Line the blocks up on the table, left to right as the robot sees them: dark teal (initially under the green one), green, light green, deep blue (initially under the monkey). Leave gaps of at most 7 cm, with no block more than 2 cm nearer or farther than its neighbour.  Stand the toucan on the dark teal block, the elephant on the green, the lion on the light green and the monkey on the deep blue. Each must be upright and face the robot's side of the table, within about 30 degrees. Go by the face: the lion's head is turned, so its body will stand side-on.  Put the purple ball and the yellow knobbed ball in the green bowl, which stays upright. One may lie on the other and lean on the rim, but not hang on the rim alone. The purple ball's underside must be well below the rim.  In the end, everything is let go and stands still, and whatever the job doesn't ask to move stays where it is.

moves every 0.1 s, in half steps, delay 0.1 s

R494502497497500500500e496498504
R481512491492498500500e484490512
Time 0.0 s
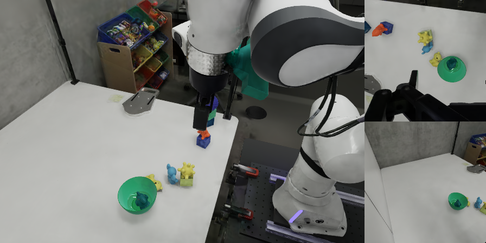C542 R515590357501596527477526406088e634528334

R459526479483498501500e464478527
R433542466472498501500e441464544
R407560453460498502500e410452559
R387578445452502499500e380446572
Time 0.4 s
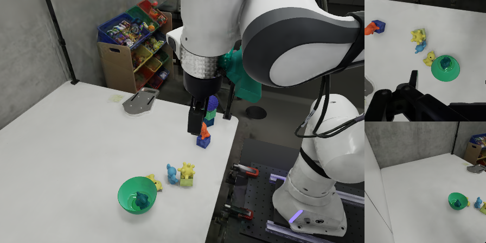C542 R511594355500598520478520404088e630526336

R370596440448508498500e349446576
R357614442447514495500e321452574
R349634448450522492500e298464567
R348656458456530489500e279480555
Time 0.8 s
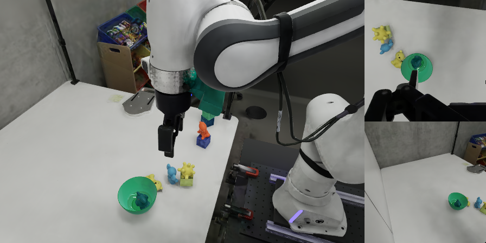C542 R495608347500600495476495403088e614520346

R350678474464538489500e268502537
R360700493474542487500e266524518
R373716514487546488500e269546500
R390724537497548489500e279566484
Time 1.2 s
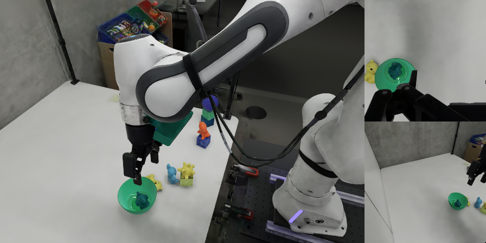C542 R477635343502597477459480411088e584519351

R409724560508548491500e296582465
R427716580518544492500e317594451
R442698596527540495500e340600443
R453672604530536497500e364602441
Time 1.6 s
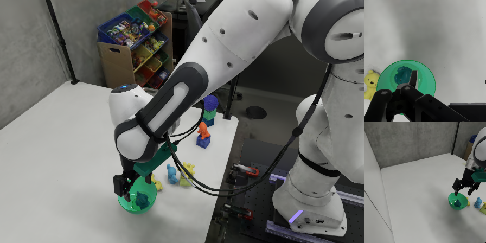C542 R468668352502598479439485422088e557529348

R463644605533530500500e389596441
R469612596531524502500e414586446
R472580580527518503500e437570453
R473550556520514505500e459550465
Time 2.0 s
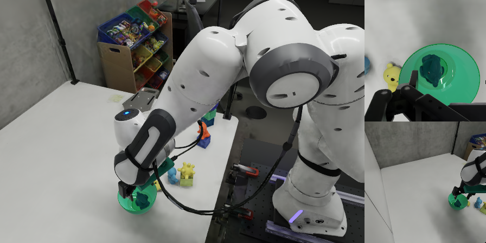C542 R466691367503600493429497430088e541541341

R476524532512510505500e476530476
R477506517506506505500
R479496508503506506500
R482494505502504504500
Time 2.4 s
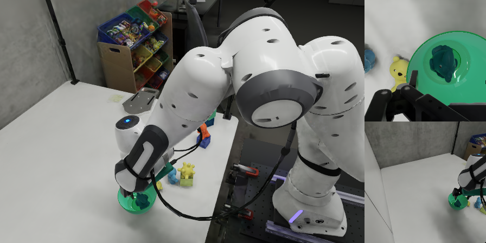C542 R465696372502600499427501432088e536546338

R485494505
R486496503
R487496502
R492500500
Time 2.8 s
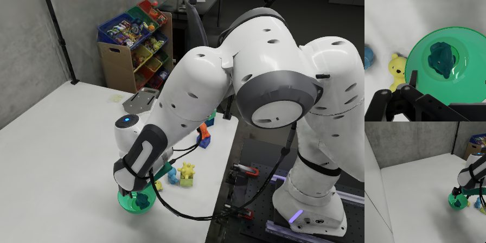C542 R464695372501600499426500433088e536546338

R496502502
hold
hold
hold
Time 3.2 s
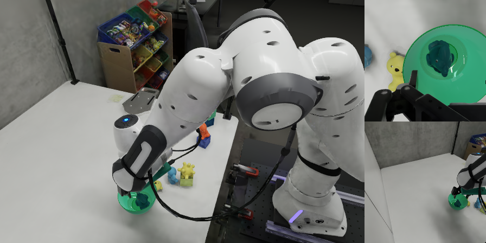C542 R463695372500600500426500433088e536547337

hold
hold
hold
R493508505501500501462
R483518509504500504462
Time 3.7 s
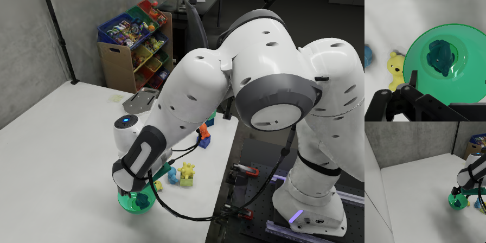C542 R463695372500600500426500433087e536547337

R481544512503500506465
R482570511503500506475
R489582506501498501486
R493586505
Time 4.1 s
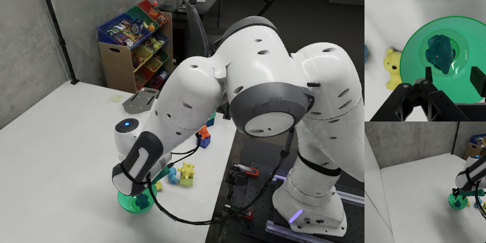C542 R461700374498600502424500435053e533551337

R496572502
R496556496496496499500
R500536492493496499500
R504520487491496498500
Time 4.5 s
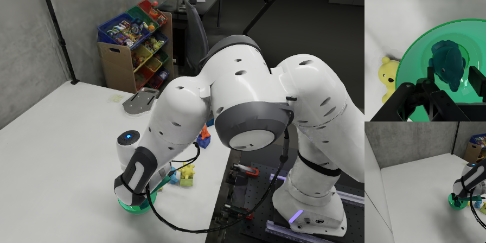C542 R462711374499600504424502435051e528558337

R502508489491496498500
R501502490493496499500
R501500490493496499500
R501500490493496499500
R501500490493496499500
R501500490493496499500
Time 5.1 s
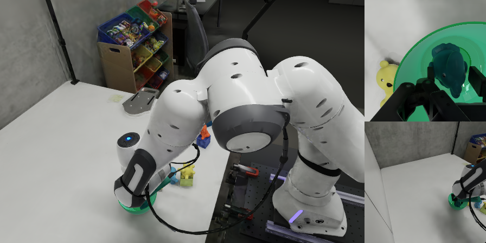C542 R462712374500600503424502435051e527559337

R502500491493496499460
R503498494493498499460
R503496494496498499460
R501494496497500500463
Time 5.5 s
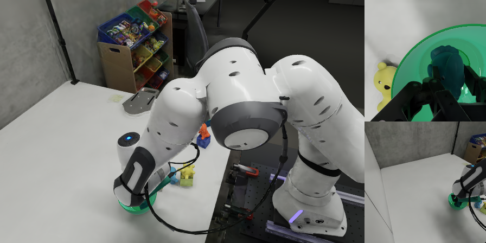C542 R462713374500600501425501434033e527559339

R501494496500500500473
R503494494500500500474
R503494497500500500474
R504494498
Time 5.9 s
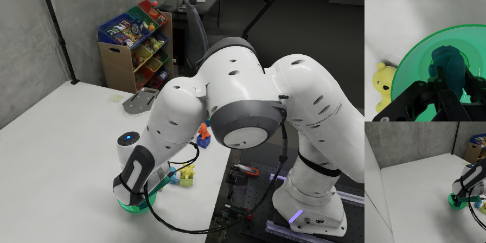C542 R462713373500600500425500433027e527559339

R504496498
R506498500
R507498501
R508486500
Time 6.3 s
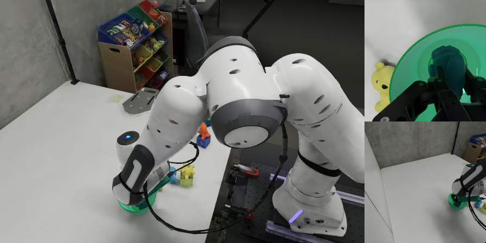C542 R462712373500600500425500433027e527559339

R508472500500500497490
R507434498
R507402501
R515364492501492499490
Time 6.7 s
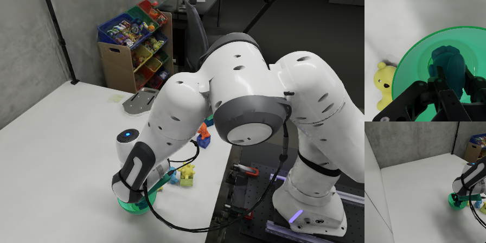C542 R462709372500600499425499433027e529555339

R528340482503488500490
R542350457504480504490
R554372438506472508490
R584428406503462508490
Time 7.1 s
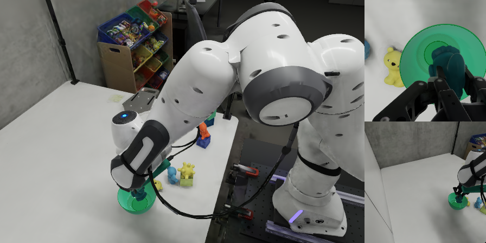C542 R463688369499600499431498427027e540543337

R604476387503456508490
R613534386506450508490
R610572392509446508490
R580606422509454508490
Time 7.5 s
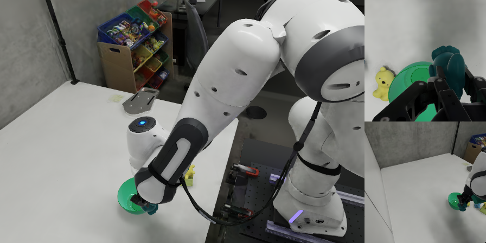C542 R477685351497600497449496414027e551533336

R550628448506462508490
R516626485507478507490
R495620512506488505490
R489602515503496500490
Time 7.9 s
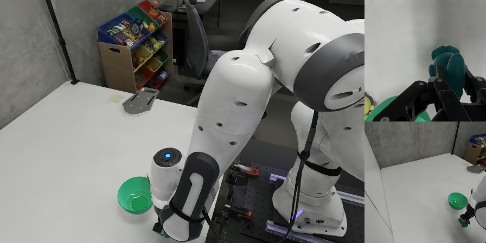C542 R489699340495600498466496406027e546538334

R489584506500498497490
R485558502
R479538499
R477526501
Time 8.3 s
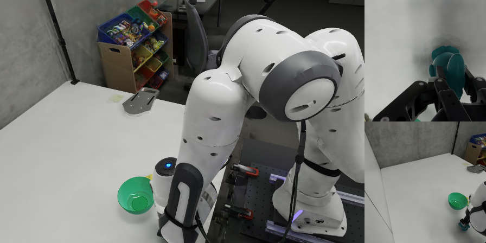C542 R491709341498600497467497406027e538544336

R477518501
R479518505
R480518506
R483518506
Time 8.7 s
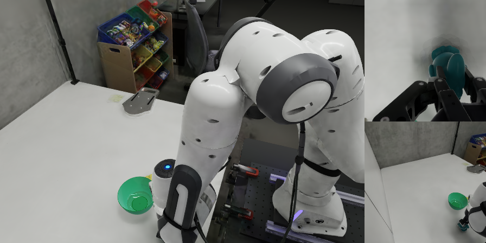C542 R490710340497600497467496406027e537546336

R487514505
R493510502
R497504500
hold
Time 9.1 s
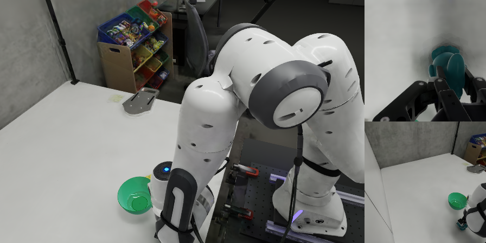C542 R488712341496600498467497406027e535548336

R501494499
R501494499
R501494499
R503494500
R503494500
R503494500
R503494500
R503494500
R503494500500500500524
R503494500500500500524
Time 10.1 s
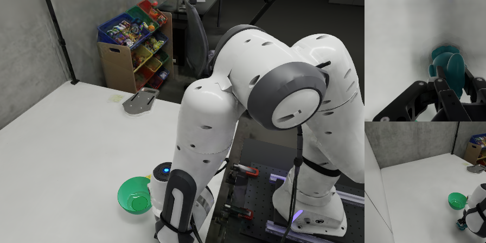C542 R488713341496600498467497406027e535548336

R503496500500500500524
R504496501499500499515
R506498500499500499506
R506500500
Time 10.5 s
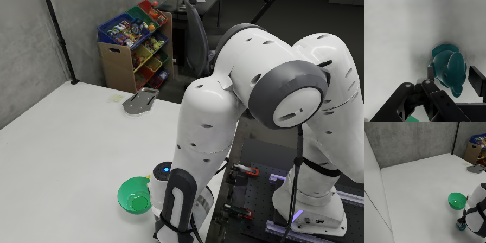C542 R488712341496600498467497406051e535548336

R506500500
hold
hold
hold
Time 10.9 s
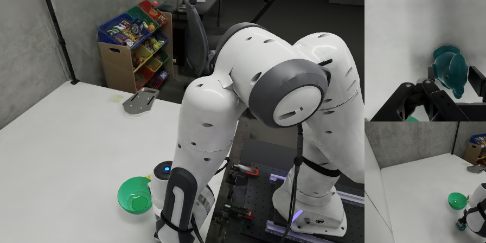C542 R488712341496600498467497406051e536548336

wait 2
R501488499
R504474498
R509440508499502499538
R512410519499502499538
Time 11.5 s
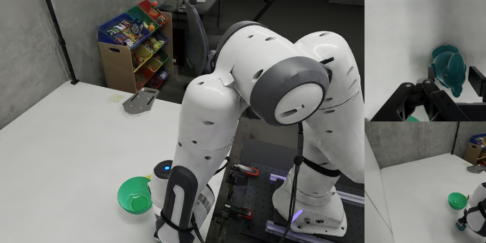C542 R488710341496600497467496406052e537546337

R525390561494504503535
R538380595492504506525
R555396635486506509516
R562414663482508511506
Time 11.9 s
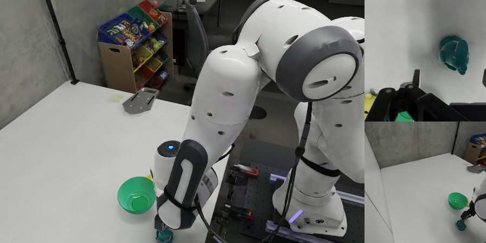C542 R490697349494600495465493407085e546536342

R564438678486510501500
R558454679493510490500
R554466675502510480500
R552476670510510474500
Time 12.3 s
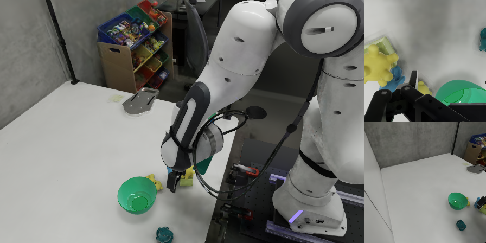C542 R500688377493599489460487409088e557528356

R551482672514514470500
R546484675518514468500
R542484682520516467500
R541488692524516465500
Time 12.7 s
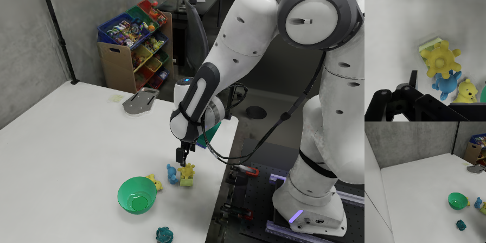C542 R510684402505600493454496411088e560527361

R541492701527516462500
R541496706528514461500
R543498711529512459500
R544496715531512460500
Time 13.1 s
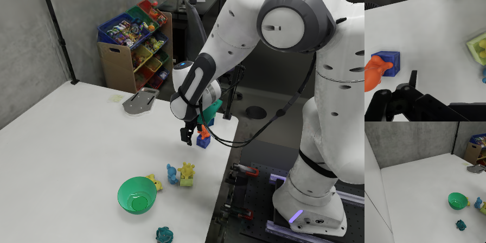C542 R518680428518598499448508415088e556530365

R546496719531512460500
R548492723530512462500
R548490723528510463500
R548488723527508465500
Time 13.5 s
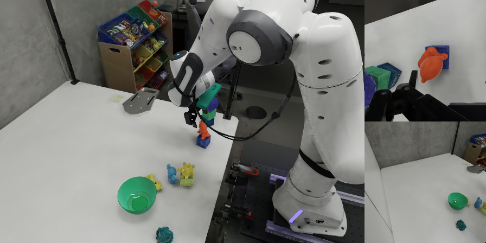C542 R526679455531595506444523420088e547539371

R543488708524504468500
R538490692521502471500
R525492656517498475500
R514494624516496480500
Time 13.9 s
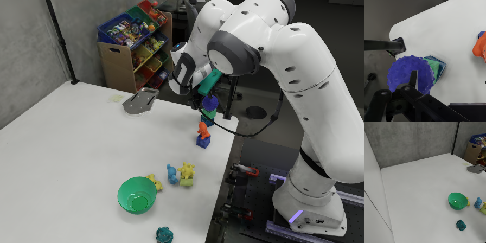C542 R534677480540591511443534426088e540549380

R502494583513494482500
R494494554511494485500
R490494537508494486500
R491492530508494488500
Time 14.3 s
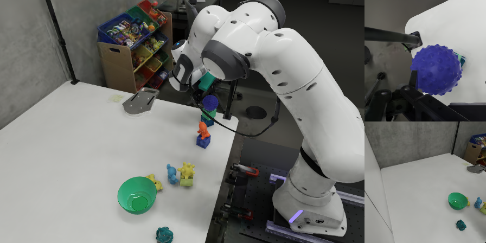C542 R536677489543589513444538427088e538554385

R493492529508494488500
R494492527508496488500
R495494523507496490500
R496496516507498493500
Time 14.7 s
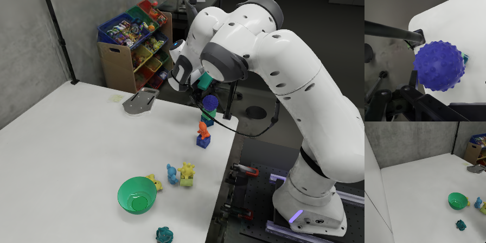C542 R536676492545588515446540426088e537555385

R498498509504500496500
hold
hold
hold
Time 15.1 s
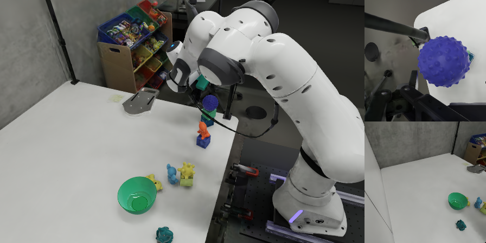C542 R535676493547586517448543426088e536558385

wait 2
R500500497
R498500496
R498500496
R498500496
R498500496
R502512507503500503500
R504524517504498504500
R514540521504498504500
R522558523504496504500
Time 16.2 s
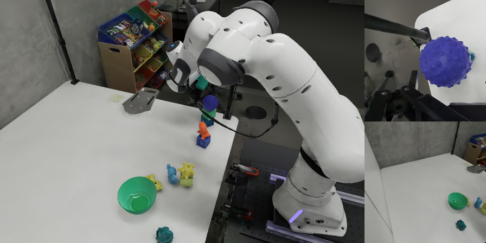C542 R536676494548586518448544427088e536558385

R526566522503496506500
R525566520
R520558516
R515552514
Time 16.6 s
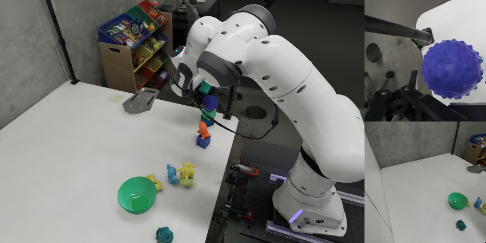C542 R540683496548586519448545427088e535561388

R512540505499500504500
R510532495496502502500
R504524496
R500518497
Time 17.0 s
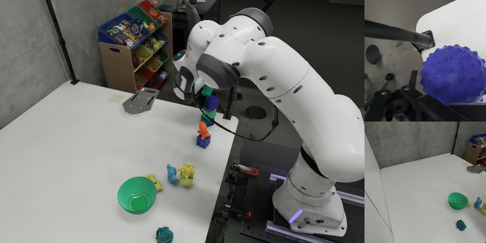C542 R543687496549585518448545427088e535563389

R499516499
R499516499
R499514499
R499512501
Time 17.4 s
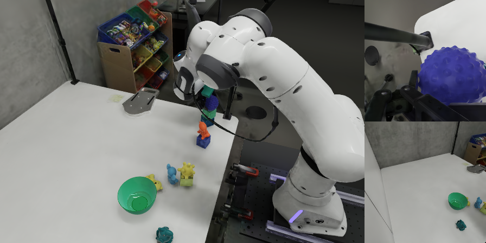C542 R543688496548586517447544428088e535563390

R497506503499498501460
R497502506500496503460
R496502504501496501460
R496504502501498501460
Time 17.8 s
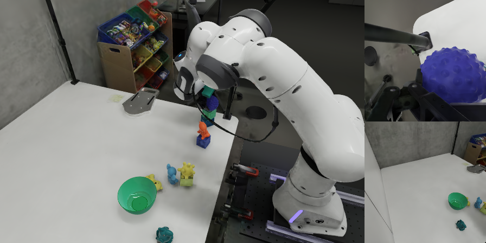C542 R543688496548586516447543427075e535564390

R496504499501498501460
R496504499501498501460
R496504499501500501460
R496504499
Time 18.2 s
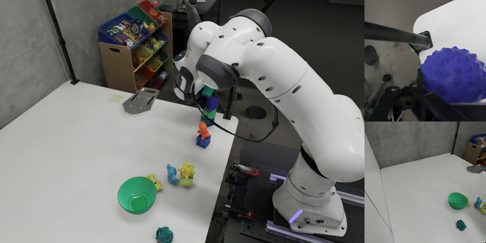C542 R543688496548586517447543427075e535564390

R499504499
hold
hold
R501486496
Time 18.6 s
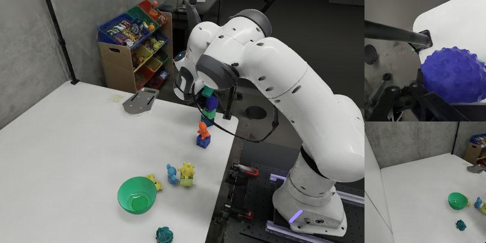C542 R543689496547587517447543427075e535564390

R501468493
R484444467497498500490
R468422443494498503490
R439418395490494505490
R423418356488492508490
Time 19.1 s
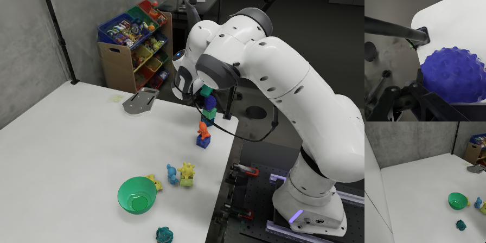C542 R538686494546587518448543426075e535561387

R411432331485490511490
R406446321485488513490
R407458320485488516490
R409468321484486518490
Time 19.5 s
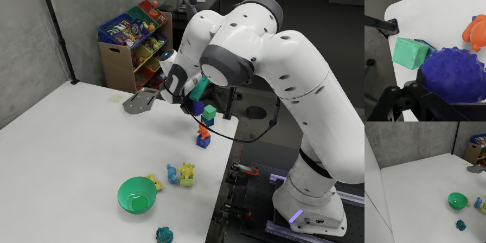C542 R520680473539590518453536419075e536551374

R409476324484486520490
R408478328484484520490
R409478330483484522490
R408478331483482522490
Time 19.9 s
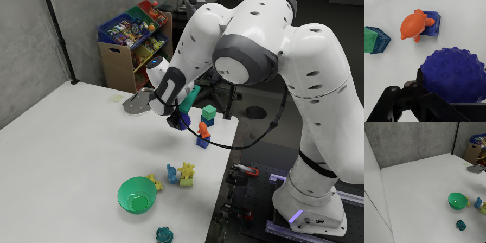C542 R503680447529595514459526413075e539543364

R408478331484482520490
R409480333485482522490
R408480334487482520490
R410480335487482520490
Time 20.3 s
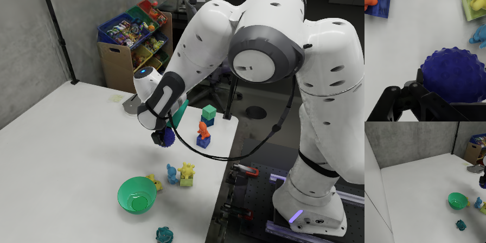C542 R485681422516598510467515407075e542539358

R407488338488482519490
R406494343489484517490
R410520349491486516490
R409540357492486514490
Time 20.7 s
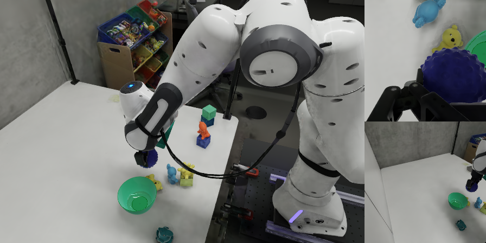C542 R469682396505600505476506403075e542539352

R422580390495488512490
R433616419498490509490
R456624462500494503490
R471618493
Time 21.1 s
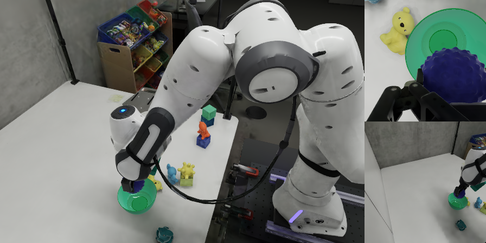C542 R458692375497600501482500402075e537544348

R479592514
R482566519
R491546513497496497490
R500538506495496493490
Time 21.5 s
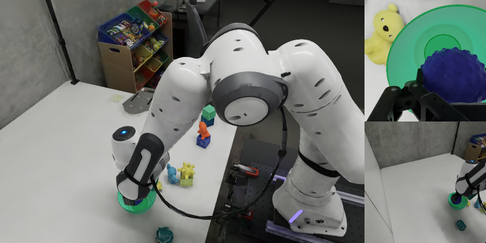C542 R458708374498600502482501402075e529555347

R500522503497496494490
R496510504496496496490
R493500505
R492494506
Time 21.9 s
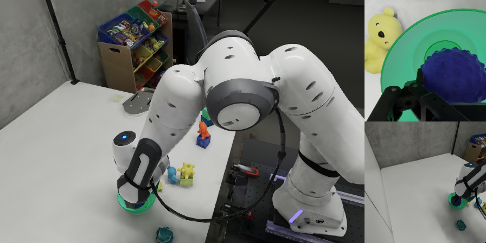C542 R459712373499600501482501402075e527558348

R493492507
R493492507
R496494504
R499496501
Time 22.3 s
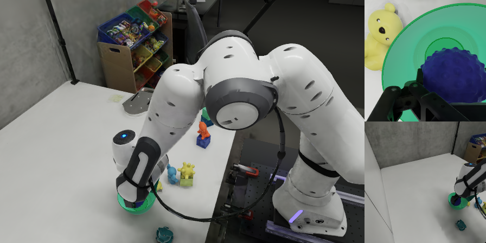C542 R458712374499600500483500401075e527558349

hold
hold
hold
hold
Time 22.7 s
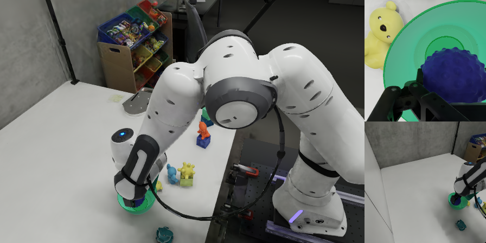C542 R457712374500600499484499401075e527558349

hold
hold
R501498501503500500514
R501498501503500500514
R501498501503500500514
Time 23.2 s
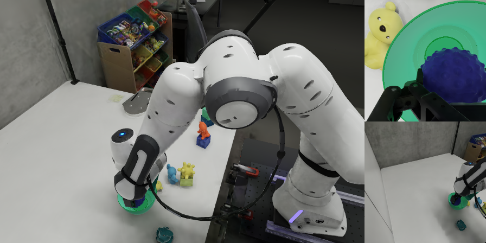C542 R457712374500600499484499401078e527558349

R501498501503500500507
hold
hold
hold
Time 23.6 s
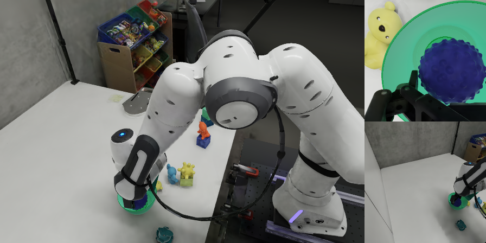C542 R457712374500600499484499401088e527558349

R502498504
R503500506
R503500503
hold
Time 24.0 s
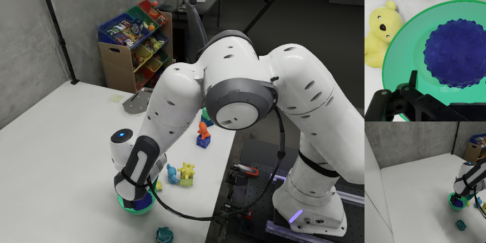C542 R457711374500600500484500401088e527558349

R506488500
R507476498499502499500
R514442502
R523410505499498499500
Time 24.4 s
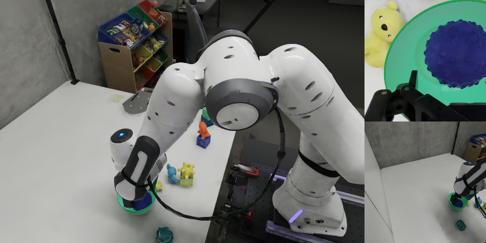C542 R457711375500600501483501401088e527557348

R555386526499492501500
R584372542500488506500
R631390558499480504500
R664414570497474503500
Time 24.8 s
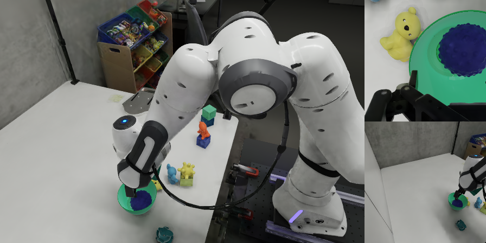C542 R462698380499600503486503401088e534548349

R686442573497470503500
R693460577499468501500
R677472570500472503500
R658476561499474504500
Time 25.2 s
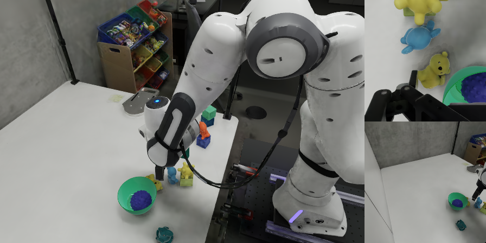C542 R487691393500600503497503400088e546536356

R622486536496480502500
R591494516494484500500
R548494501494490503500
R517492494496492504500
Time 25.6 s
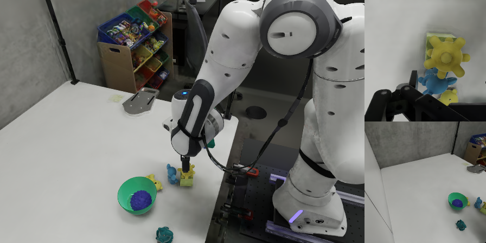C542 R507691400503600501505501400088e553531361

R500490494497494506500
R493488496499494507500
R493488499499496507500
R494488500500496506500
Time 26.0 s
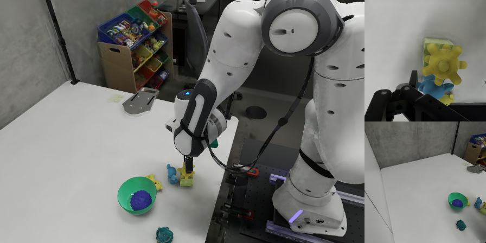C542 R509692399503600500506500400088e554531362

R497490500
R497492500
R499496499
hold
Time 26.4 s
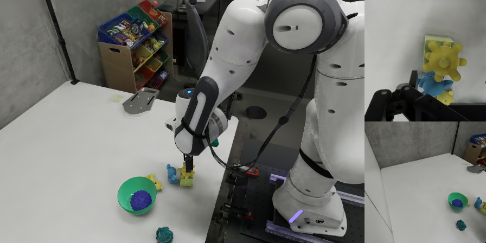C542 R508690399501600500508500400088e556530363

hold
hold
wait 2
R493516510503500503500
R487530518506500505500
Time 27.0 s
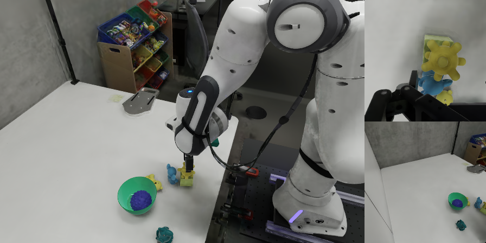C542 R508690399500600500508500400088e556530363

R489558517504500504500
R496586516
R499590513
R496584510
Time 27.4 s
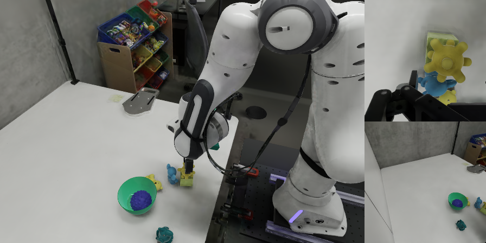C542 R508695400497600502508502400088e553532366

R497564503497500494500
R500546494494500492500
R497530494494500495500
R493520496
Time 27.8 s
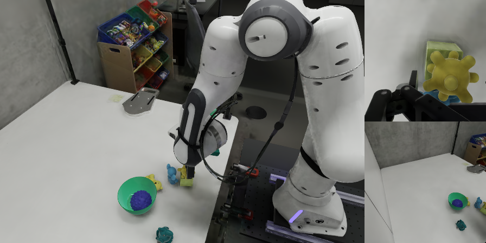C542 R509702400499600502508502400088e547538370

R491516498
R492514500
R492514500
R493514499
R494514500497500497460
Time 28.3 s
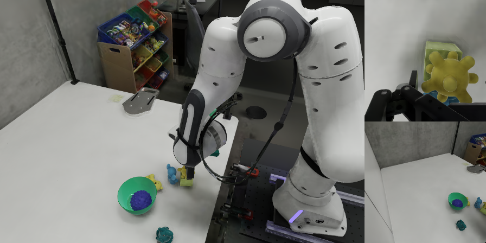C542 R509703399499600501508501400088e546538370

R497512500499500499460
R497508500499500499460
R500504500499500499460
R500502500500500500460
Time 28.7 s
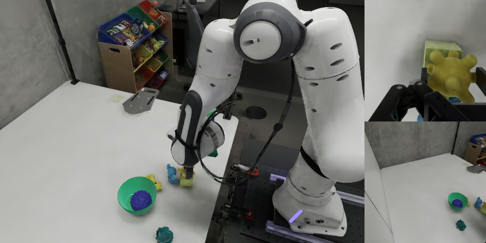C542 R508704400500600500508500400061e545539371

R506502497500500497460
R507506493500500497460
R507508493500500497460
R507508493500500497460
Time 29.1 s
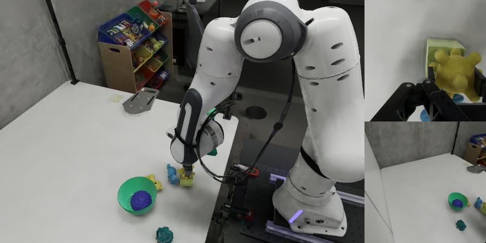C542 R508703400499600500507500400050e546539371

R507508493
R507508493
R507508493
R507508493
R508494491
R509482490
R497452486
R482424481
R435406467
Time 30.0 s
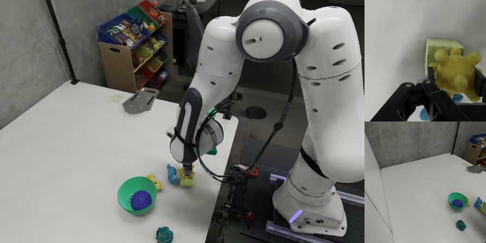C542 R507702400500600499508499400050e547538369

R391394456
R358408445
R343428443
R339458447
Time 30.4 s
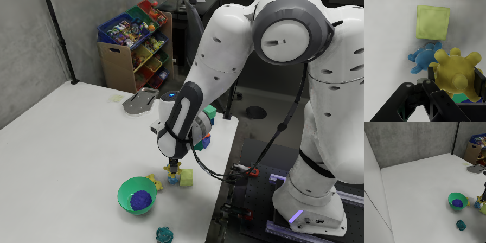C542 R491690394499600498509498400050e549534360

R338480454504502496490
R351516467505502494490
R363544475508502494490
R395562493510504498490
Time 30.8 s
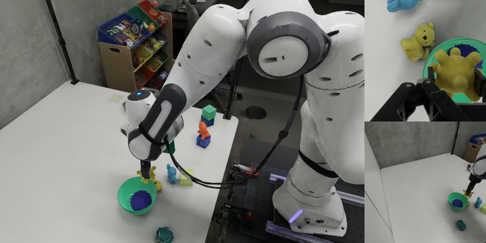C542 R467685384499600496509496400050e544538355

R420568505511504502490
R452562510510504504490
R469552513509504502490
R487544505504504501490
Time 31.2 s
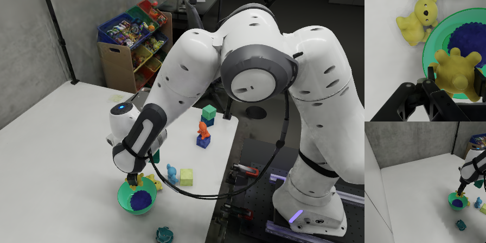C542 R457695383500600499510499400050e534547353

R500540497501504499490
R500524497
R496512499
R492500500503504503490
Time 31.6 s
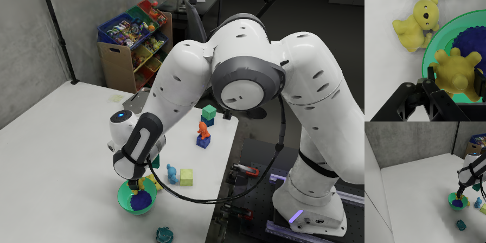C542 R458701383502600499510498400050e531552354

R490496499502504504490
R492496500503504503490
R493496499503504503490
R494496500503504503490
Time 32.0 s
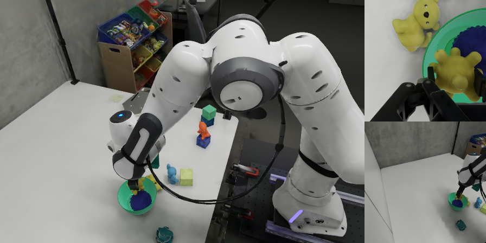C542 R457701383502600499509498400050e531552354

R496496502
R499498501
hold
hold
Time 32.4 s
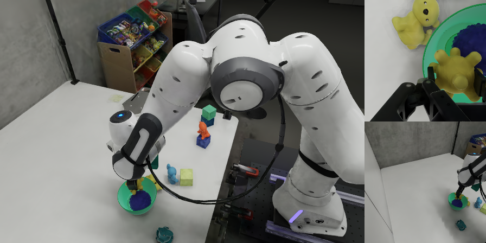C542 R456701383500600499507499400050e531552354

hold
R504500498
R506500500
R506500500
R504500501
R504500501
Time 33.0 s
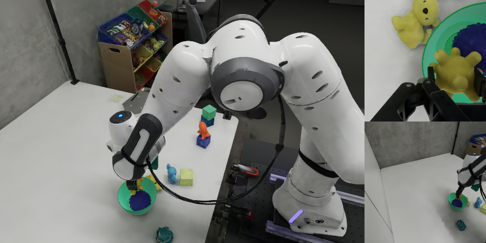C542 R456701383500600499508499400050e531552354

R504498501
hold
hold
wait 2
R501496501500500500539
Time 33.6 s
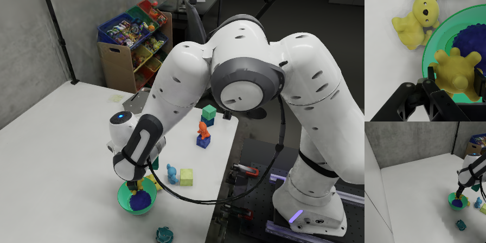C542 R457701383501600500508500400050e531552354

R501496501500500500539
R501496501500500500539
R501498501500500500530
R500498500500500500521
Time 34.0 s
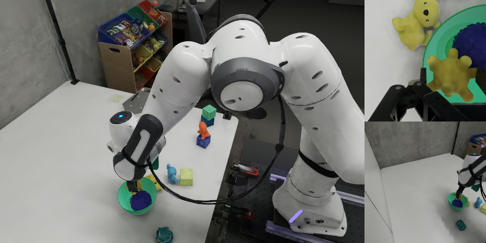C542 R457701383501600500508500400072e531552353

R500496500500500500511
hold
hold
hold
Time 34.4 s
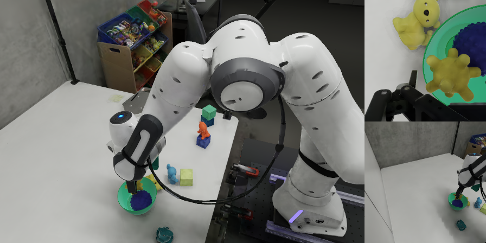C542 R457701383501600500508500400088e531552353

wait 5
R503490500
R504478498
R519454503
R534436507499502499500
R570434527500504503484
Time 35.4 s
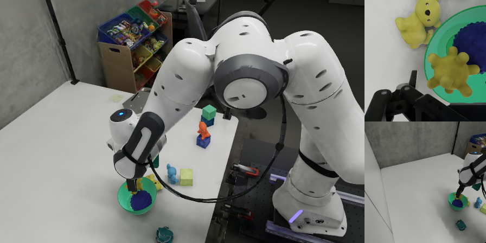C542 R457698384500600501508501400088e533549353

R602438542502506504484
R642462555502508504487
R671484559502508504500
R685510559500508503500
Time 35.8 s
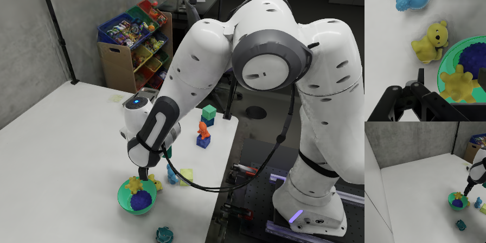C542 R471691391499600502503502400072e540541355

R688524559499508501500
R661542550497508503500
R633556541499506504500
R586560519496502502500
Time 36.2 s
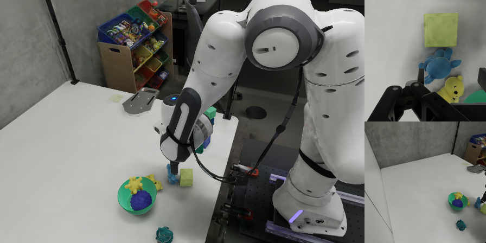C542 R499696400500600503497503400072e547536361

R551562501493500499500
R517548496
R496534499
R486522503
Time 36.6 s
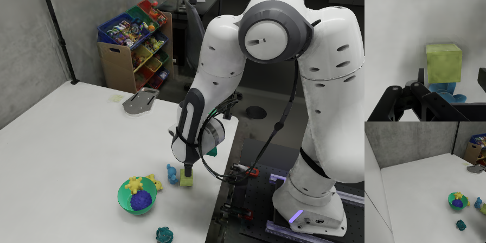C542 R510702400502600500496500400072e547537368

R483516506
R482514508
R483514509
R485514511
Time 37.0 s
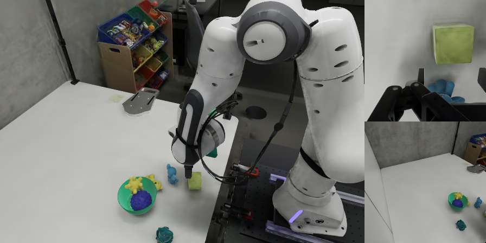C542 R509703400502600500496500400072e546538368

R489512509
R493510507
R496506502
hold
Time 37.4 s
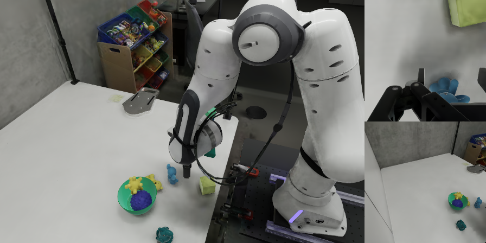C542 R508704401501600500496500400072e544540370

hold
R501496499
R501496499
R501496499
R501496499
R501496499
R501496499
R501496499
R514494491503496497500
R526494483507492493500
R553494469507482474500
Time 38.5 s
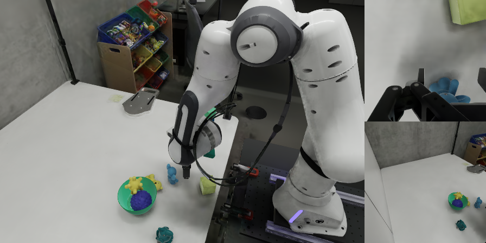C542 R508705401501600500497500400072e544540368

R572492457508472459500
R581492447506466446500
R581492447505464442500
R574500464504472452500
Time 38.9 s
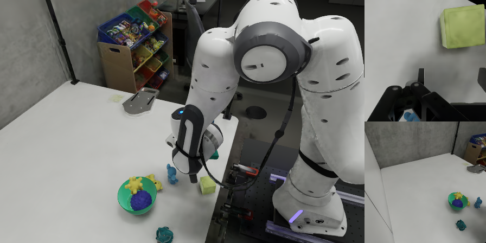C542 R516704394519598503512501401072e541540356

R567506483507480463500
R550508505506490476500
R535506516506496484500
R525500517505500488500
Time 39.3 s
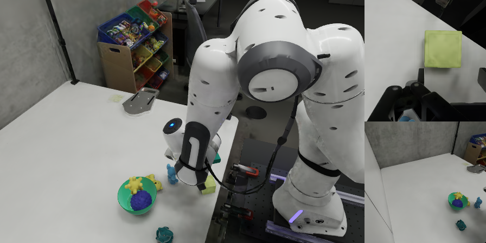C542 R523705388533594507523499403072e540541347

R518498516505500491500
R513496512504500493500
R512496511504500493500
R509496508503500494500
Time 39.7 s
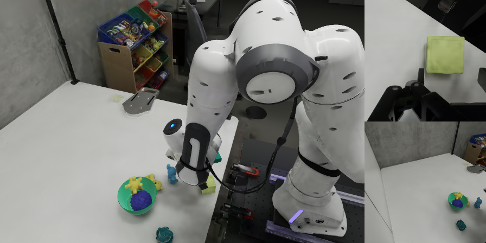C542 R525705390534594508523499403072e539542347

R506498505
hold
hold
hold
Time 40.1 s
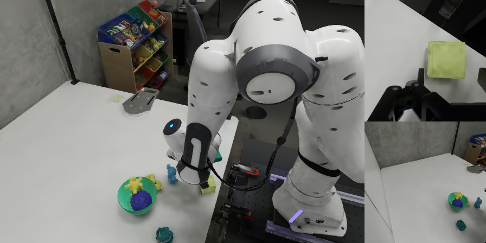C542 R526705390536593508523500403072e540541347

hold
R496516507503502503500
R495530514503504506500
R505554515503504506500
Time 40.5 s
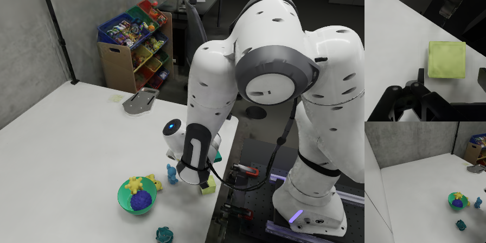C542 R526705391537593509523500403072e539542347

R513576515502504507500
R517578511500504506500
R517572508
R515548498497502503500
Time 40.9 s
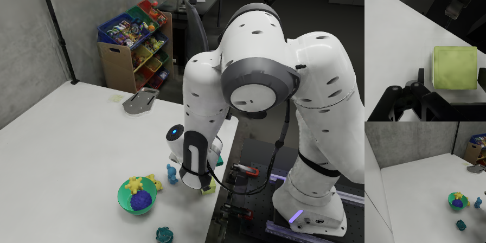C542 R529713393537592510522502402072e534548348

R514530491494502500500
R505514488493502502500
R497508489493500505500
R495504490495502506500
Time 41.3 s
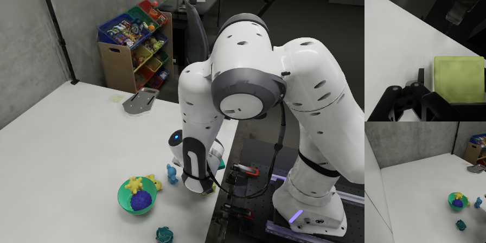C542 R532717393539592510521502402072e531552349

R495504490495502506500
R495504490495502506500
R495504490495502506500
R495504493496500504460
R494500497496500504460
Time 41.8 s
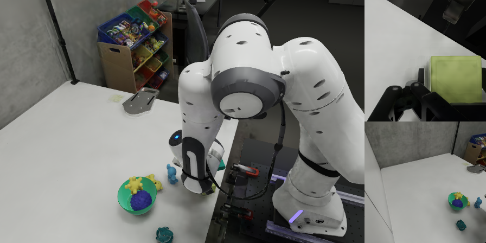C542 R532718392538592508520501402071e531552350

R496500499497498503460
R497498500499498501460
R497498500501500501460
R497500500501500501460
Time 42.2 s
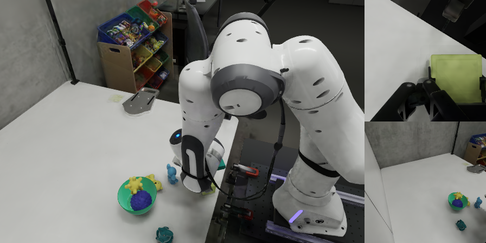C542 R532718392537593507520499402049e531552351

R497500500501500501460
R497500500501500501460
hold
hold
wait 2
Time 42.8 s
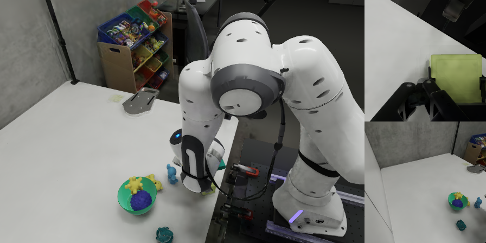C542 R532718392537593507520499402049e531552351

R500484500
R503468500499500499490
R493450529500508500490
R490434556500518500490
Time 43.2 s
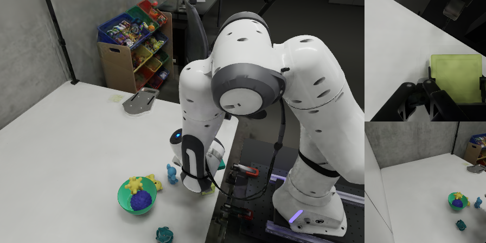C542 R531717392536593508520500402049e531551352

R487438605497542497490
R483448642494564497490
R477472667491576495490
R475492678493580493490
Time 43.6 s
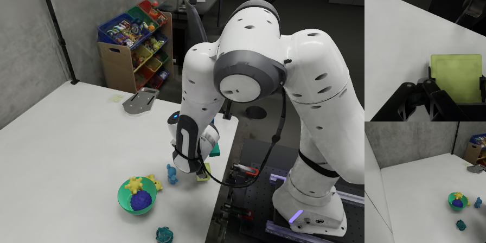C542 R527710407534594502501501400049e534548358

R481520648493564490490
R485548611495546487490
R494564557497526486490
R495568517498514487490
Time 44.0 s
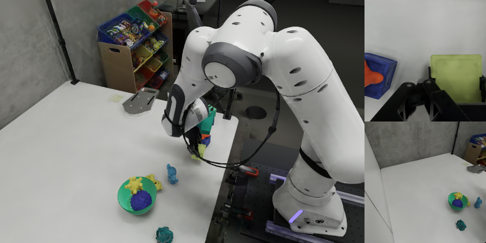C542 R524709431531594489471498404049e534553373

R498554496497508489490
R501532490498506490490
R504514496497504492490
R504504498498504493490
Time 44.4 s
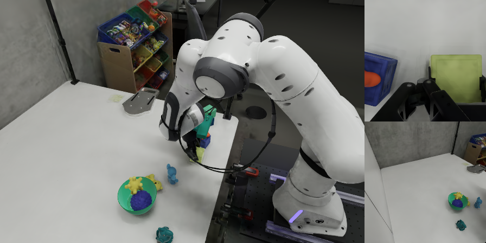C542 R523716432533594488468499405049e530560375

R504500498497504494490
R507500498497504494490
R508500497497504494490
R508500500497504494490
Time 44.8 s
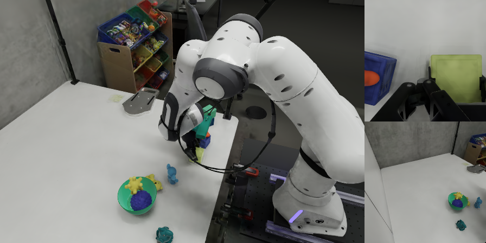C542 R522717431534593487467499405049e530561376

R509500502
R506500505
R504500504
hold
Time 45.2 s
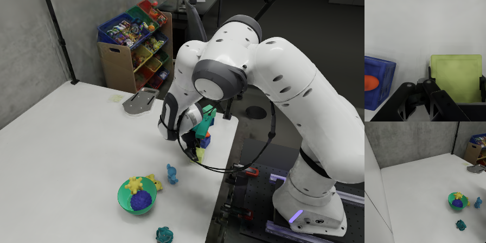C542 R523717431535593486466499406049e529561376

hold
hold
hold
R500498500501498499524
R500498500501498499524
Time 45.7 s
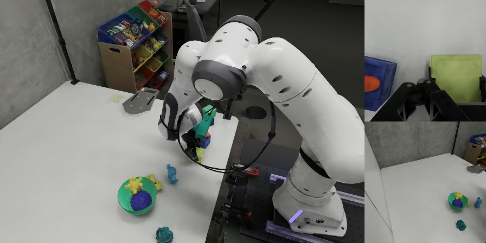C542 R523717432535593486466499406049e529562376

R500498500501498499524
R500498500501498499516
R501498499500498500507
hold
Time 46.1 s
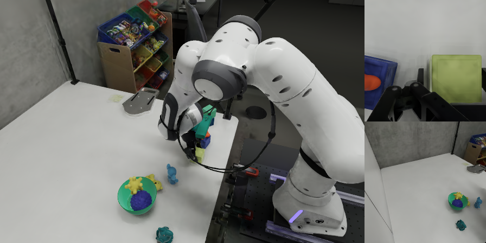C542 R523717432535592486466499406073e529562376

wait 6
R499488499
R496478499
R485450502
R473426505
R462386514504514504486
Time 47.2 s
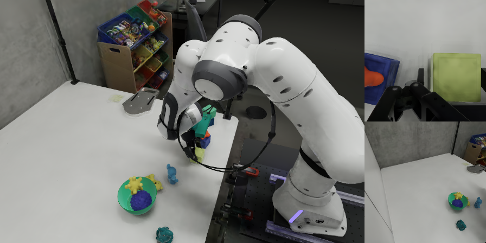C542 R522715433536592487468500405073e530560375

R457356523509524508486
R465344552525554520489
R481344577538578532500
R521374587540596539500
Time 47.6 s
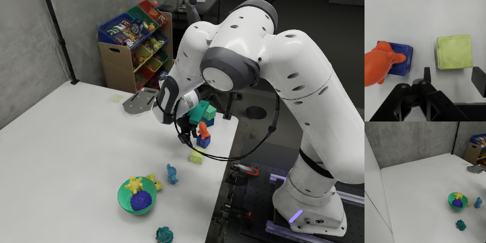C542 R516696440531595491454507411058e535551371

R552406588537606545500
R570446581527598541500
R574472576520586537500
R553502546510560528500
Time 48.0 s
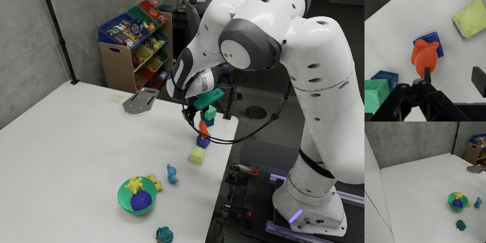C542 R523682456511599499417509445058e545540371

R533520520501540520500
R509522502499524513500
R493516496502512510500
R486508498503506508500
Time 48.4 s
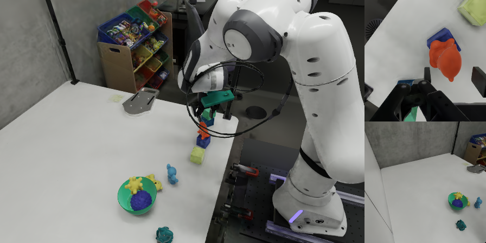C542 R531683459503600498407502463058e548539376

R487506502503504506500
R490504502503504506500
R493504505503504506500
R493504505503504506500
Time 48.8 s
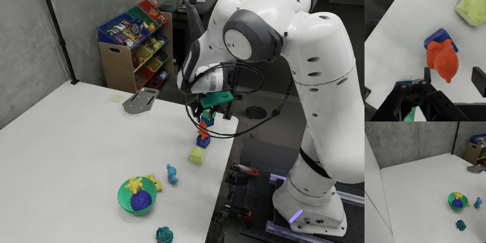C542 R529684459502600499407501464058e548539376

R497502503
hold
hold
hold
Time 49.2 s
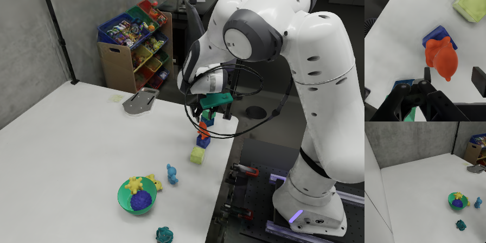C542 R529684460500600500406500466058e548539377

hold
hold
R499512507503498500500
R499524516507498501500
R501552514507500498500
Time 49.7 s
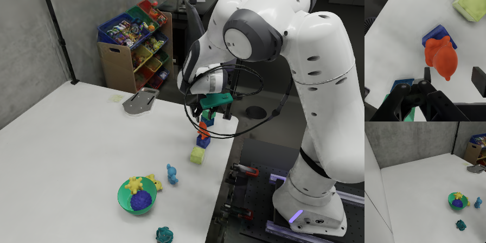C542 R528685460499600501406500466058e548540377

R505576513
R507582510
R507578510500498494500
R503558506497498494500
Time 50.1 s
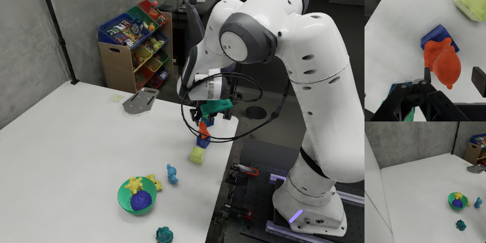C542 R529692459498600502406499466058e546542380

R499540501494498497500
R496524504
R495516506
R495512509
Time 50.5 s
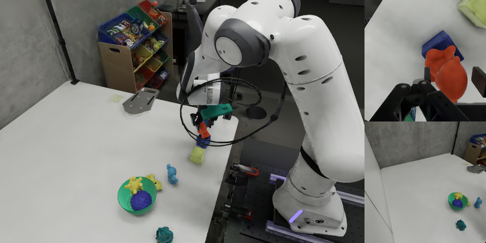C542 R529696458499600501406500466058e544545382

R496512510
R498512509
R499512504
R500510503497500497460
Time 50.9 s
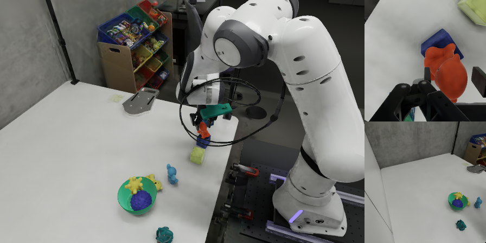C542 R529697459499600500406499466058e544546382

R501504501499500499460
R500500500500500500460
R503496500500502500460
R501496499500502500464
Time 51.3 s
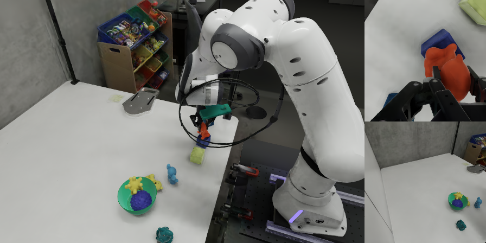C542 R529699459500600500406500465036e542548383

R501496499500500500466
R501496499500500500466
R501496499500500500466
R501496499
R501496499
R501496499
R501496499
R501484496
R501474493
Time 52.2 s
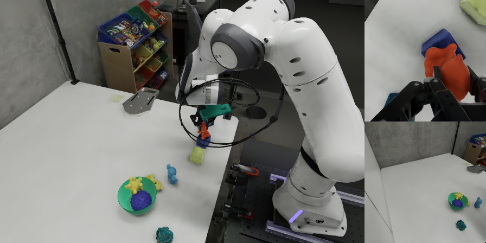C542 R529699459500600500406500466036e542548383

R500456492499510499490
R498442487499518499490
R499448480500550500490
R502462474501578499490
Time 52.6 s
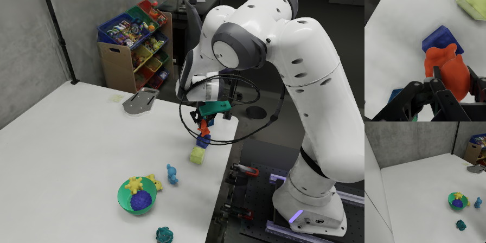C542 R529694461500600500404500472036e543546381

R504482469501596499490
R504498469501602499490
R502514486506578500490
R503526503508554500490
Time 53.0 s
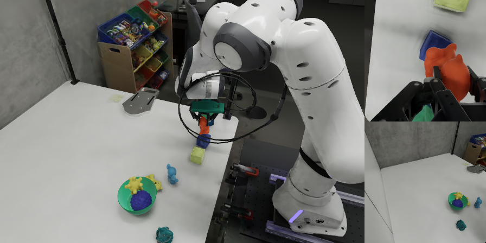C542 R528690458499600500401499515036e542544376

R506538503506532497490
R510548498501518496490
R506540497501510496490
R501532501503506497490
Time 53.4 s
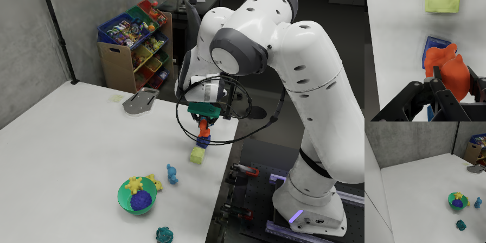C542 R529693456499600500405499531036e541546375

R498520509504504498490
R495514512504504498490
R495512512504504498490
R496512510
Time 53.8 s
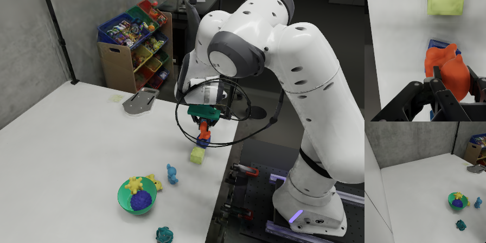C542 R529695456499600499405500532035e539547375

R499512510
R500510506
R502506504
hold
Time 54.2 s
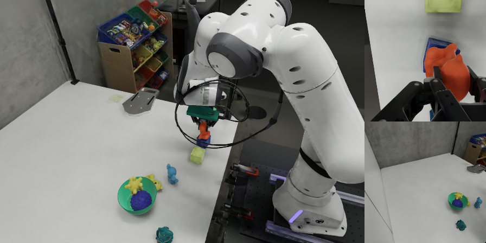C542 R529697457500600501406500534035e539548376

hold
hold
hold
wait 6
R499496499500500500524
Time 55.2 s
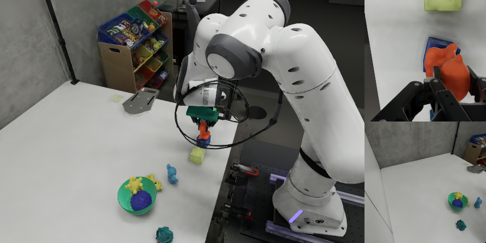C542 R529697457500600501406500534035e538549376

R499496499500500500524
R499496499500500500524
R499496499500498500516
R499496499500500500507
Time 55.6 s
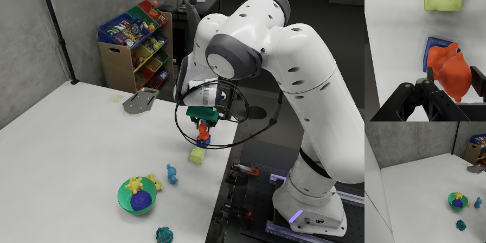C542 R529697457500600501406500534056e538548376

R499498499
R501498499
R501498499
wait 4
R501488496
R501478493
R504460501499502499514
R507446510499504499514
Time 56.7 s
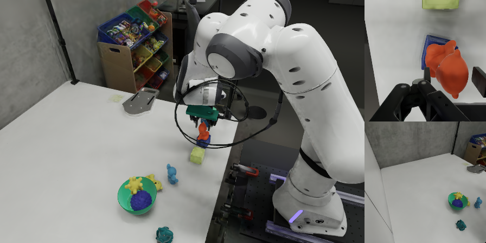C542 R528695458500600502406499534060e539548376

R518450546500520494511
R526458578504534490500
R535480619511554485500
R539500650516568482500
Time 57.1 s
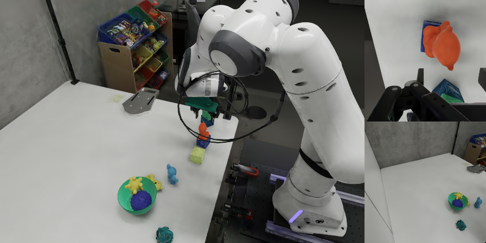C542 R531687466502600505411499545073e540547375

R538524654516564480500
R537542648515556478500
R533552618510538480500
R526552589506524484500
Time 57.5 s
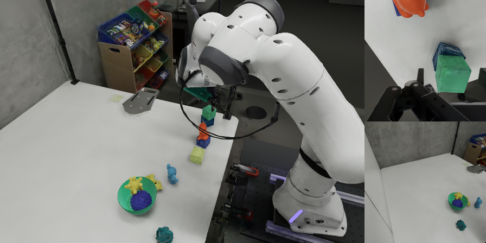C542 R536685486509599512430497571073e535555380

R516542553501510487500
R507532531500504492500
R499522516497500494500
R498516509
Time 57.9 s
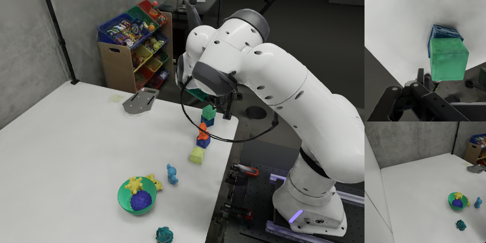C542 R539689494514598515435498576073e532563384

R497514506
R500516506
R503514506
R503512506
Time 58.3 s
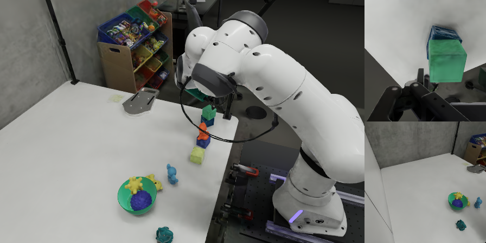C542 R538690494515598514435499576073e531564384

R503508503
hold
hold
hold
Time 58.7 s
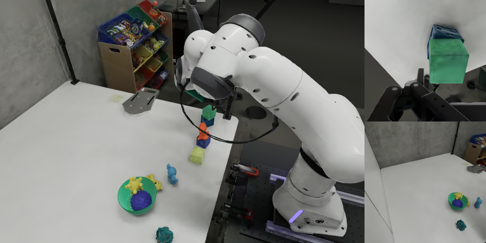C542 R538691495516598513435500576073e531567385

R499496499
R500496497
R500496497
R500498497
R500498497
R500498497
R500498497
R499510507503500500500
R499522518507498501500
R504548522507498501500
R508576527507498501500
R508582524
R508580521504498501500
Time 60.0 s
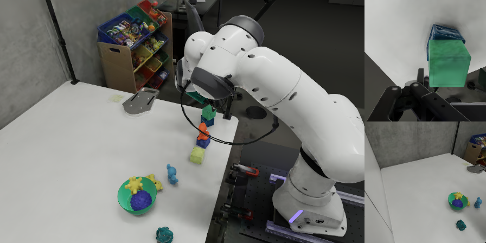C542 R539695495516598514435500576073e531568387

R505560513501498501500
R499542504500498503500
R495526506
R492518506
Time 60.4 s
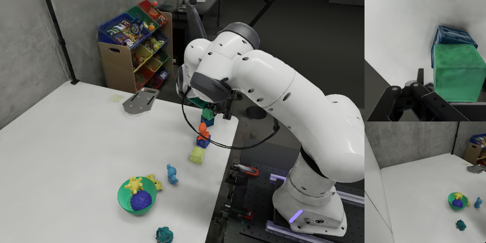C542 R541703495518598512436502576073e531573390

R490514507
R492514506
R492516506
R496514507
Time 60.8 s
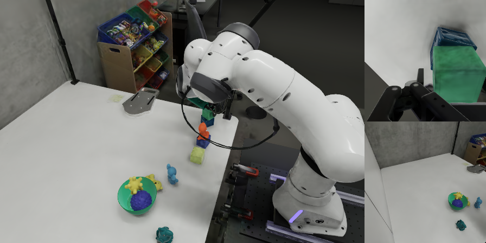C542 R541703495517598512436502577073e531573390

R499512507501498501460
R500508508503498500460
R500502506503498500460
R500500503503500500460
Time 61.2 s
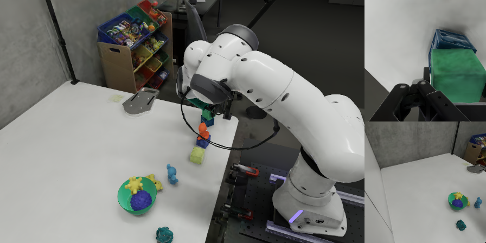C542 R540705496516598513435501576056e531575391

R500498500501500499460
R500498500501500499460
R500498500501500499460
R500498500501500499460
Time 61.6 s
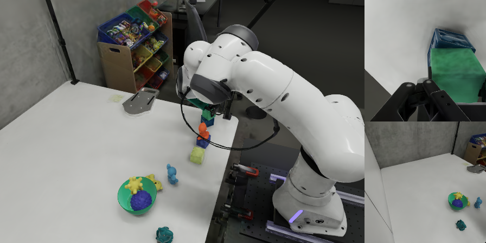C542 R540705496516598513435500576049e530575391

hold
hold
hold
hold
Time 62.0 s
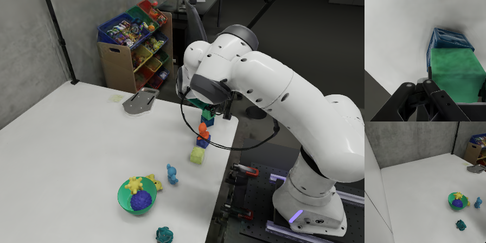C542 R540704497516598514435500576049e530574391

R501486496
R501472493497500500490
R501434490
R501396487
R494358465503496497490
R487334437505494494490
R472356377508488488490
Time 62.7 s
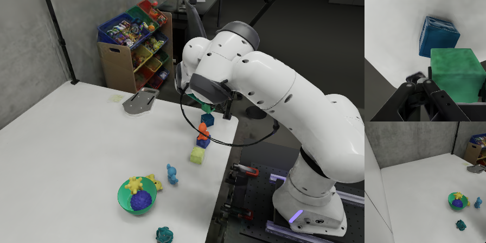C542 R539693500518597519432497574049e529570385

R462386329508484486490
R459438294510480480490
R464474279512478475490
R471500280515476475490
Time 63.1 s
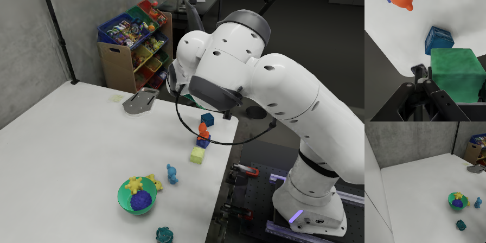C542 R529677481522593528425498566049e528559362

R477510291515474475490
R480514303502474489490
R482514315490474502490
R481524325481474512490
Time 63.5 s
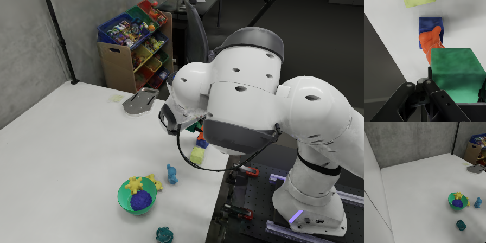C542 R520680449526589538415502553049e530557334

R476538323471476520490
R471568324466476523490
R469590327466476523490
R475614365471480520490
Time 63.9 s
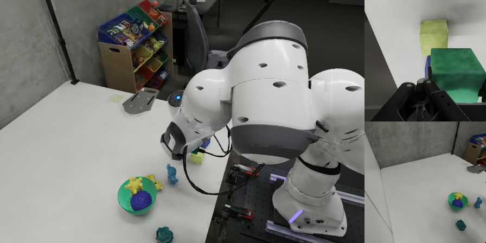C542 R515688425516593534409501540049e536551327

R480628403478486515490
R492616452485492511490
R494602486489498506490
R497580497489500503490
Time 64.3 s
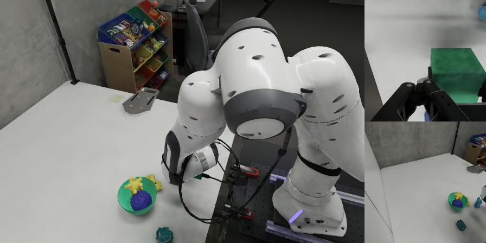C542 R513706408507596527406498533049e532552339

R501568493487502499490
R500546492490502499490
R498526493494500500490
R495512493
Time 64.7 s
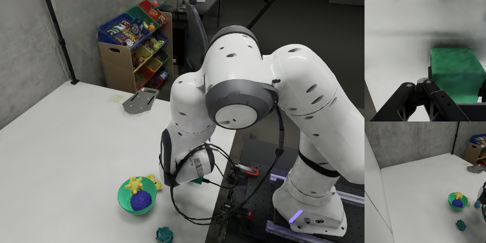C542 R513716408508597522406500534049e527557348

R496504496
R496500499
hold
hold
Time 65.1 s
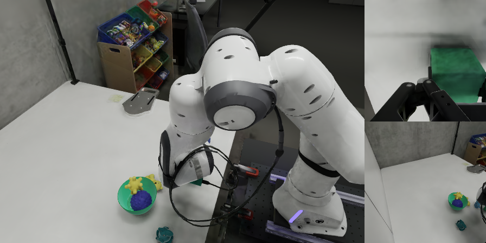C542 R513717407508597522406500533049e527558349

hold
hold
hold
R498500496
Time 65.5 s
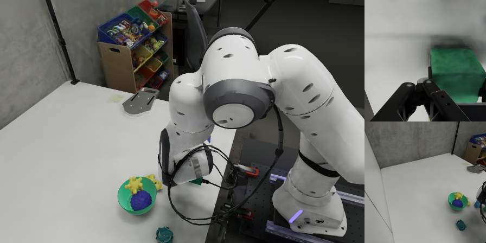C542 R513717408507597522406500533049e527558350

R500498494
hold
hold
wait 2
R501498499499500499524
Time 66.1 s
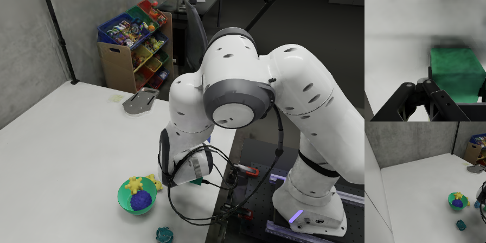C542 R513717408507597522406500533049e527558350

R501498499499500499524
R501498499499500499524
R500496500500500500516
R499496501500500500507
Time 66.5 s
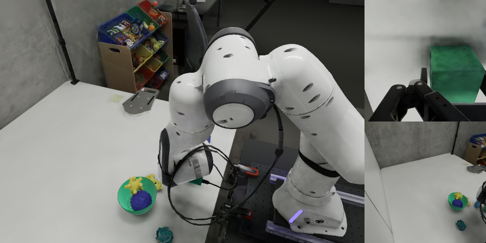C542 R513717407507598521406500533070e527558350

hold
hold
hold
hold
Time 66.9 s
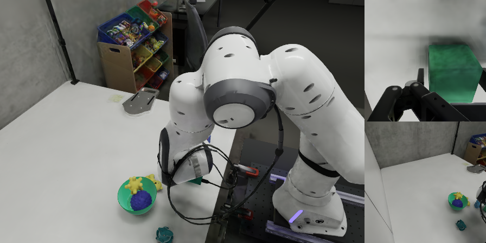C542 R512717407507598521406500533073e527558349

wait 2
R503502500
R504490496
R504478490
R502446489
R498418485499502499500
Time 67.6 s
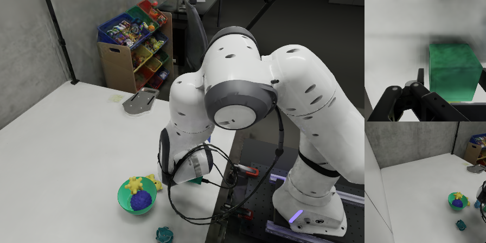C542 R513716408508597521406500533073e528556347

R505396515497508500500
R513384545499516501500
R527392595499526501500
R535404633497534503500
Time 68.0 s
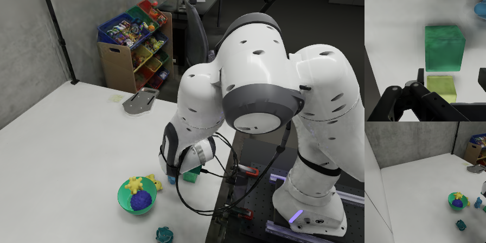C542 R513702412509597521407501537073e534549340

R539424661497542503500
R537438675499546501500
R529450684499548501500
R522456692503550500500
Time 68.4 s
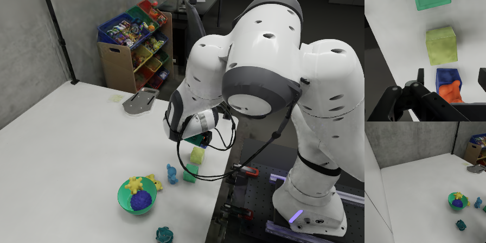C542 R521690433512598517417501555073e537545346

R523466700504550498500
R524474704505550494500
R530494707504546493500
R533510710504544493500
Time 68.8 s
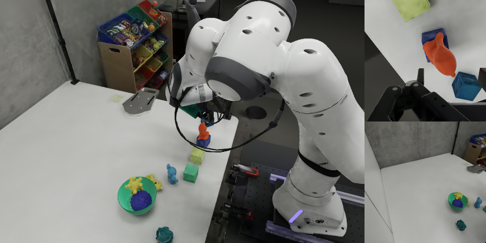C542 R526682459513598512434500575073e534548359

R536550694502538491500
R537584678502534491500
R527620645507524493500
R518644617510514495500
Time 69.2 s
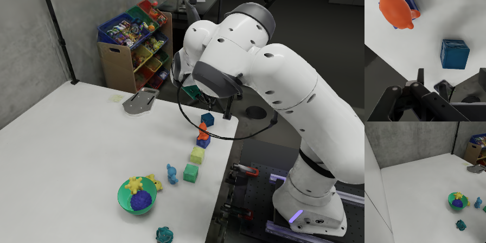C542 R535683485516598509451500587073e531559376

R506640568506508497500
R496626534500504497500
R487588520
R481554518
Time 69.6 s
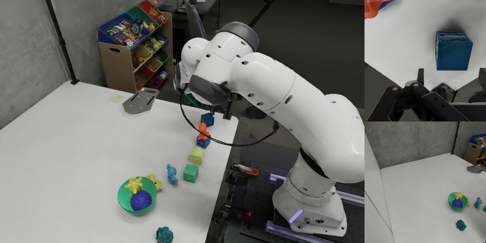C542 R539699492520598507456502590073e529572387

R480532519
R480524519504500504500
R484522518504500504500
R485524516504502504500
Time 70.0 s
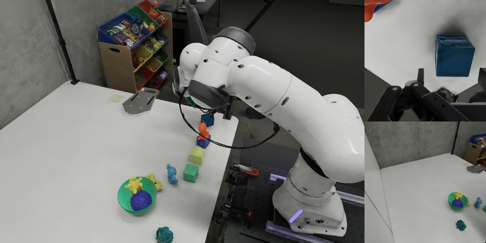C542 R538702493520598507456503590073e528576388

R489522515
R493520513
R499512510
R500506506
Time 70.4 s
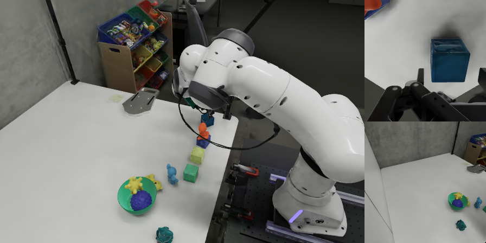C542 R537704494519598508456501590073e528577389

hold
R499496499
R497496497
R500496497
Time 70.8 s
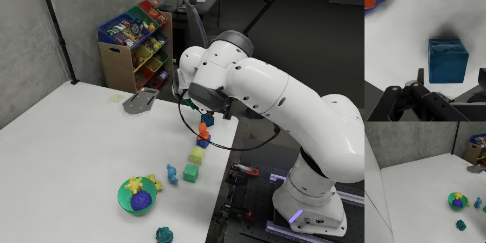C542 R537705495519598509456500590073e528578389

R500496497
R500496497
R500496497
R500496497
R500496497
R500496497
R500508506501498501500
R501522514504498501500
R505548518
R512574519506498500500
R515580516501498499500
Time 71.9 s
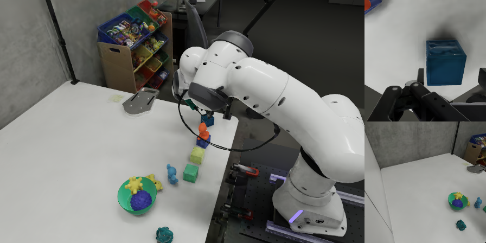C542 R537707496518598511457498590073e528579390

R518576513
R513556507497496497500
R507538501496496499500
R501522501
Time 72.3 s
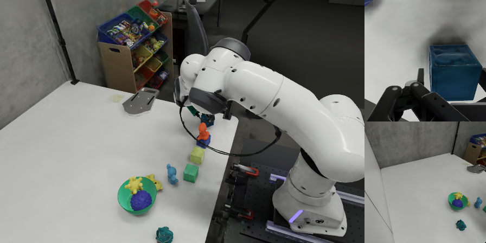C542 R539716496519598510457499590073e529585393

R499514501
R500512503
R500512503
R500512503
R500512503
R503512503497498500460
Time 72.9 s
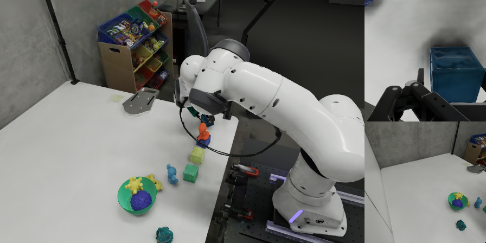C542 R539717496519598510457499590073e529586393

R503510503497498500460
R501506501497498500460
R500502500497498500460
R499502499497500500460
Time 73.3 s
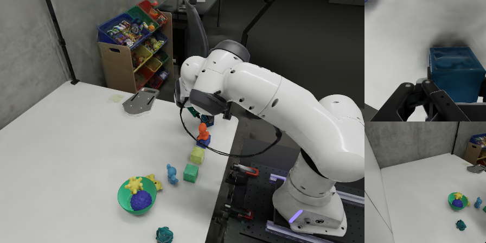C542 R539718496519598509456500590050e529586394

R499504499500500500460
R499504499500500500460
R499504499500500500460
R499504499
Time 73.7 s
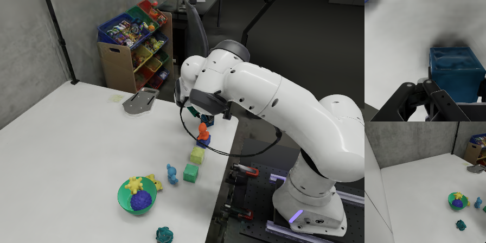C542 R539718496519598509456500590049e529586394

R499504499
R500504500
R499504499
R500488497
R500472494497500500490
R500430494
R500388494
R495338473494496503490
R491306448492492506490
R481306396486486512490
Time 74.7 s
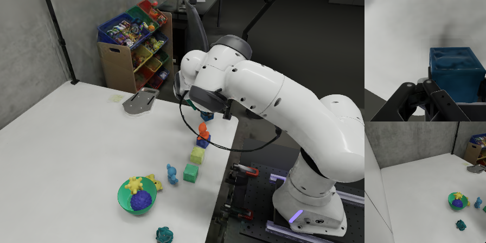C542 R538706500518598510455499589049e529580391

R475320352482482516490
R468356319482478519490
R466386300484474520490
R464422282483468525490
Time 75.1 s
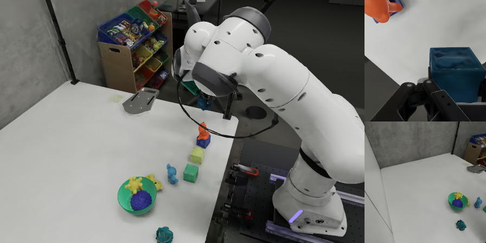C542 R531681488510599508447498584049e533559379

R465446275481466526490
R468464269481464529490
R468470269482464532490
R465472269493462526490
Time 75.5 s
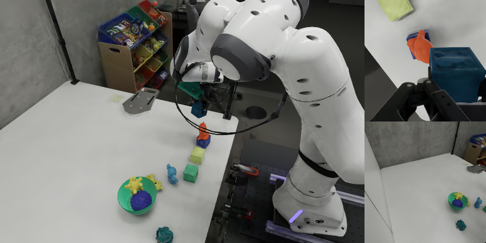C542 R523674461497600501433497574049e542541365

R459472270504462520490
R461474277510464507490
R472486311509474502490
R471494310508476497490
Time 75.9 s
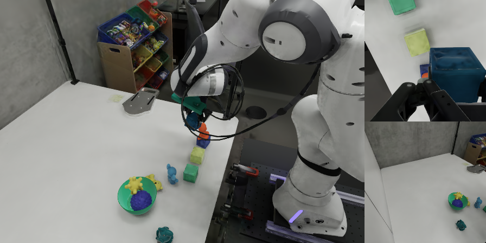C542 R514669435491599505421490560049e558528354

R473510307509476490490
R473524293513472482490e534496390
R463556289519472479490e489520379
R462582308526472478490
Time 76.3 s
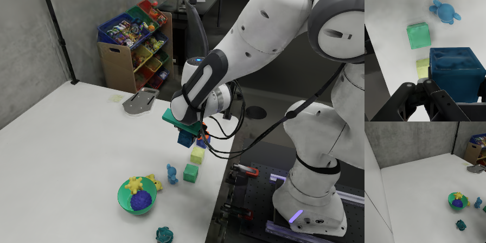C542 R506668409493600507413491548049e566524344

R483624368529476478490
R501656414529482478490
R513682465522490482490e342626442
R515698492515496487490e329642482
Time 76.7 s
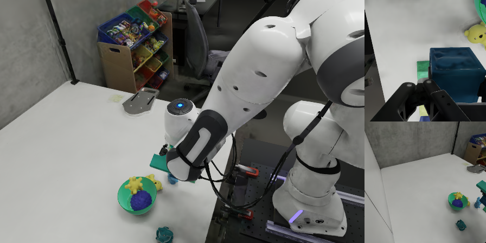C542 R499683384499599516406494534049e557532330

R515682511509498490490
R513660518507500493490
R515616514504500493490
R517582502500502494490
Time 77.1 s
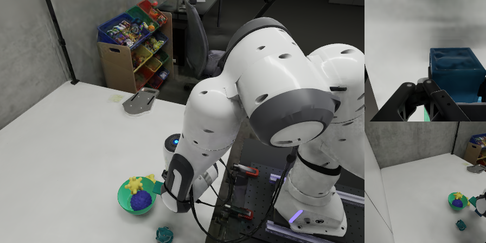C542 R502709382505598520406498533049e537549330

R511544497
R506518497
hold
R504496501
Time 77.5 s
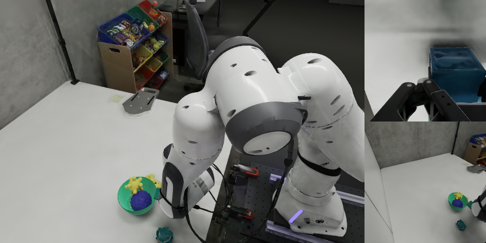C542 R503717382508598519406501534049e530556333

R509494502
R509494502
R510494504
R511496502
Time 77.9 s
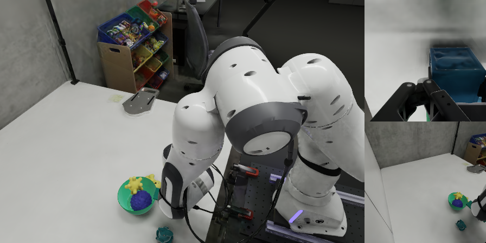C542 R502717382507598519406500534049e530556333

R511496502
R508496500
R504496498
R500496497
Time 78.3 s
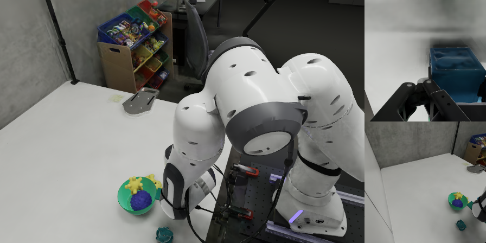C542 R504717383507598520406500534049e530556332

R498496496
R498496496
R498496496499500499524
R497496497499500499524
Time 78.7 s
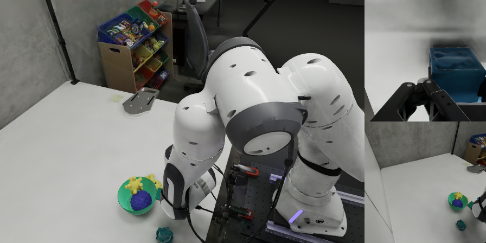C542 R504717383507598520406500534049e530556332

R497496497499500499524
R499496499499500499517
R501498499499500499507
hold
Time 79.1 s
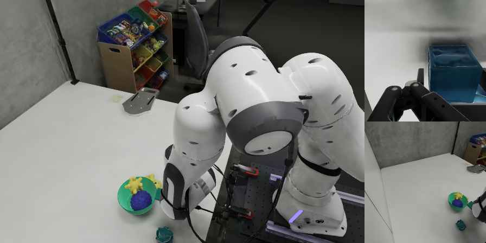C542 R503717382507598520406499534073e530556332

R504500501
hold
hold
hold
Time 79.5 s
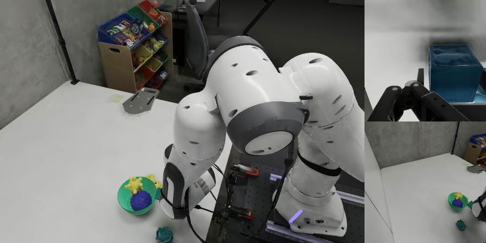C542 R504717383507598520406500534073e531556332

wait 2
R501488496
R502476491
R495442487501502501515
R488414484502506504515
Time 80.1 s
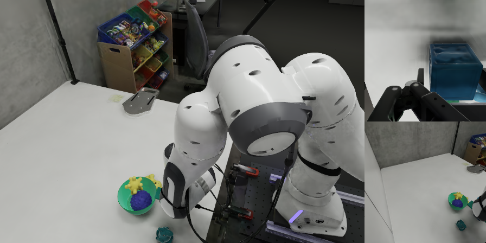C542 R504715383508598520406501533074e532554331

R453406503497526521513
R423408524490544537500
R413446542471564541500
R428470548470558535500
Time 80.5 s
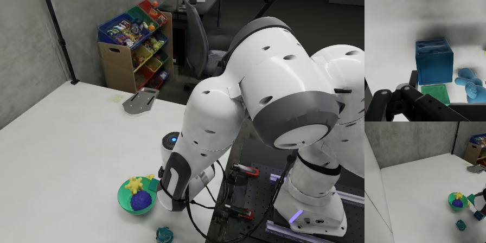C542 R498704382501598517410493544088e538547331

R417498557456568536500
R404518564450572533500
R387532564445576533500
R395538561457560526500
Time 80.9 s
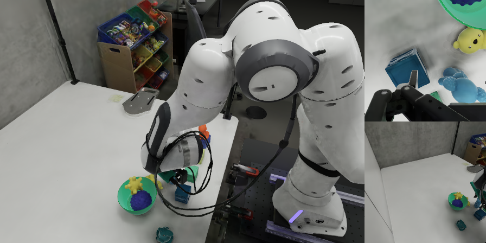C542 R488701390487599498432493573088e538543350

R412548552472544518500
R443550526488526508500
R463550504496514502500
R477544492499508499500
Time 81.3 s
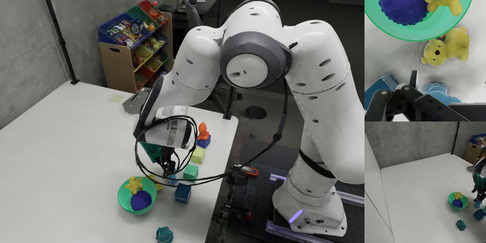C542 R478702398476596486449500586088e536546361

R483536495499508499500
R486530501500508500500
R486526503500508500500
R490524505500506500500
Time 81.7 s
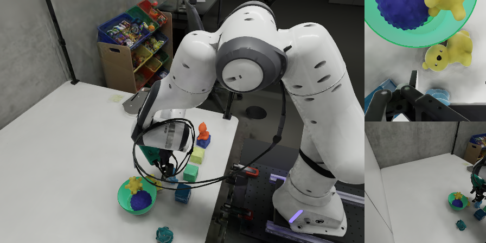C542 R477704397476596486450500586088e535548361

R495518506
R498512509
R499504507
R500496506
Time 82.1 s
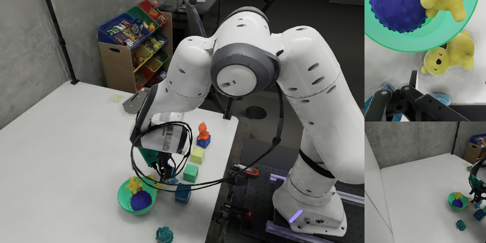C542 R476708397476596486451501587088e533550362

R500494503
R501494499
R503494497
R503494497
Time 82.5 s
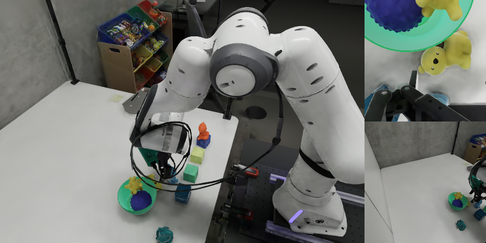C542 R475708398476596486452500588088e532551362

R503494497
R503494497
R503494497
R503494497
R497508500503500500500
R490522505506502500500
R485548502
R479576499
R479584497
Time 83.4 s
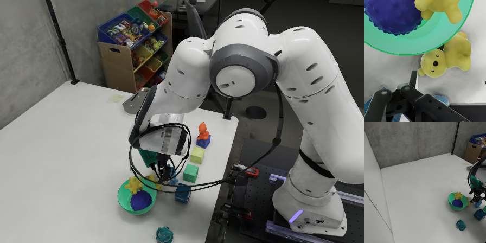C542 R474709397475596488454499589088e532552362

R480584498501496499500
R484566499499496499500
R487546502
R489528503
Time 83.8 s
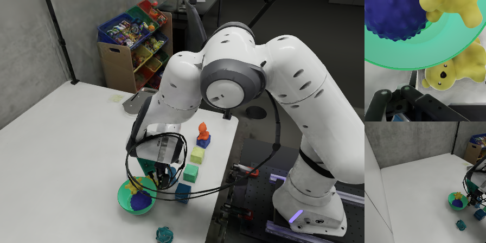C542 R473717395476596488454500589088e528558362

R490520505
R492516506
R492516506
R495516506
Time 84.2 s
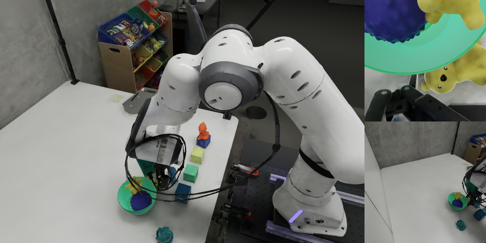C542 R472718395476596487454500589088e527559362

R495516506
R496516504499496501460
R497514503499496501460
R497510500499498501460
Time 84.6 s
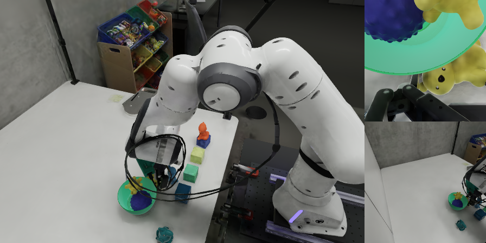C542 R472719396476596487453500588080e526560363

R497504500497498500460
R499504499499500499460
R499504499499500499460
R499504499499500499460
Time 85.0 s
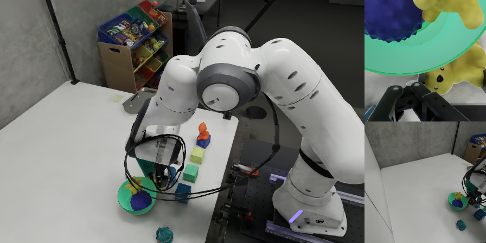C542 R472720396475596487452500588071e526561363

R499504499
R499504499
R499504499
R499504499
R497494506
R496482513
R490458532
R485434552
R481434550503472497490
R482440538508444494490
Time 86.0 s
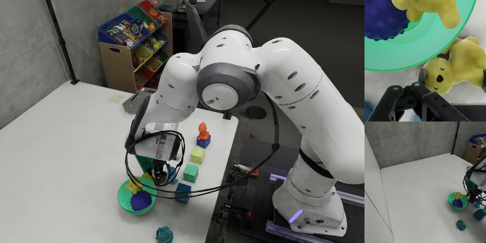C542 R470717401476596488450498587071e527560364

R485456519512412490490
R488470510518388487490
R490482505516374485490
R492490506515366484490
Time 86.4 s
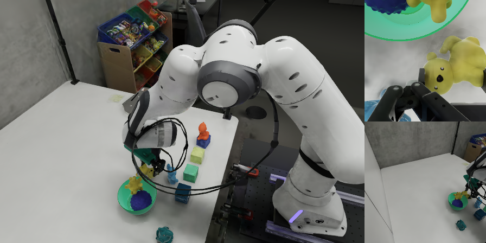C542 R466711406484598485418495557071e527559364

R492500512511362483490
R492506517506362484490
R492512520501362484490
R494514521496362483490
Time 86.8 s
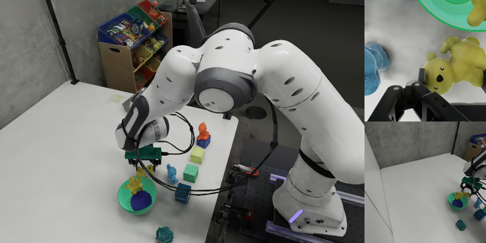C542 R463711406500599484400498491071e526562364

R495518523492366485490
R494522521487372485490
R495526517487396488490
R496530516488418489490
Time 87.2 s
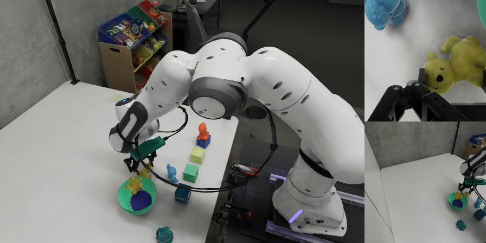C542 R462714407515598485428500431071e524568367

R498532514495450490490
R500532511500472492490
R502520510501486493490
R502508507504492493490
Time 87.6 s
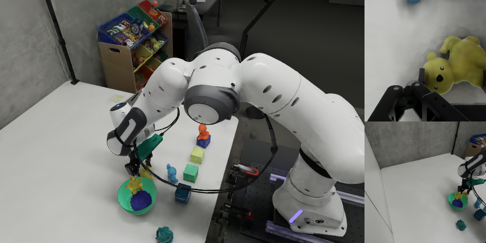C542 R461719408521597485448498415071e522575370

R505502507503494494490
R506502505505494494490
R506502505505496494490
R506502505505496494490
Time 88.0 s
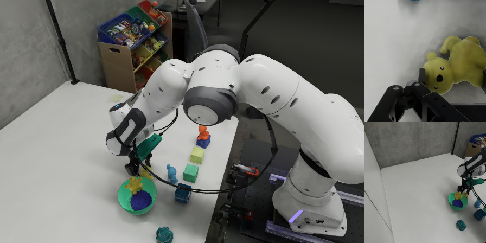C542 R461719409522596485450498414071e522576370

R506502505504498496490
R506502505
R506502505
R506502505
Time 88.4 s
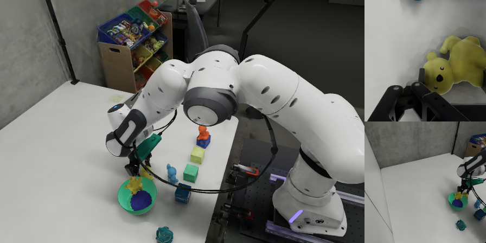C542 R461719409523596486452499413071e521576370

R506502505
R504502504
R504502504
R504502504501500499518
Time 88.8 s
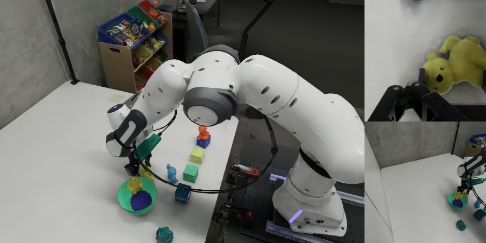C542 R461719409523596486451500413071e521576370

R504502504501500499518
R504502504501500499518
R501500501500500500511
R493492496
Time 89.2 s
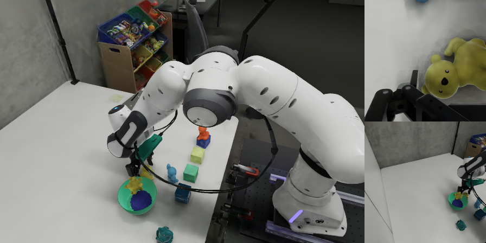C542 R463721410525596487451501413088e521577370

R487486493
R487486493
R493488493
R497490492
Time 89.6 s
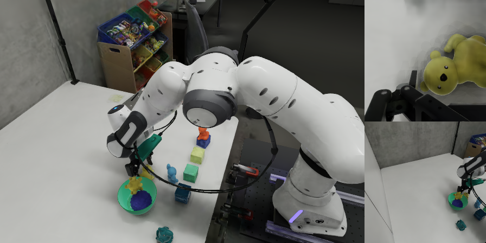C542 R462721410524596488451501413088e521577370

R502492491
R502492491
R504494493
R504482496
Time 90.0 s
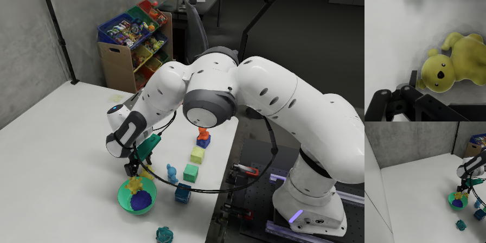C542 R461720410524596488451501413088e521577370

R504472496
R504462501494510500500
R505454507492518503500
R511462515482540508500
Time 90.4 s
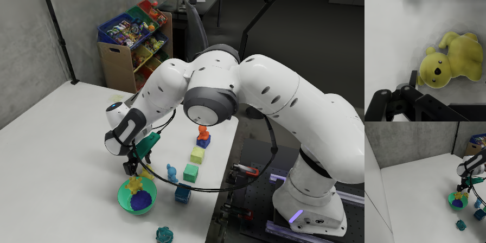C542 R460717410523596487450500413088e522575371

R514472521472562512500
R519482523461580513500
R519490523452590513500
R515494519445594507500
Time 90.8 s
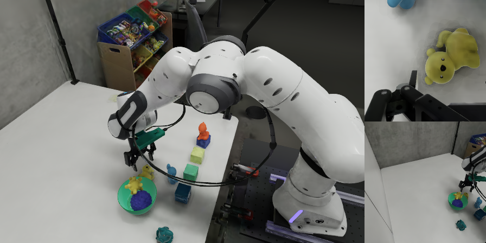C542 R461713413512594470427488433088e525572378

R511496515441594502500
R505498513435590494500
R499504516432586489500
R495514520426580483480
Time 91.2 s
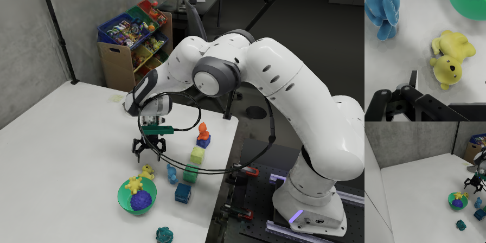C542 R466710416491581442406474479088e532573392

R493522526424576479480
R491528530425566478483
R491530530430556476494
R490532532444542481500
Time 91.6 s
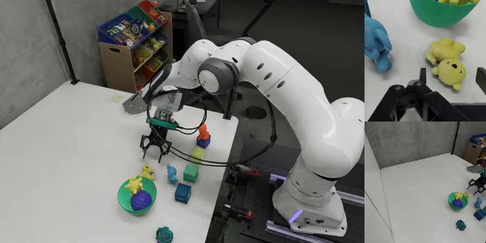C542 R468709418473557423404486523068e538583405

R489532530460530485500
R484526523477518492500
R481520515487510496500
R481514509493506499500
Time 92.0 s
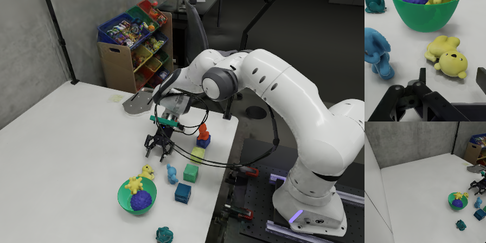C542 R470712421466544417407499538069e543594411

R482512508496504499500
R486514506
R490516507
R493516505
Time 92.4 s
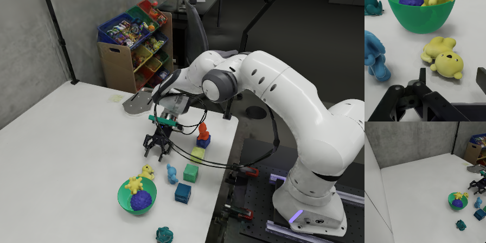C542 R468711421466543417408500538069e543596412

R496512504
R497506503
R499500504
R499496504
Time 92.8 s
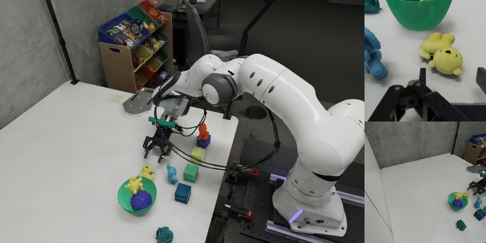C542 R467714422465542417408501539069e543599412

R499494501
R500496500
R500498497
R503498497
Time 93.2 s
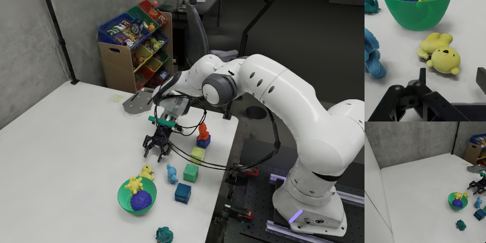C542 R467713422464542417408500540069e543600412

R503498497
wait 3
R497510492503504500500
R491522486507506498500
R483532465507506498500
R476540446507504498500
R478536441506502500500
R481530447506500500500
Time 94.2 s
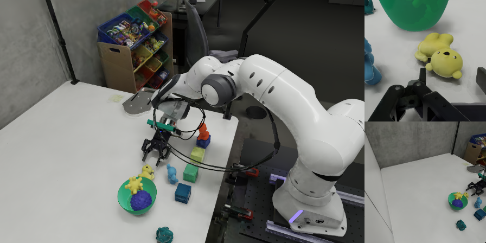C542 R465717418463542417409501542069e542600411

R490516464504498501500
R498504476502498504500
R501500490
R503500497
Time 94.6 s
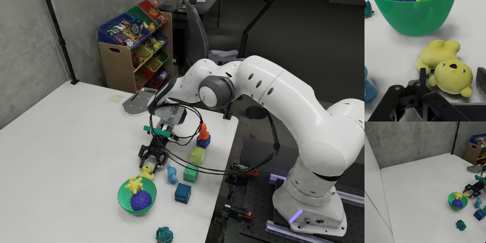C542 R462718411464542416409503541069e540600409

hold
hold
hold
hold
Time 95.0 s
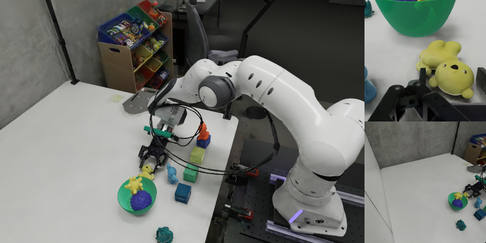C542 R463718411464541416409501540069e540599409

R503500503503500500460
R500500503503500500460
R500500503503500500460
R500502500501500499460
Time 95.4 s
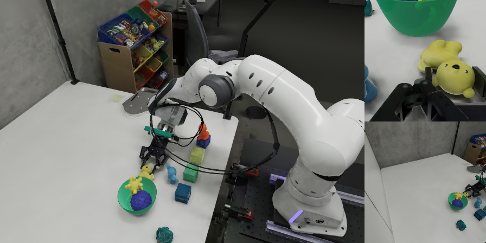C542 R463718411463541417409500541054e540599409

R500502500501500499460
R501502499500500500460
R500502500500500500460
hold
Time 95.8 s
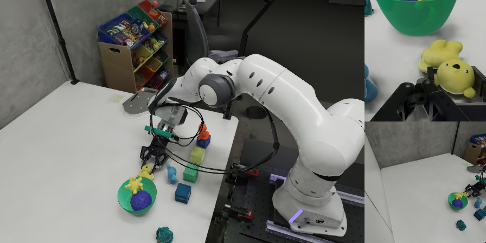C542 R463718411463542417409500541051e540597409

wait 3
R500486497
R500470497
R500428497
R500390497
R510356509526492505490
R525338520550486508490
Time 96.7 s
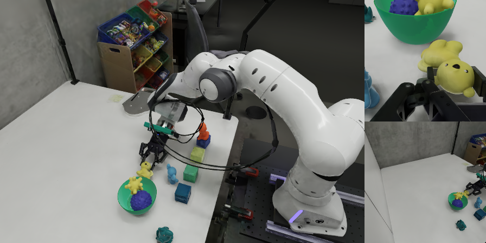C542 R462711412462542418409498541051e540590408

R552346523576472512490
R577358514590458515490
R601386506595446512490
R615412502595440509490
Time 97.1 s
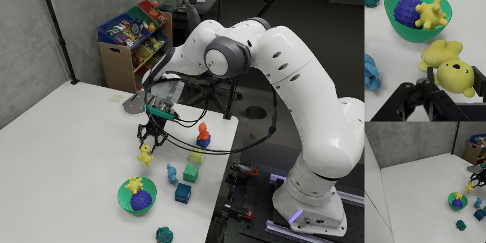C542 R465691419467566433406478526051e542563397

R621440505592434503490
R622458509588428499490
R617474515585424494490
R608480518582420488490
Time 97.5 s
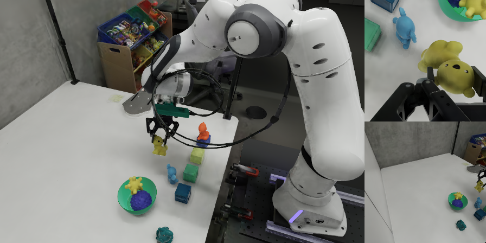C542 R480682422482591464405474483051e548541380

R601488520579418483490
R594490519574418478490
R591496522570418486490
R590500523566420493490
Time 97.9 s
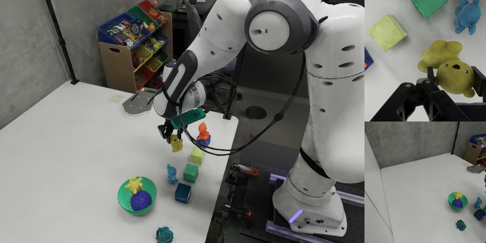C542 R496682425499600500420499440051e553533369

R583510522546432509490
R566510517526446519490
R572516525514442532490
R558526532510446536490
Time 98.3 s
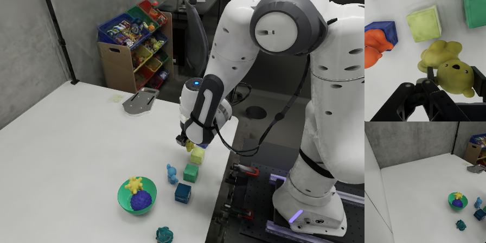C542 R509686427492597522443514419051e555532368

R550538535509448538490e554546675
R536550523504460528490e532554646
R526566507498474514490
R499558499496486504490
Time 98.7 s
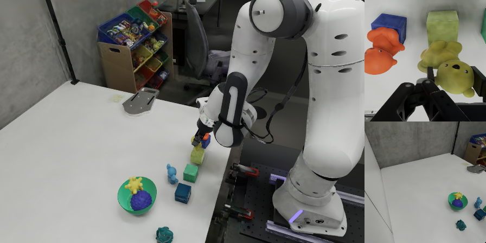C542 R520690431475594523459511410051e562534385

R472538496497490503490
R461520504500492503490
R465512514502494504490
R470510518503494503490
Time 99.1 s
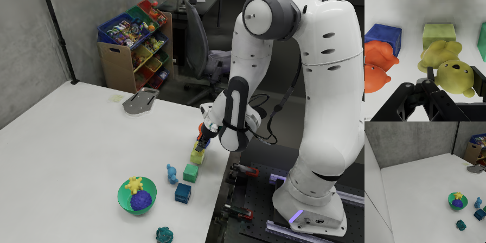C542 R522694428474594520462509408051e561538391

R474510517
R478512515
R486510509
R493508505
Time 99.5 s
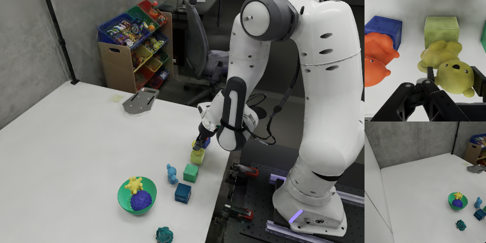C542 R519695430472594521463509408051e560539392

R497504500
hold
R501496499
R503496500
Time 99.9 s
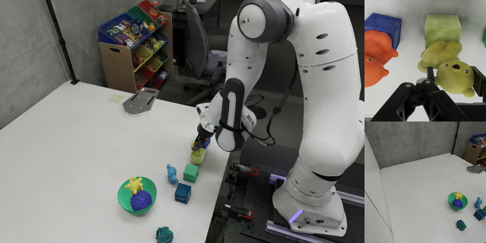C542 R518696430472594520464509407051e559541393

R503496500
R503496500
R503496500
R503496500
R503496500
R503496500
R503496500499502499518
R503496500499502499518
R503496500499502499518
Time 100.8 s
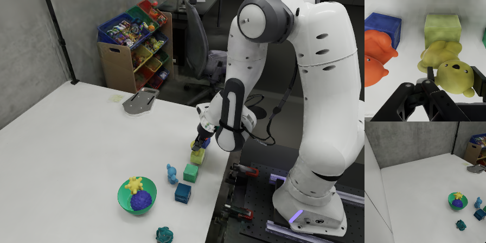C542 R518696430472594520464509407054e559541393

R503496500499502499511
R504496498
R504498496
R504500496
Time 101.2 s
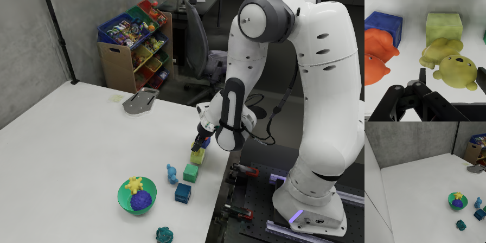C542 R518696431472594521464510407069e559540393

R503500494
R501500496
hold
hold
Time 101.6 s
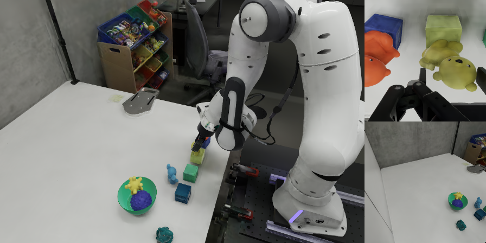C542 R518696431473594520463509407069e559540392

hold
R503492494
R507482493
R514456485499502499500
R517430478
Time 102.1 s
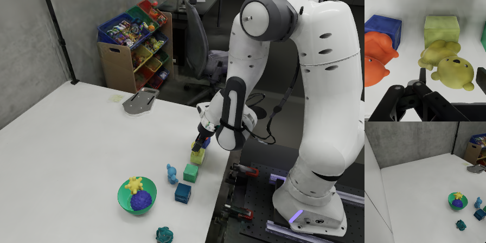C542 R519695430473594520463509407069e561538391

R501416460491514498488
R486408444486526495488
R444430422477546490491
R411454410471562487500
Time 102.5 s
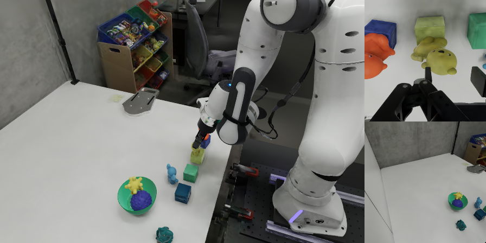C542 R518686424477596517456505410056e567530383

R382494397468578482500
R360528393466586477500
R370562413472578477500
R389588441479568478500
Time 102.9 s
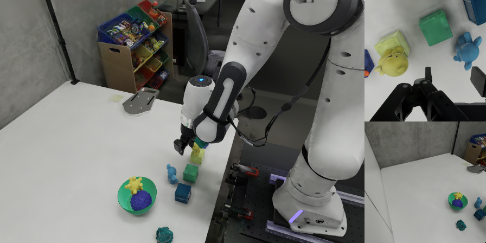C542 R504681407491599506427498432056e566526370

R427600479488548484500
R455600502494532489500
R475580515497518494500
R482554516500510497500
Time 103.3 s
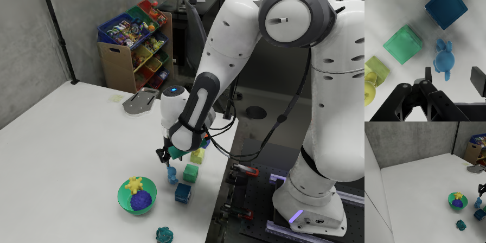C542 R495690400500600500413500451056e555532370

R481534515500506500500
R481522512
R481520509
R483520509
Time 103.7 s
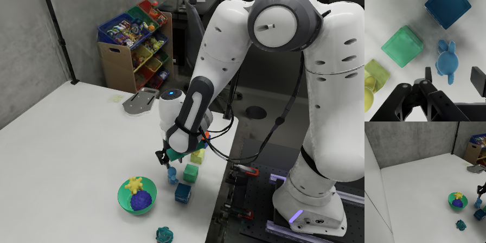C542 R494693401501600499412500453056e552535372

R486520506
R489518506
R492512503
R496506502
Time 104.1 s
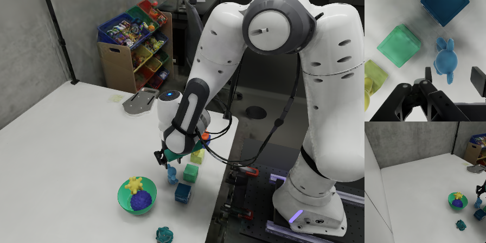C542 R493695402501600499411500455056e550536372

hold
R501496501
R501494501
R503494500
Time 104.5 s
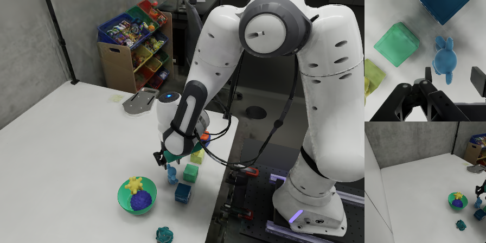C542 R492696402500600500411500454056e548537372

R501494499
R503494497
R503494497
R503494497
R503494497
R494508500502502504500
R486522503505502507500
R489550503503502506500
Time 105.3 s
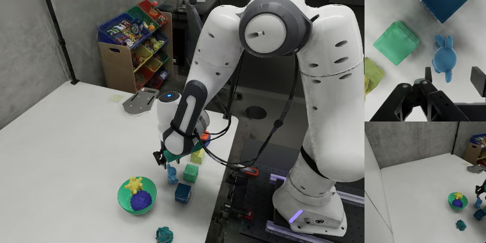C542 R491696403499600500411499454056e548538372

R493578499
R498586496
R497582494
R500564492497500497500
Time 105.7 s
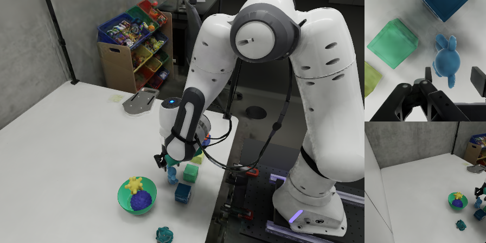C542 R492702403498600502411499454056e544541374

R505546488494500495500
R501530490494500495500
R497520494
R496514496
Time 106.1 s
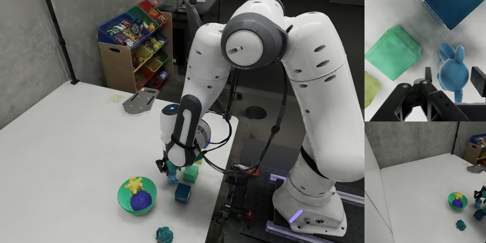C542 R493708402499600501411500454056e541545375

R496514496
R497514494
R497514494
R498514496497500497460
R499512499499500499460
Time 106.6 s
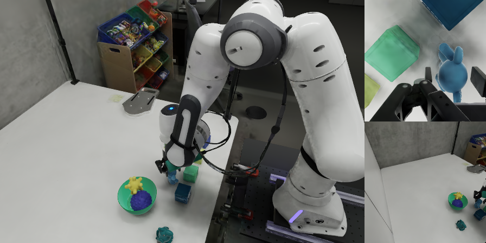C542 R493708402500600501411500454055e541545375

R499508499499500499460
R499504499500500500460
R499502499500500500467
R499502499500500500467
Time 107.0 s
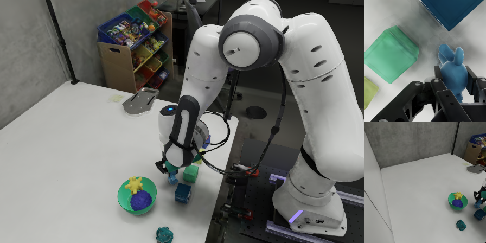C542 R493709402500600500411500454034e540546376

R499502499500500500467
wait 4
R501490499
R503478497
R506444497
R506412497
R518370501499534499490
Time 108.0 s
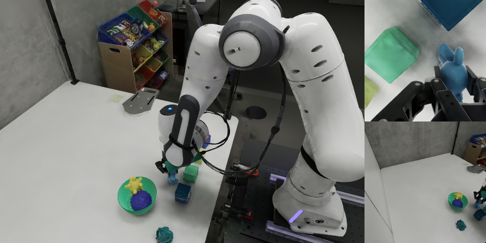C542 R492708402501600500411500454034e542545375

R536338503501568499490
R568352506501594499490
R595378503503606500490
R611428507503608503490
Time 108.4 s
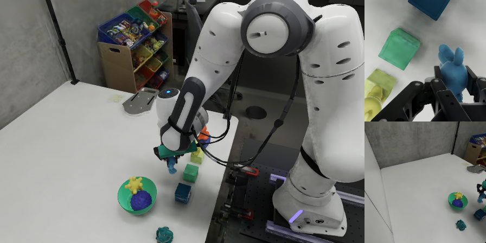C542 R493692405501600499401501483034e550536370

R618470516505608507490
R597506513505584507490
R574530508506560505490
R551536495503536503490e482510499
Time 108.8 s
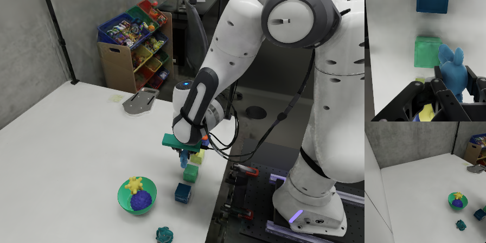C542 R507689408500600500405500530034e557530368

R536538487500522497490
R524526489500512497490
R513512495
hold
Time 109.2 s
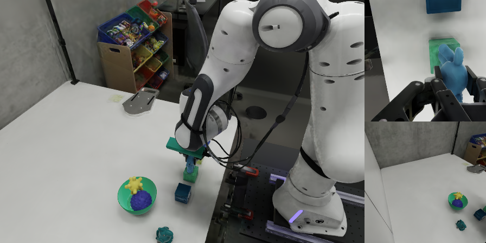C542 R513695406502600498409503540034e554532368

R499492504504502504490
R499490504504502504490
R501492501
R504492498
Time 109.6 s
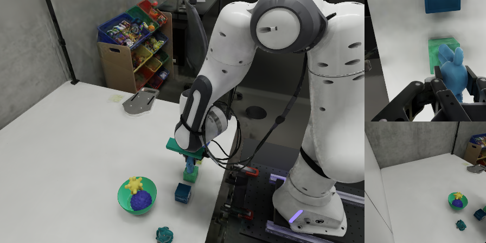C542 R512695406502600499409502541034e553533368

R507494498
R510494498
R508494500
R506492500
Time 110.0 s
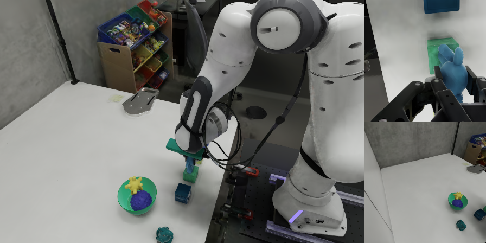C542 R512695406501600500409501542034e553533368

R503492500
R500494500
R501496499
hold
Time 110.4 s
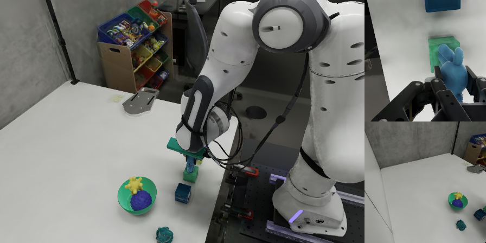C542 R513695406501600500409501542034e553532368

hold
hold
hold
hold
R500502500500500500523
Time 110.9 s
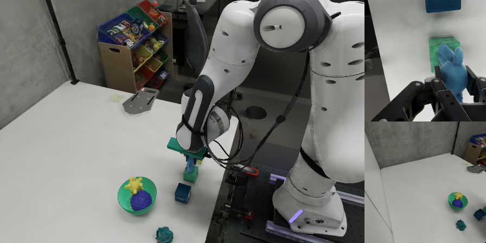C542 R513694406501600500409501542034e554532368

R500502500500500500523
R500502500500500500523
R500502500500500500516
R499502501500500500506
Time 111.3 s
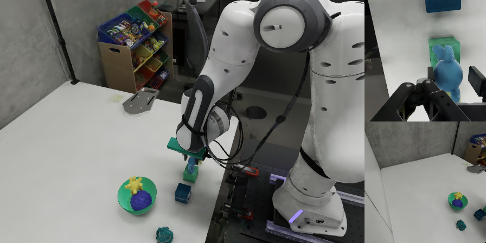C542 R513694406501600500409501542054e554532368

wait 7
R501488499
R503476497
R498452487499494499500
R495428473499488499500
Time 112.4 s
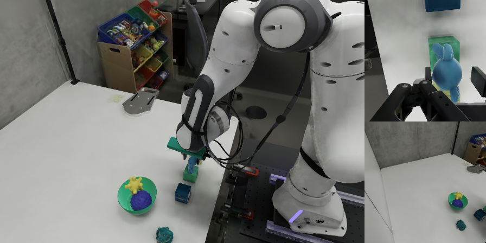C542 R513694407501600500409500541057e555531367

R476430429499464499494
R461440388499444501494
R443470350500410503500
R431494333502384504500
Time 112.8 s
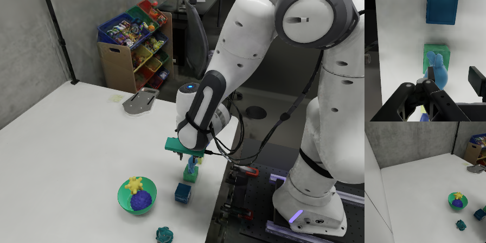C542 R507686399500600501402500522050e560527362

R430518327503366503500
R432534334504356504500
R435548337504354501500
R435560337504354501500
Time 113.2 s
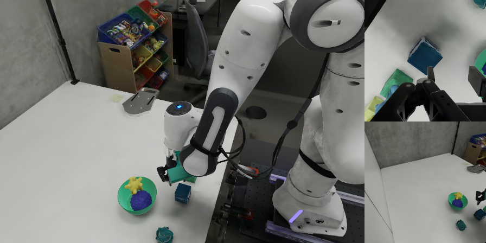C542 R497686372497600500410498456050e559527356

R441566348503374497500
R447568359503394494500
R457560393501426496500
R466548422501452496500
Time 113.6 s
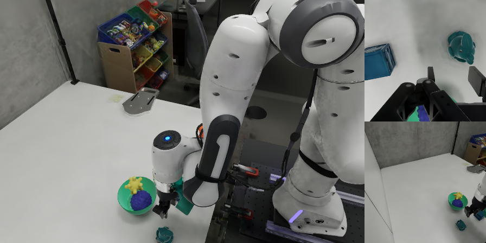C542 R491693349499600500453499412050e551532351

R476534459501474496500e462530476
R482522484501486499500e475520483
R488514495501492499500
R492510500
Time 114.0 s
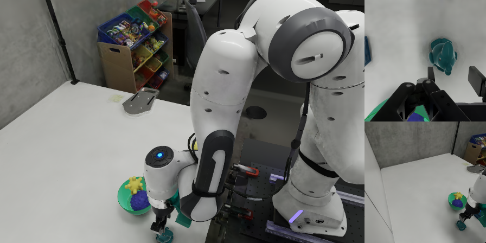C542 R488697341500600499467499406050e546536348

R492508500
R493508499
R494508497
R497506497
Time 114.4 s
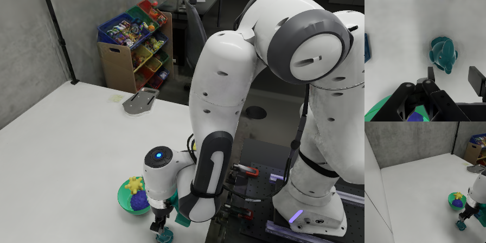C542 R487697341500600499468499405050e545536348

R499504499
hold
hold
hold
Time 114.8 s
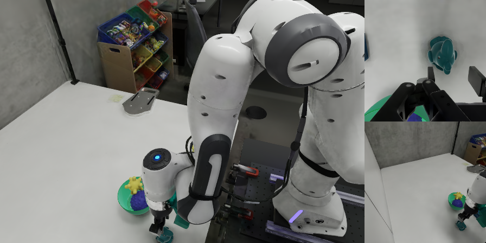C542 R487698341500600500468500405050e545537347

hold
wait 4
R494512497500500503500
R486524495499500507500
R484552494499500507500
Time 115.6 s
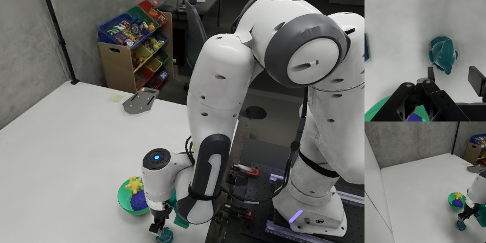C542 R487699341500600500468500405050e544537347

R486578495499500507500
R490582496
R491578498
R499556499501502501500
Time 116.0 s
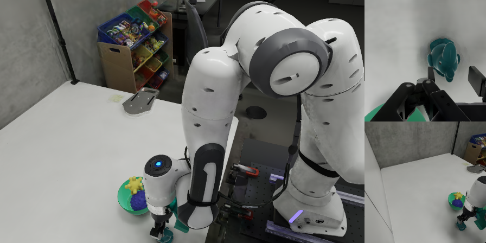C542 R486706341499600499468499405050e539542347

R506536500501502499500
R504518498
R500508497
R497504497
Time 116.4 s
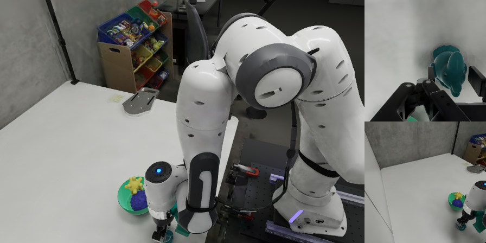C542 R488712341501600500468500405050e535546346

R497504497
R497504497
R497504497
R497504497500502503460
R497504497500502503460
R497504497500502503460
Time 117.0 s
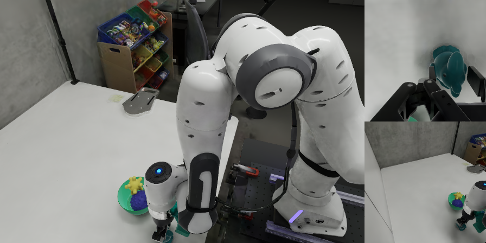C542 R488712341501600500468500405043e535546346

R499504499499500501464
R500502500500500500474
R500502500500500500479
R500502500500500500479
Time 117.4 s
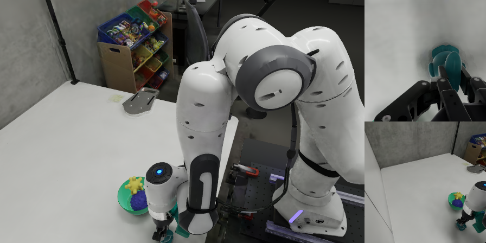C542 R487712341500600500468500405021e535546346

R500502500500500500479
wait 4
R501488501
R504474501
R511442515
R515410528
R536386571
R561374611
R580382647501498499490
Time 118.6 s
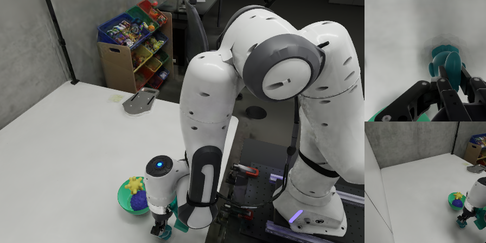C542 R487705345499600500466500406021e539542348

R589396666500498500490
R590422662501496501490
R587442651501494501490
R568472609501492501490
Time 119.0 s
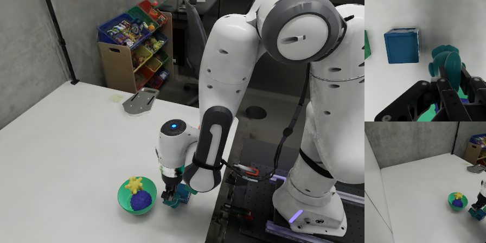C542 R495695369497600501464500407021e550533359

R548496574500492503490
R540514534500492500490
R538526505497492494490
R529522492498492493490
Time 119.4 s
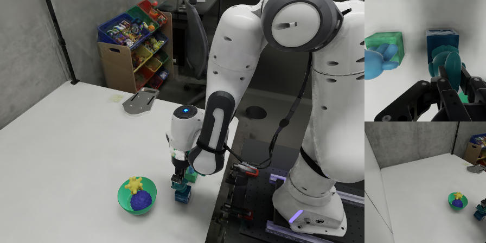C542 R502695382497600501463500407021e554532365

R518512492498492496490e494504497
R510500495500492500490
R504494498500494500490
R503490500
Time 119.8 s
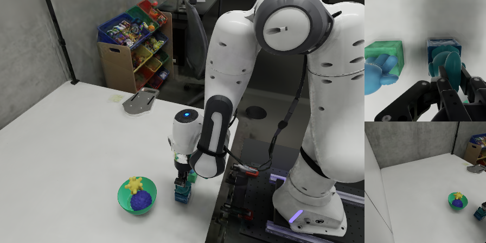C542 R504698381499600500464500407021e551533366

R504490501
R504490501
R504490498
R504490498
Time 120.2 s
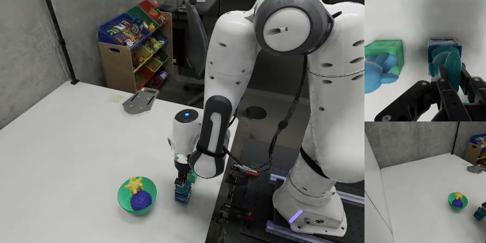C542 R504698382499600500466500406021e551533366

R504490498
R504492498
R507494498
R507496498
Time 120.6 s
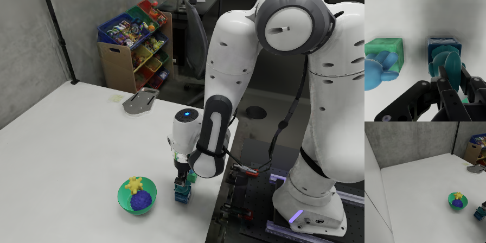C542 R504697382498600501466500406021e552533366

R506498497
hold
hold
hold
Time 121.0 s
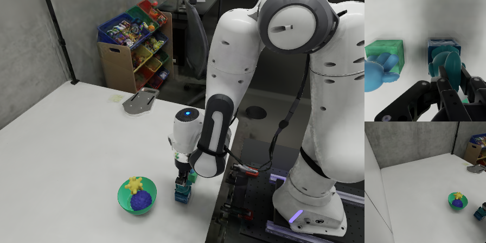C542 R505697381499600501466500406021e552532365

hold
hold
R499502501500500500529
R499502501500500500529
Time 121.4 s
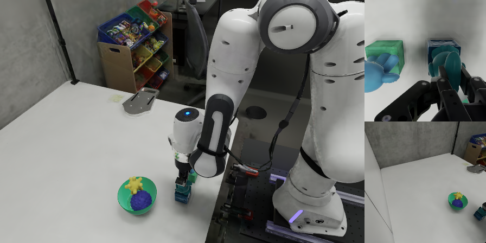C542 R505697381499600500466500406021e553532365

R499502501500500500529
R499502501500500500520
R499502501500500500510
hold
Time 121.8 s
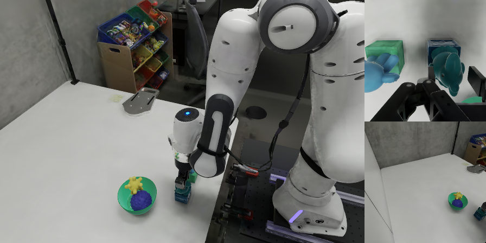C542 R505697381499600500466500406050e553532365

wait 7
R500490500
R503478500
R500454500499500499538
R496430502500500500538
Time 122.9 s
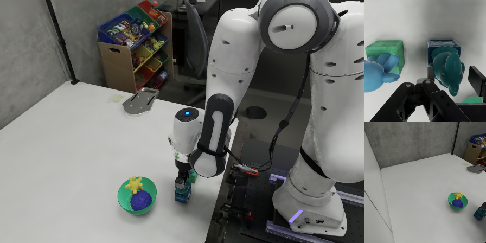C542 R505696381500600500466500406052e553532365

R475444510500500500535
R460468517500500503525
R437524527503500506516
R421574533503500508506
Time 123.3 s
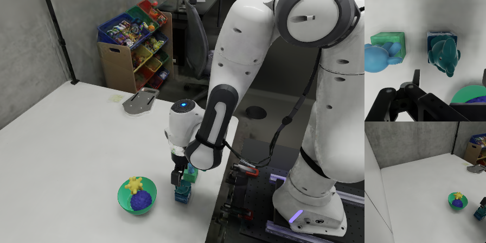C542 R501689383499600501466500406085e557529364

R424608533
R428630531
R460606520499498499500
R486572509497498494500
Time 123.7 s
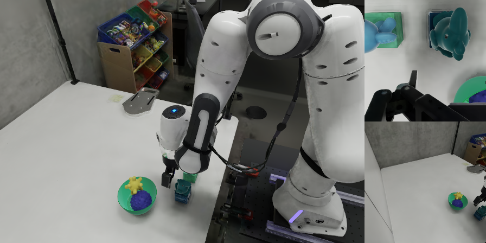C542 R493699386497600501466500406088e548536367

R510504498
R521446489
R542384478
R564340469
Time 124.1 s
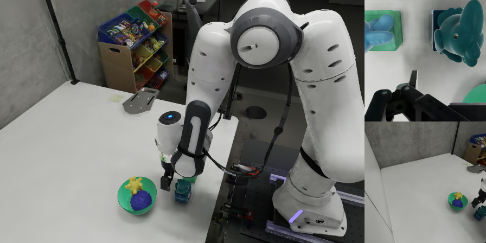C542 R492703387500600501466501406088e545539368

R576322464
R582322461
R569356466
R557390471
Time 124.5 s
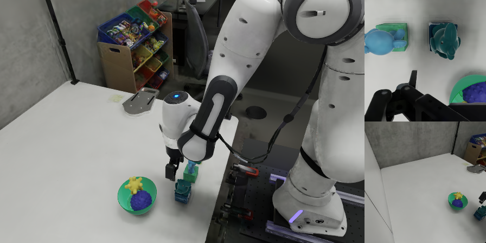C542 R499681384500600500466500406088e563526362

R540436477
R526468483
R518490487
R512498490
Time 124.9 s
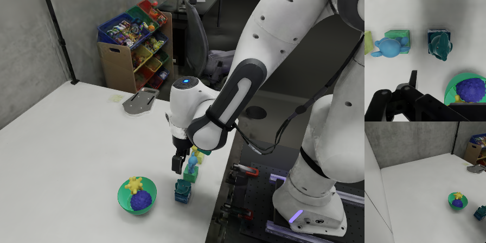C542 R504671383499600500466500406088e578520358

R508500491
R507500493
R505498494
R504498496
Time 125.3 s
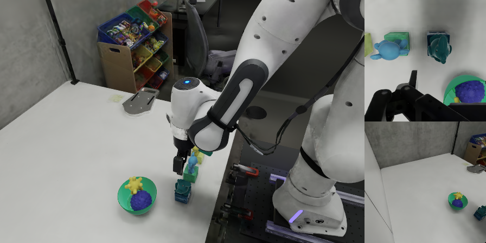C542 R505671382500600500466500406088e579520357

R503496500
R500496503
R500498503
hold
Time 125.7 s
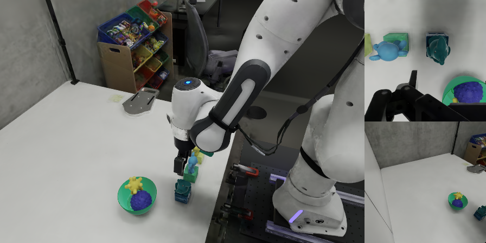C542 R505671381499600500467500406088e580520357

hold
R499502504
R499502504
R499502504
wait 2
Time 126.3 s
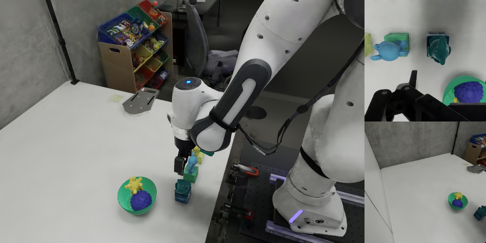C542 R505670381499600500467500406088e580520357

hold
hold
hold
hold
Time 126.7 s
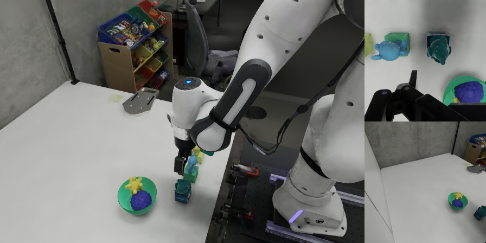C542 R505670381499600500467500406088e580520357

hold
hold
hold
hold
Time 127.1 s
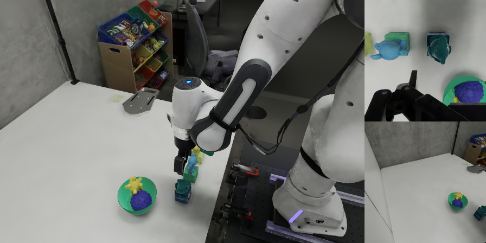C542 R505670381499600500467500406088e580520357

hold
hold
hold
hold
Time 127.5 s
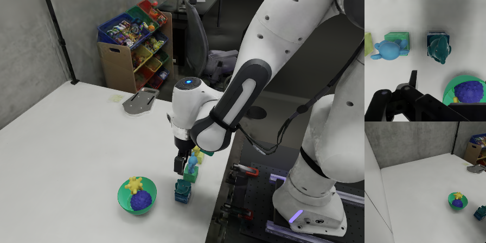C542 R505670381499600500467500406088e580520357

done
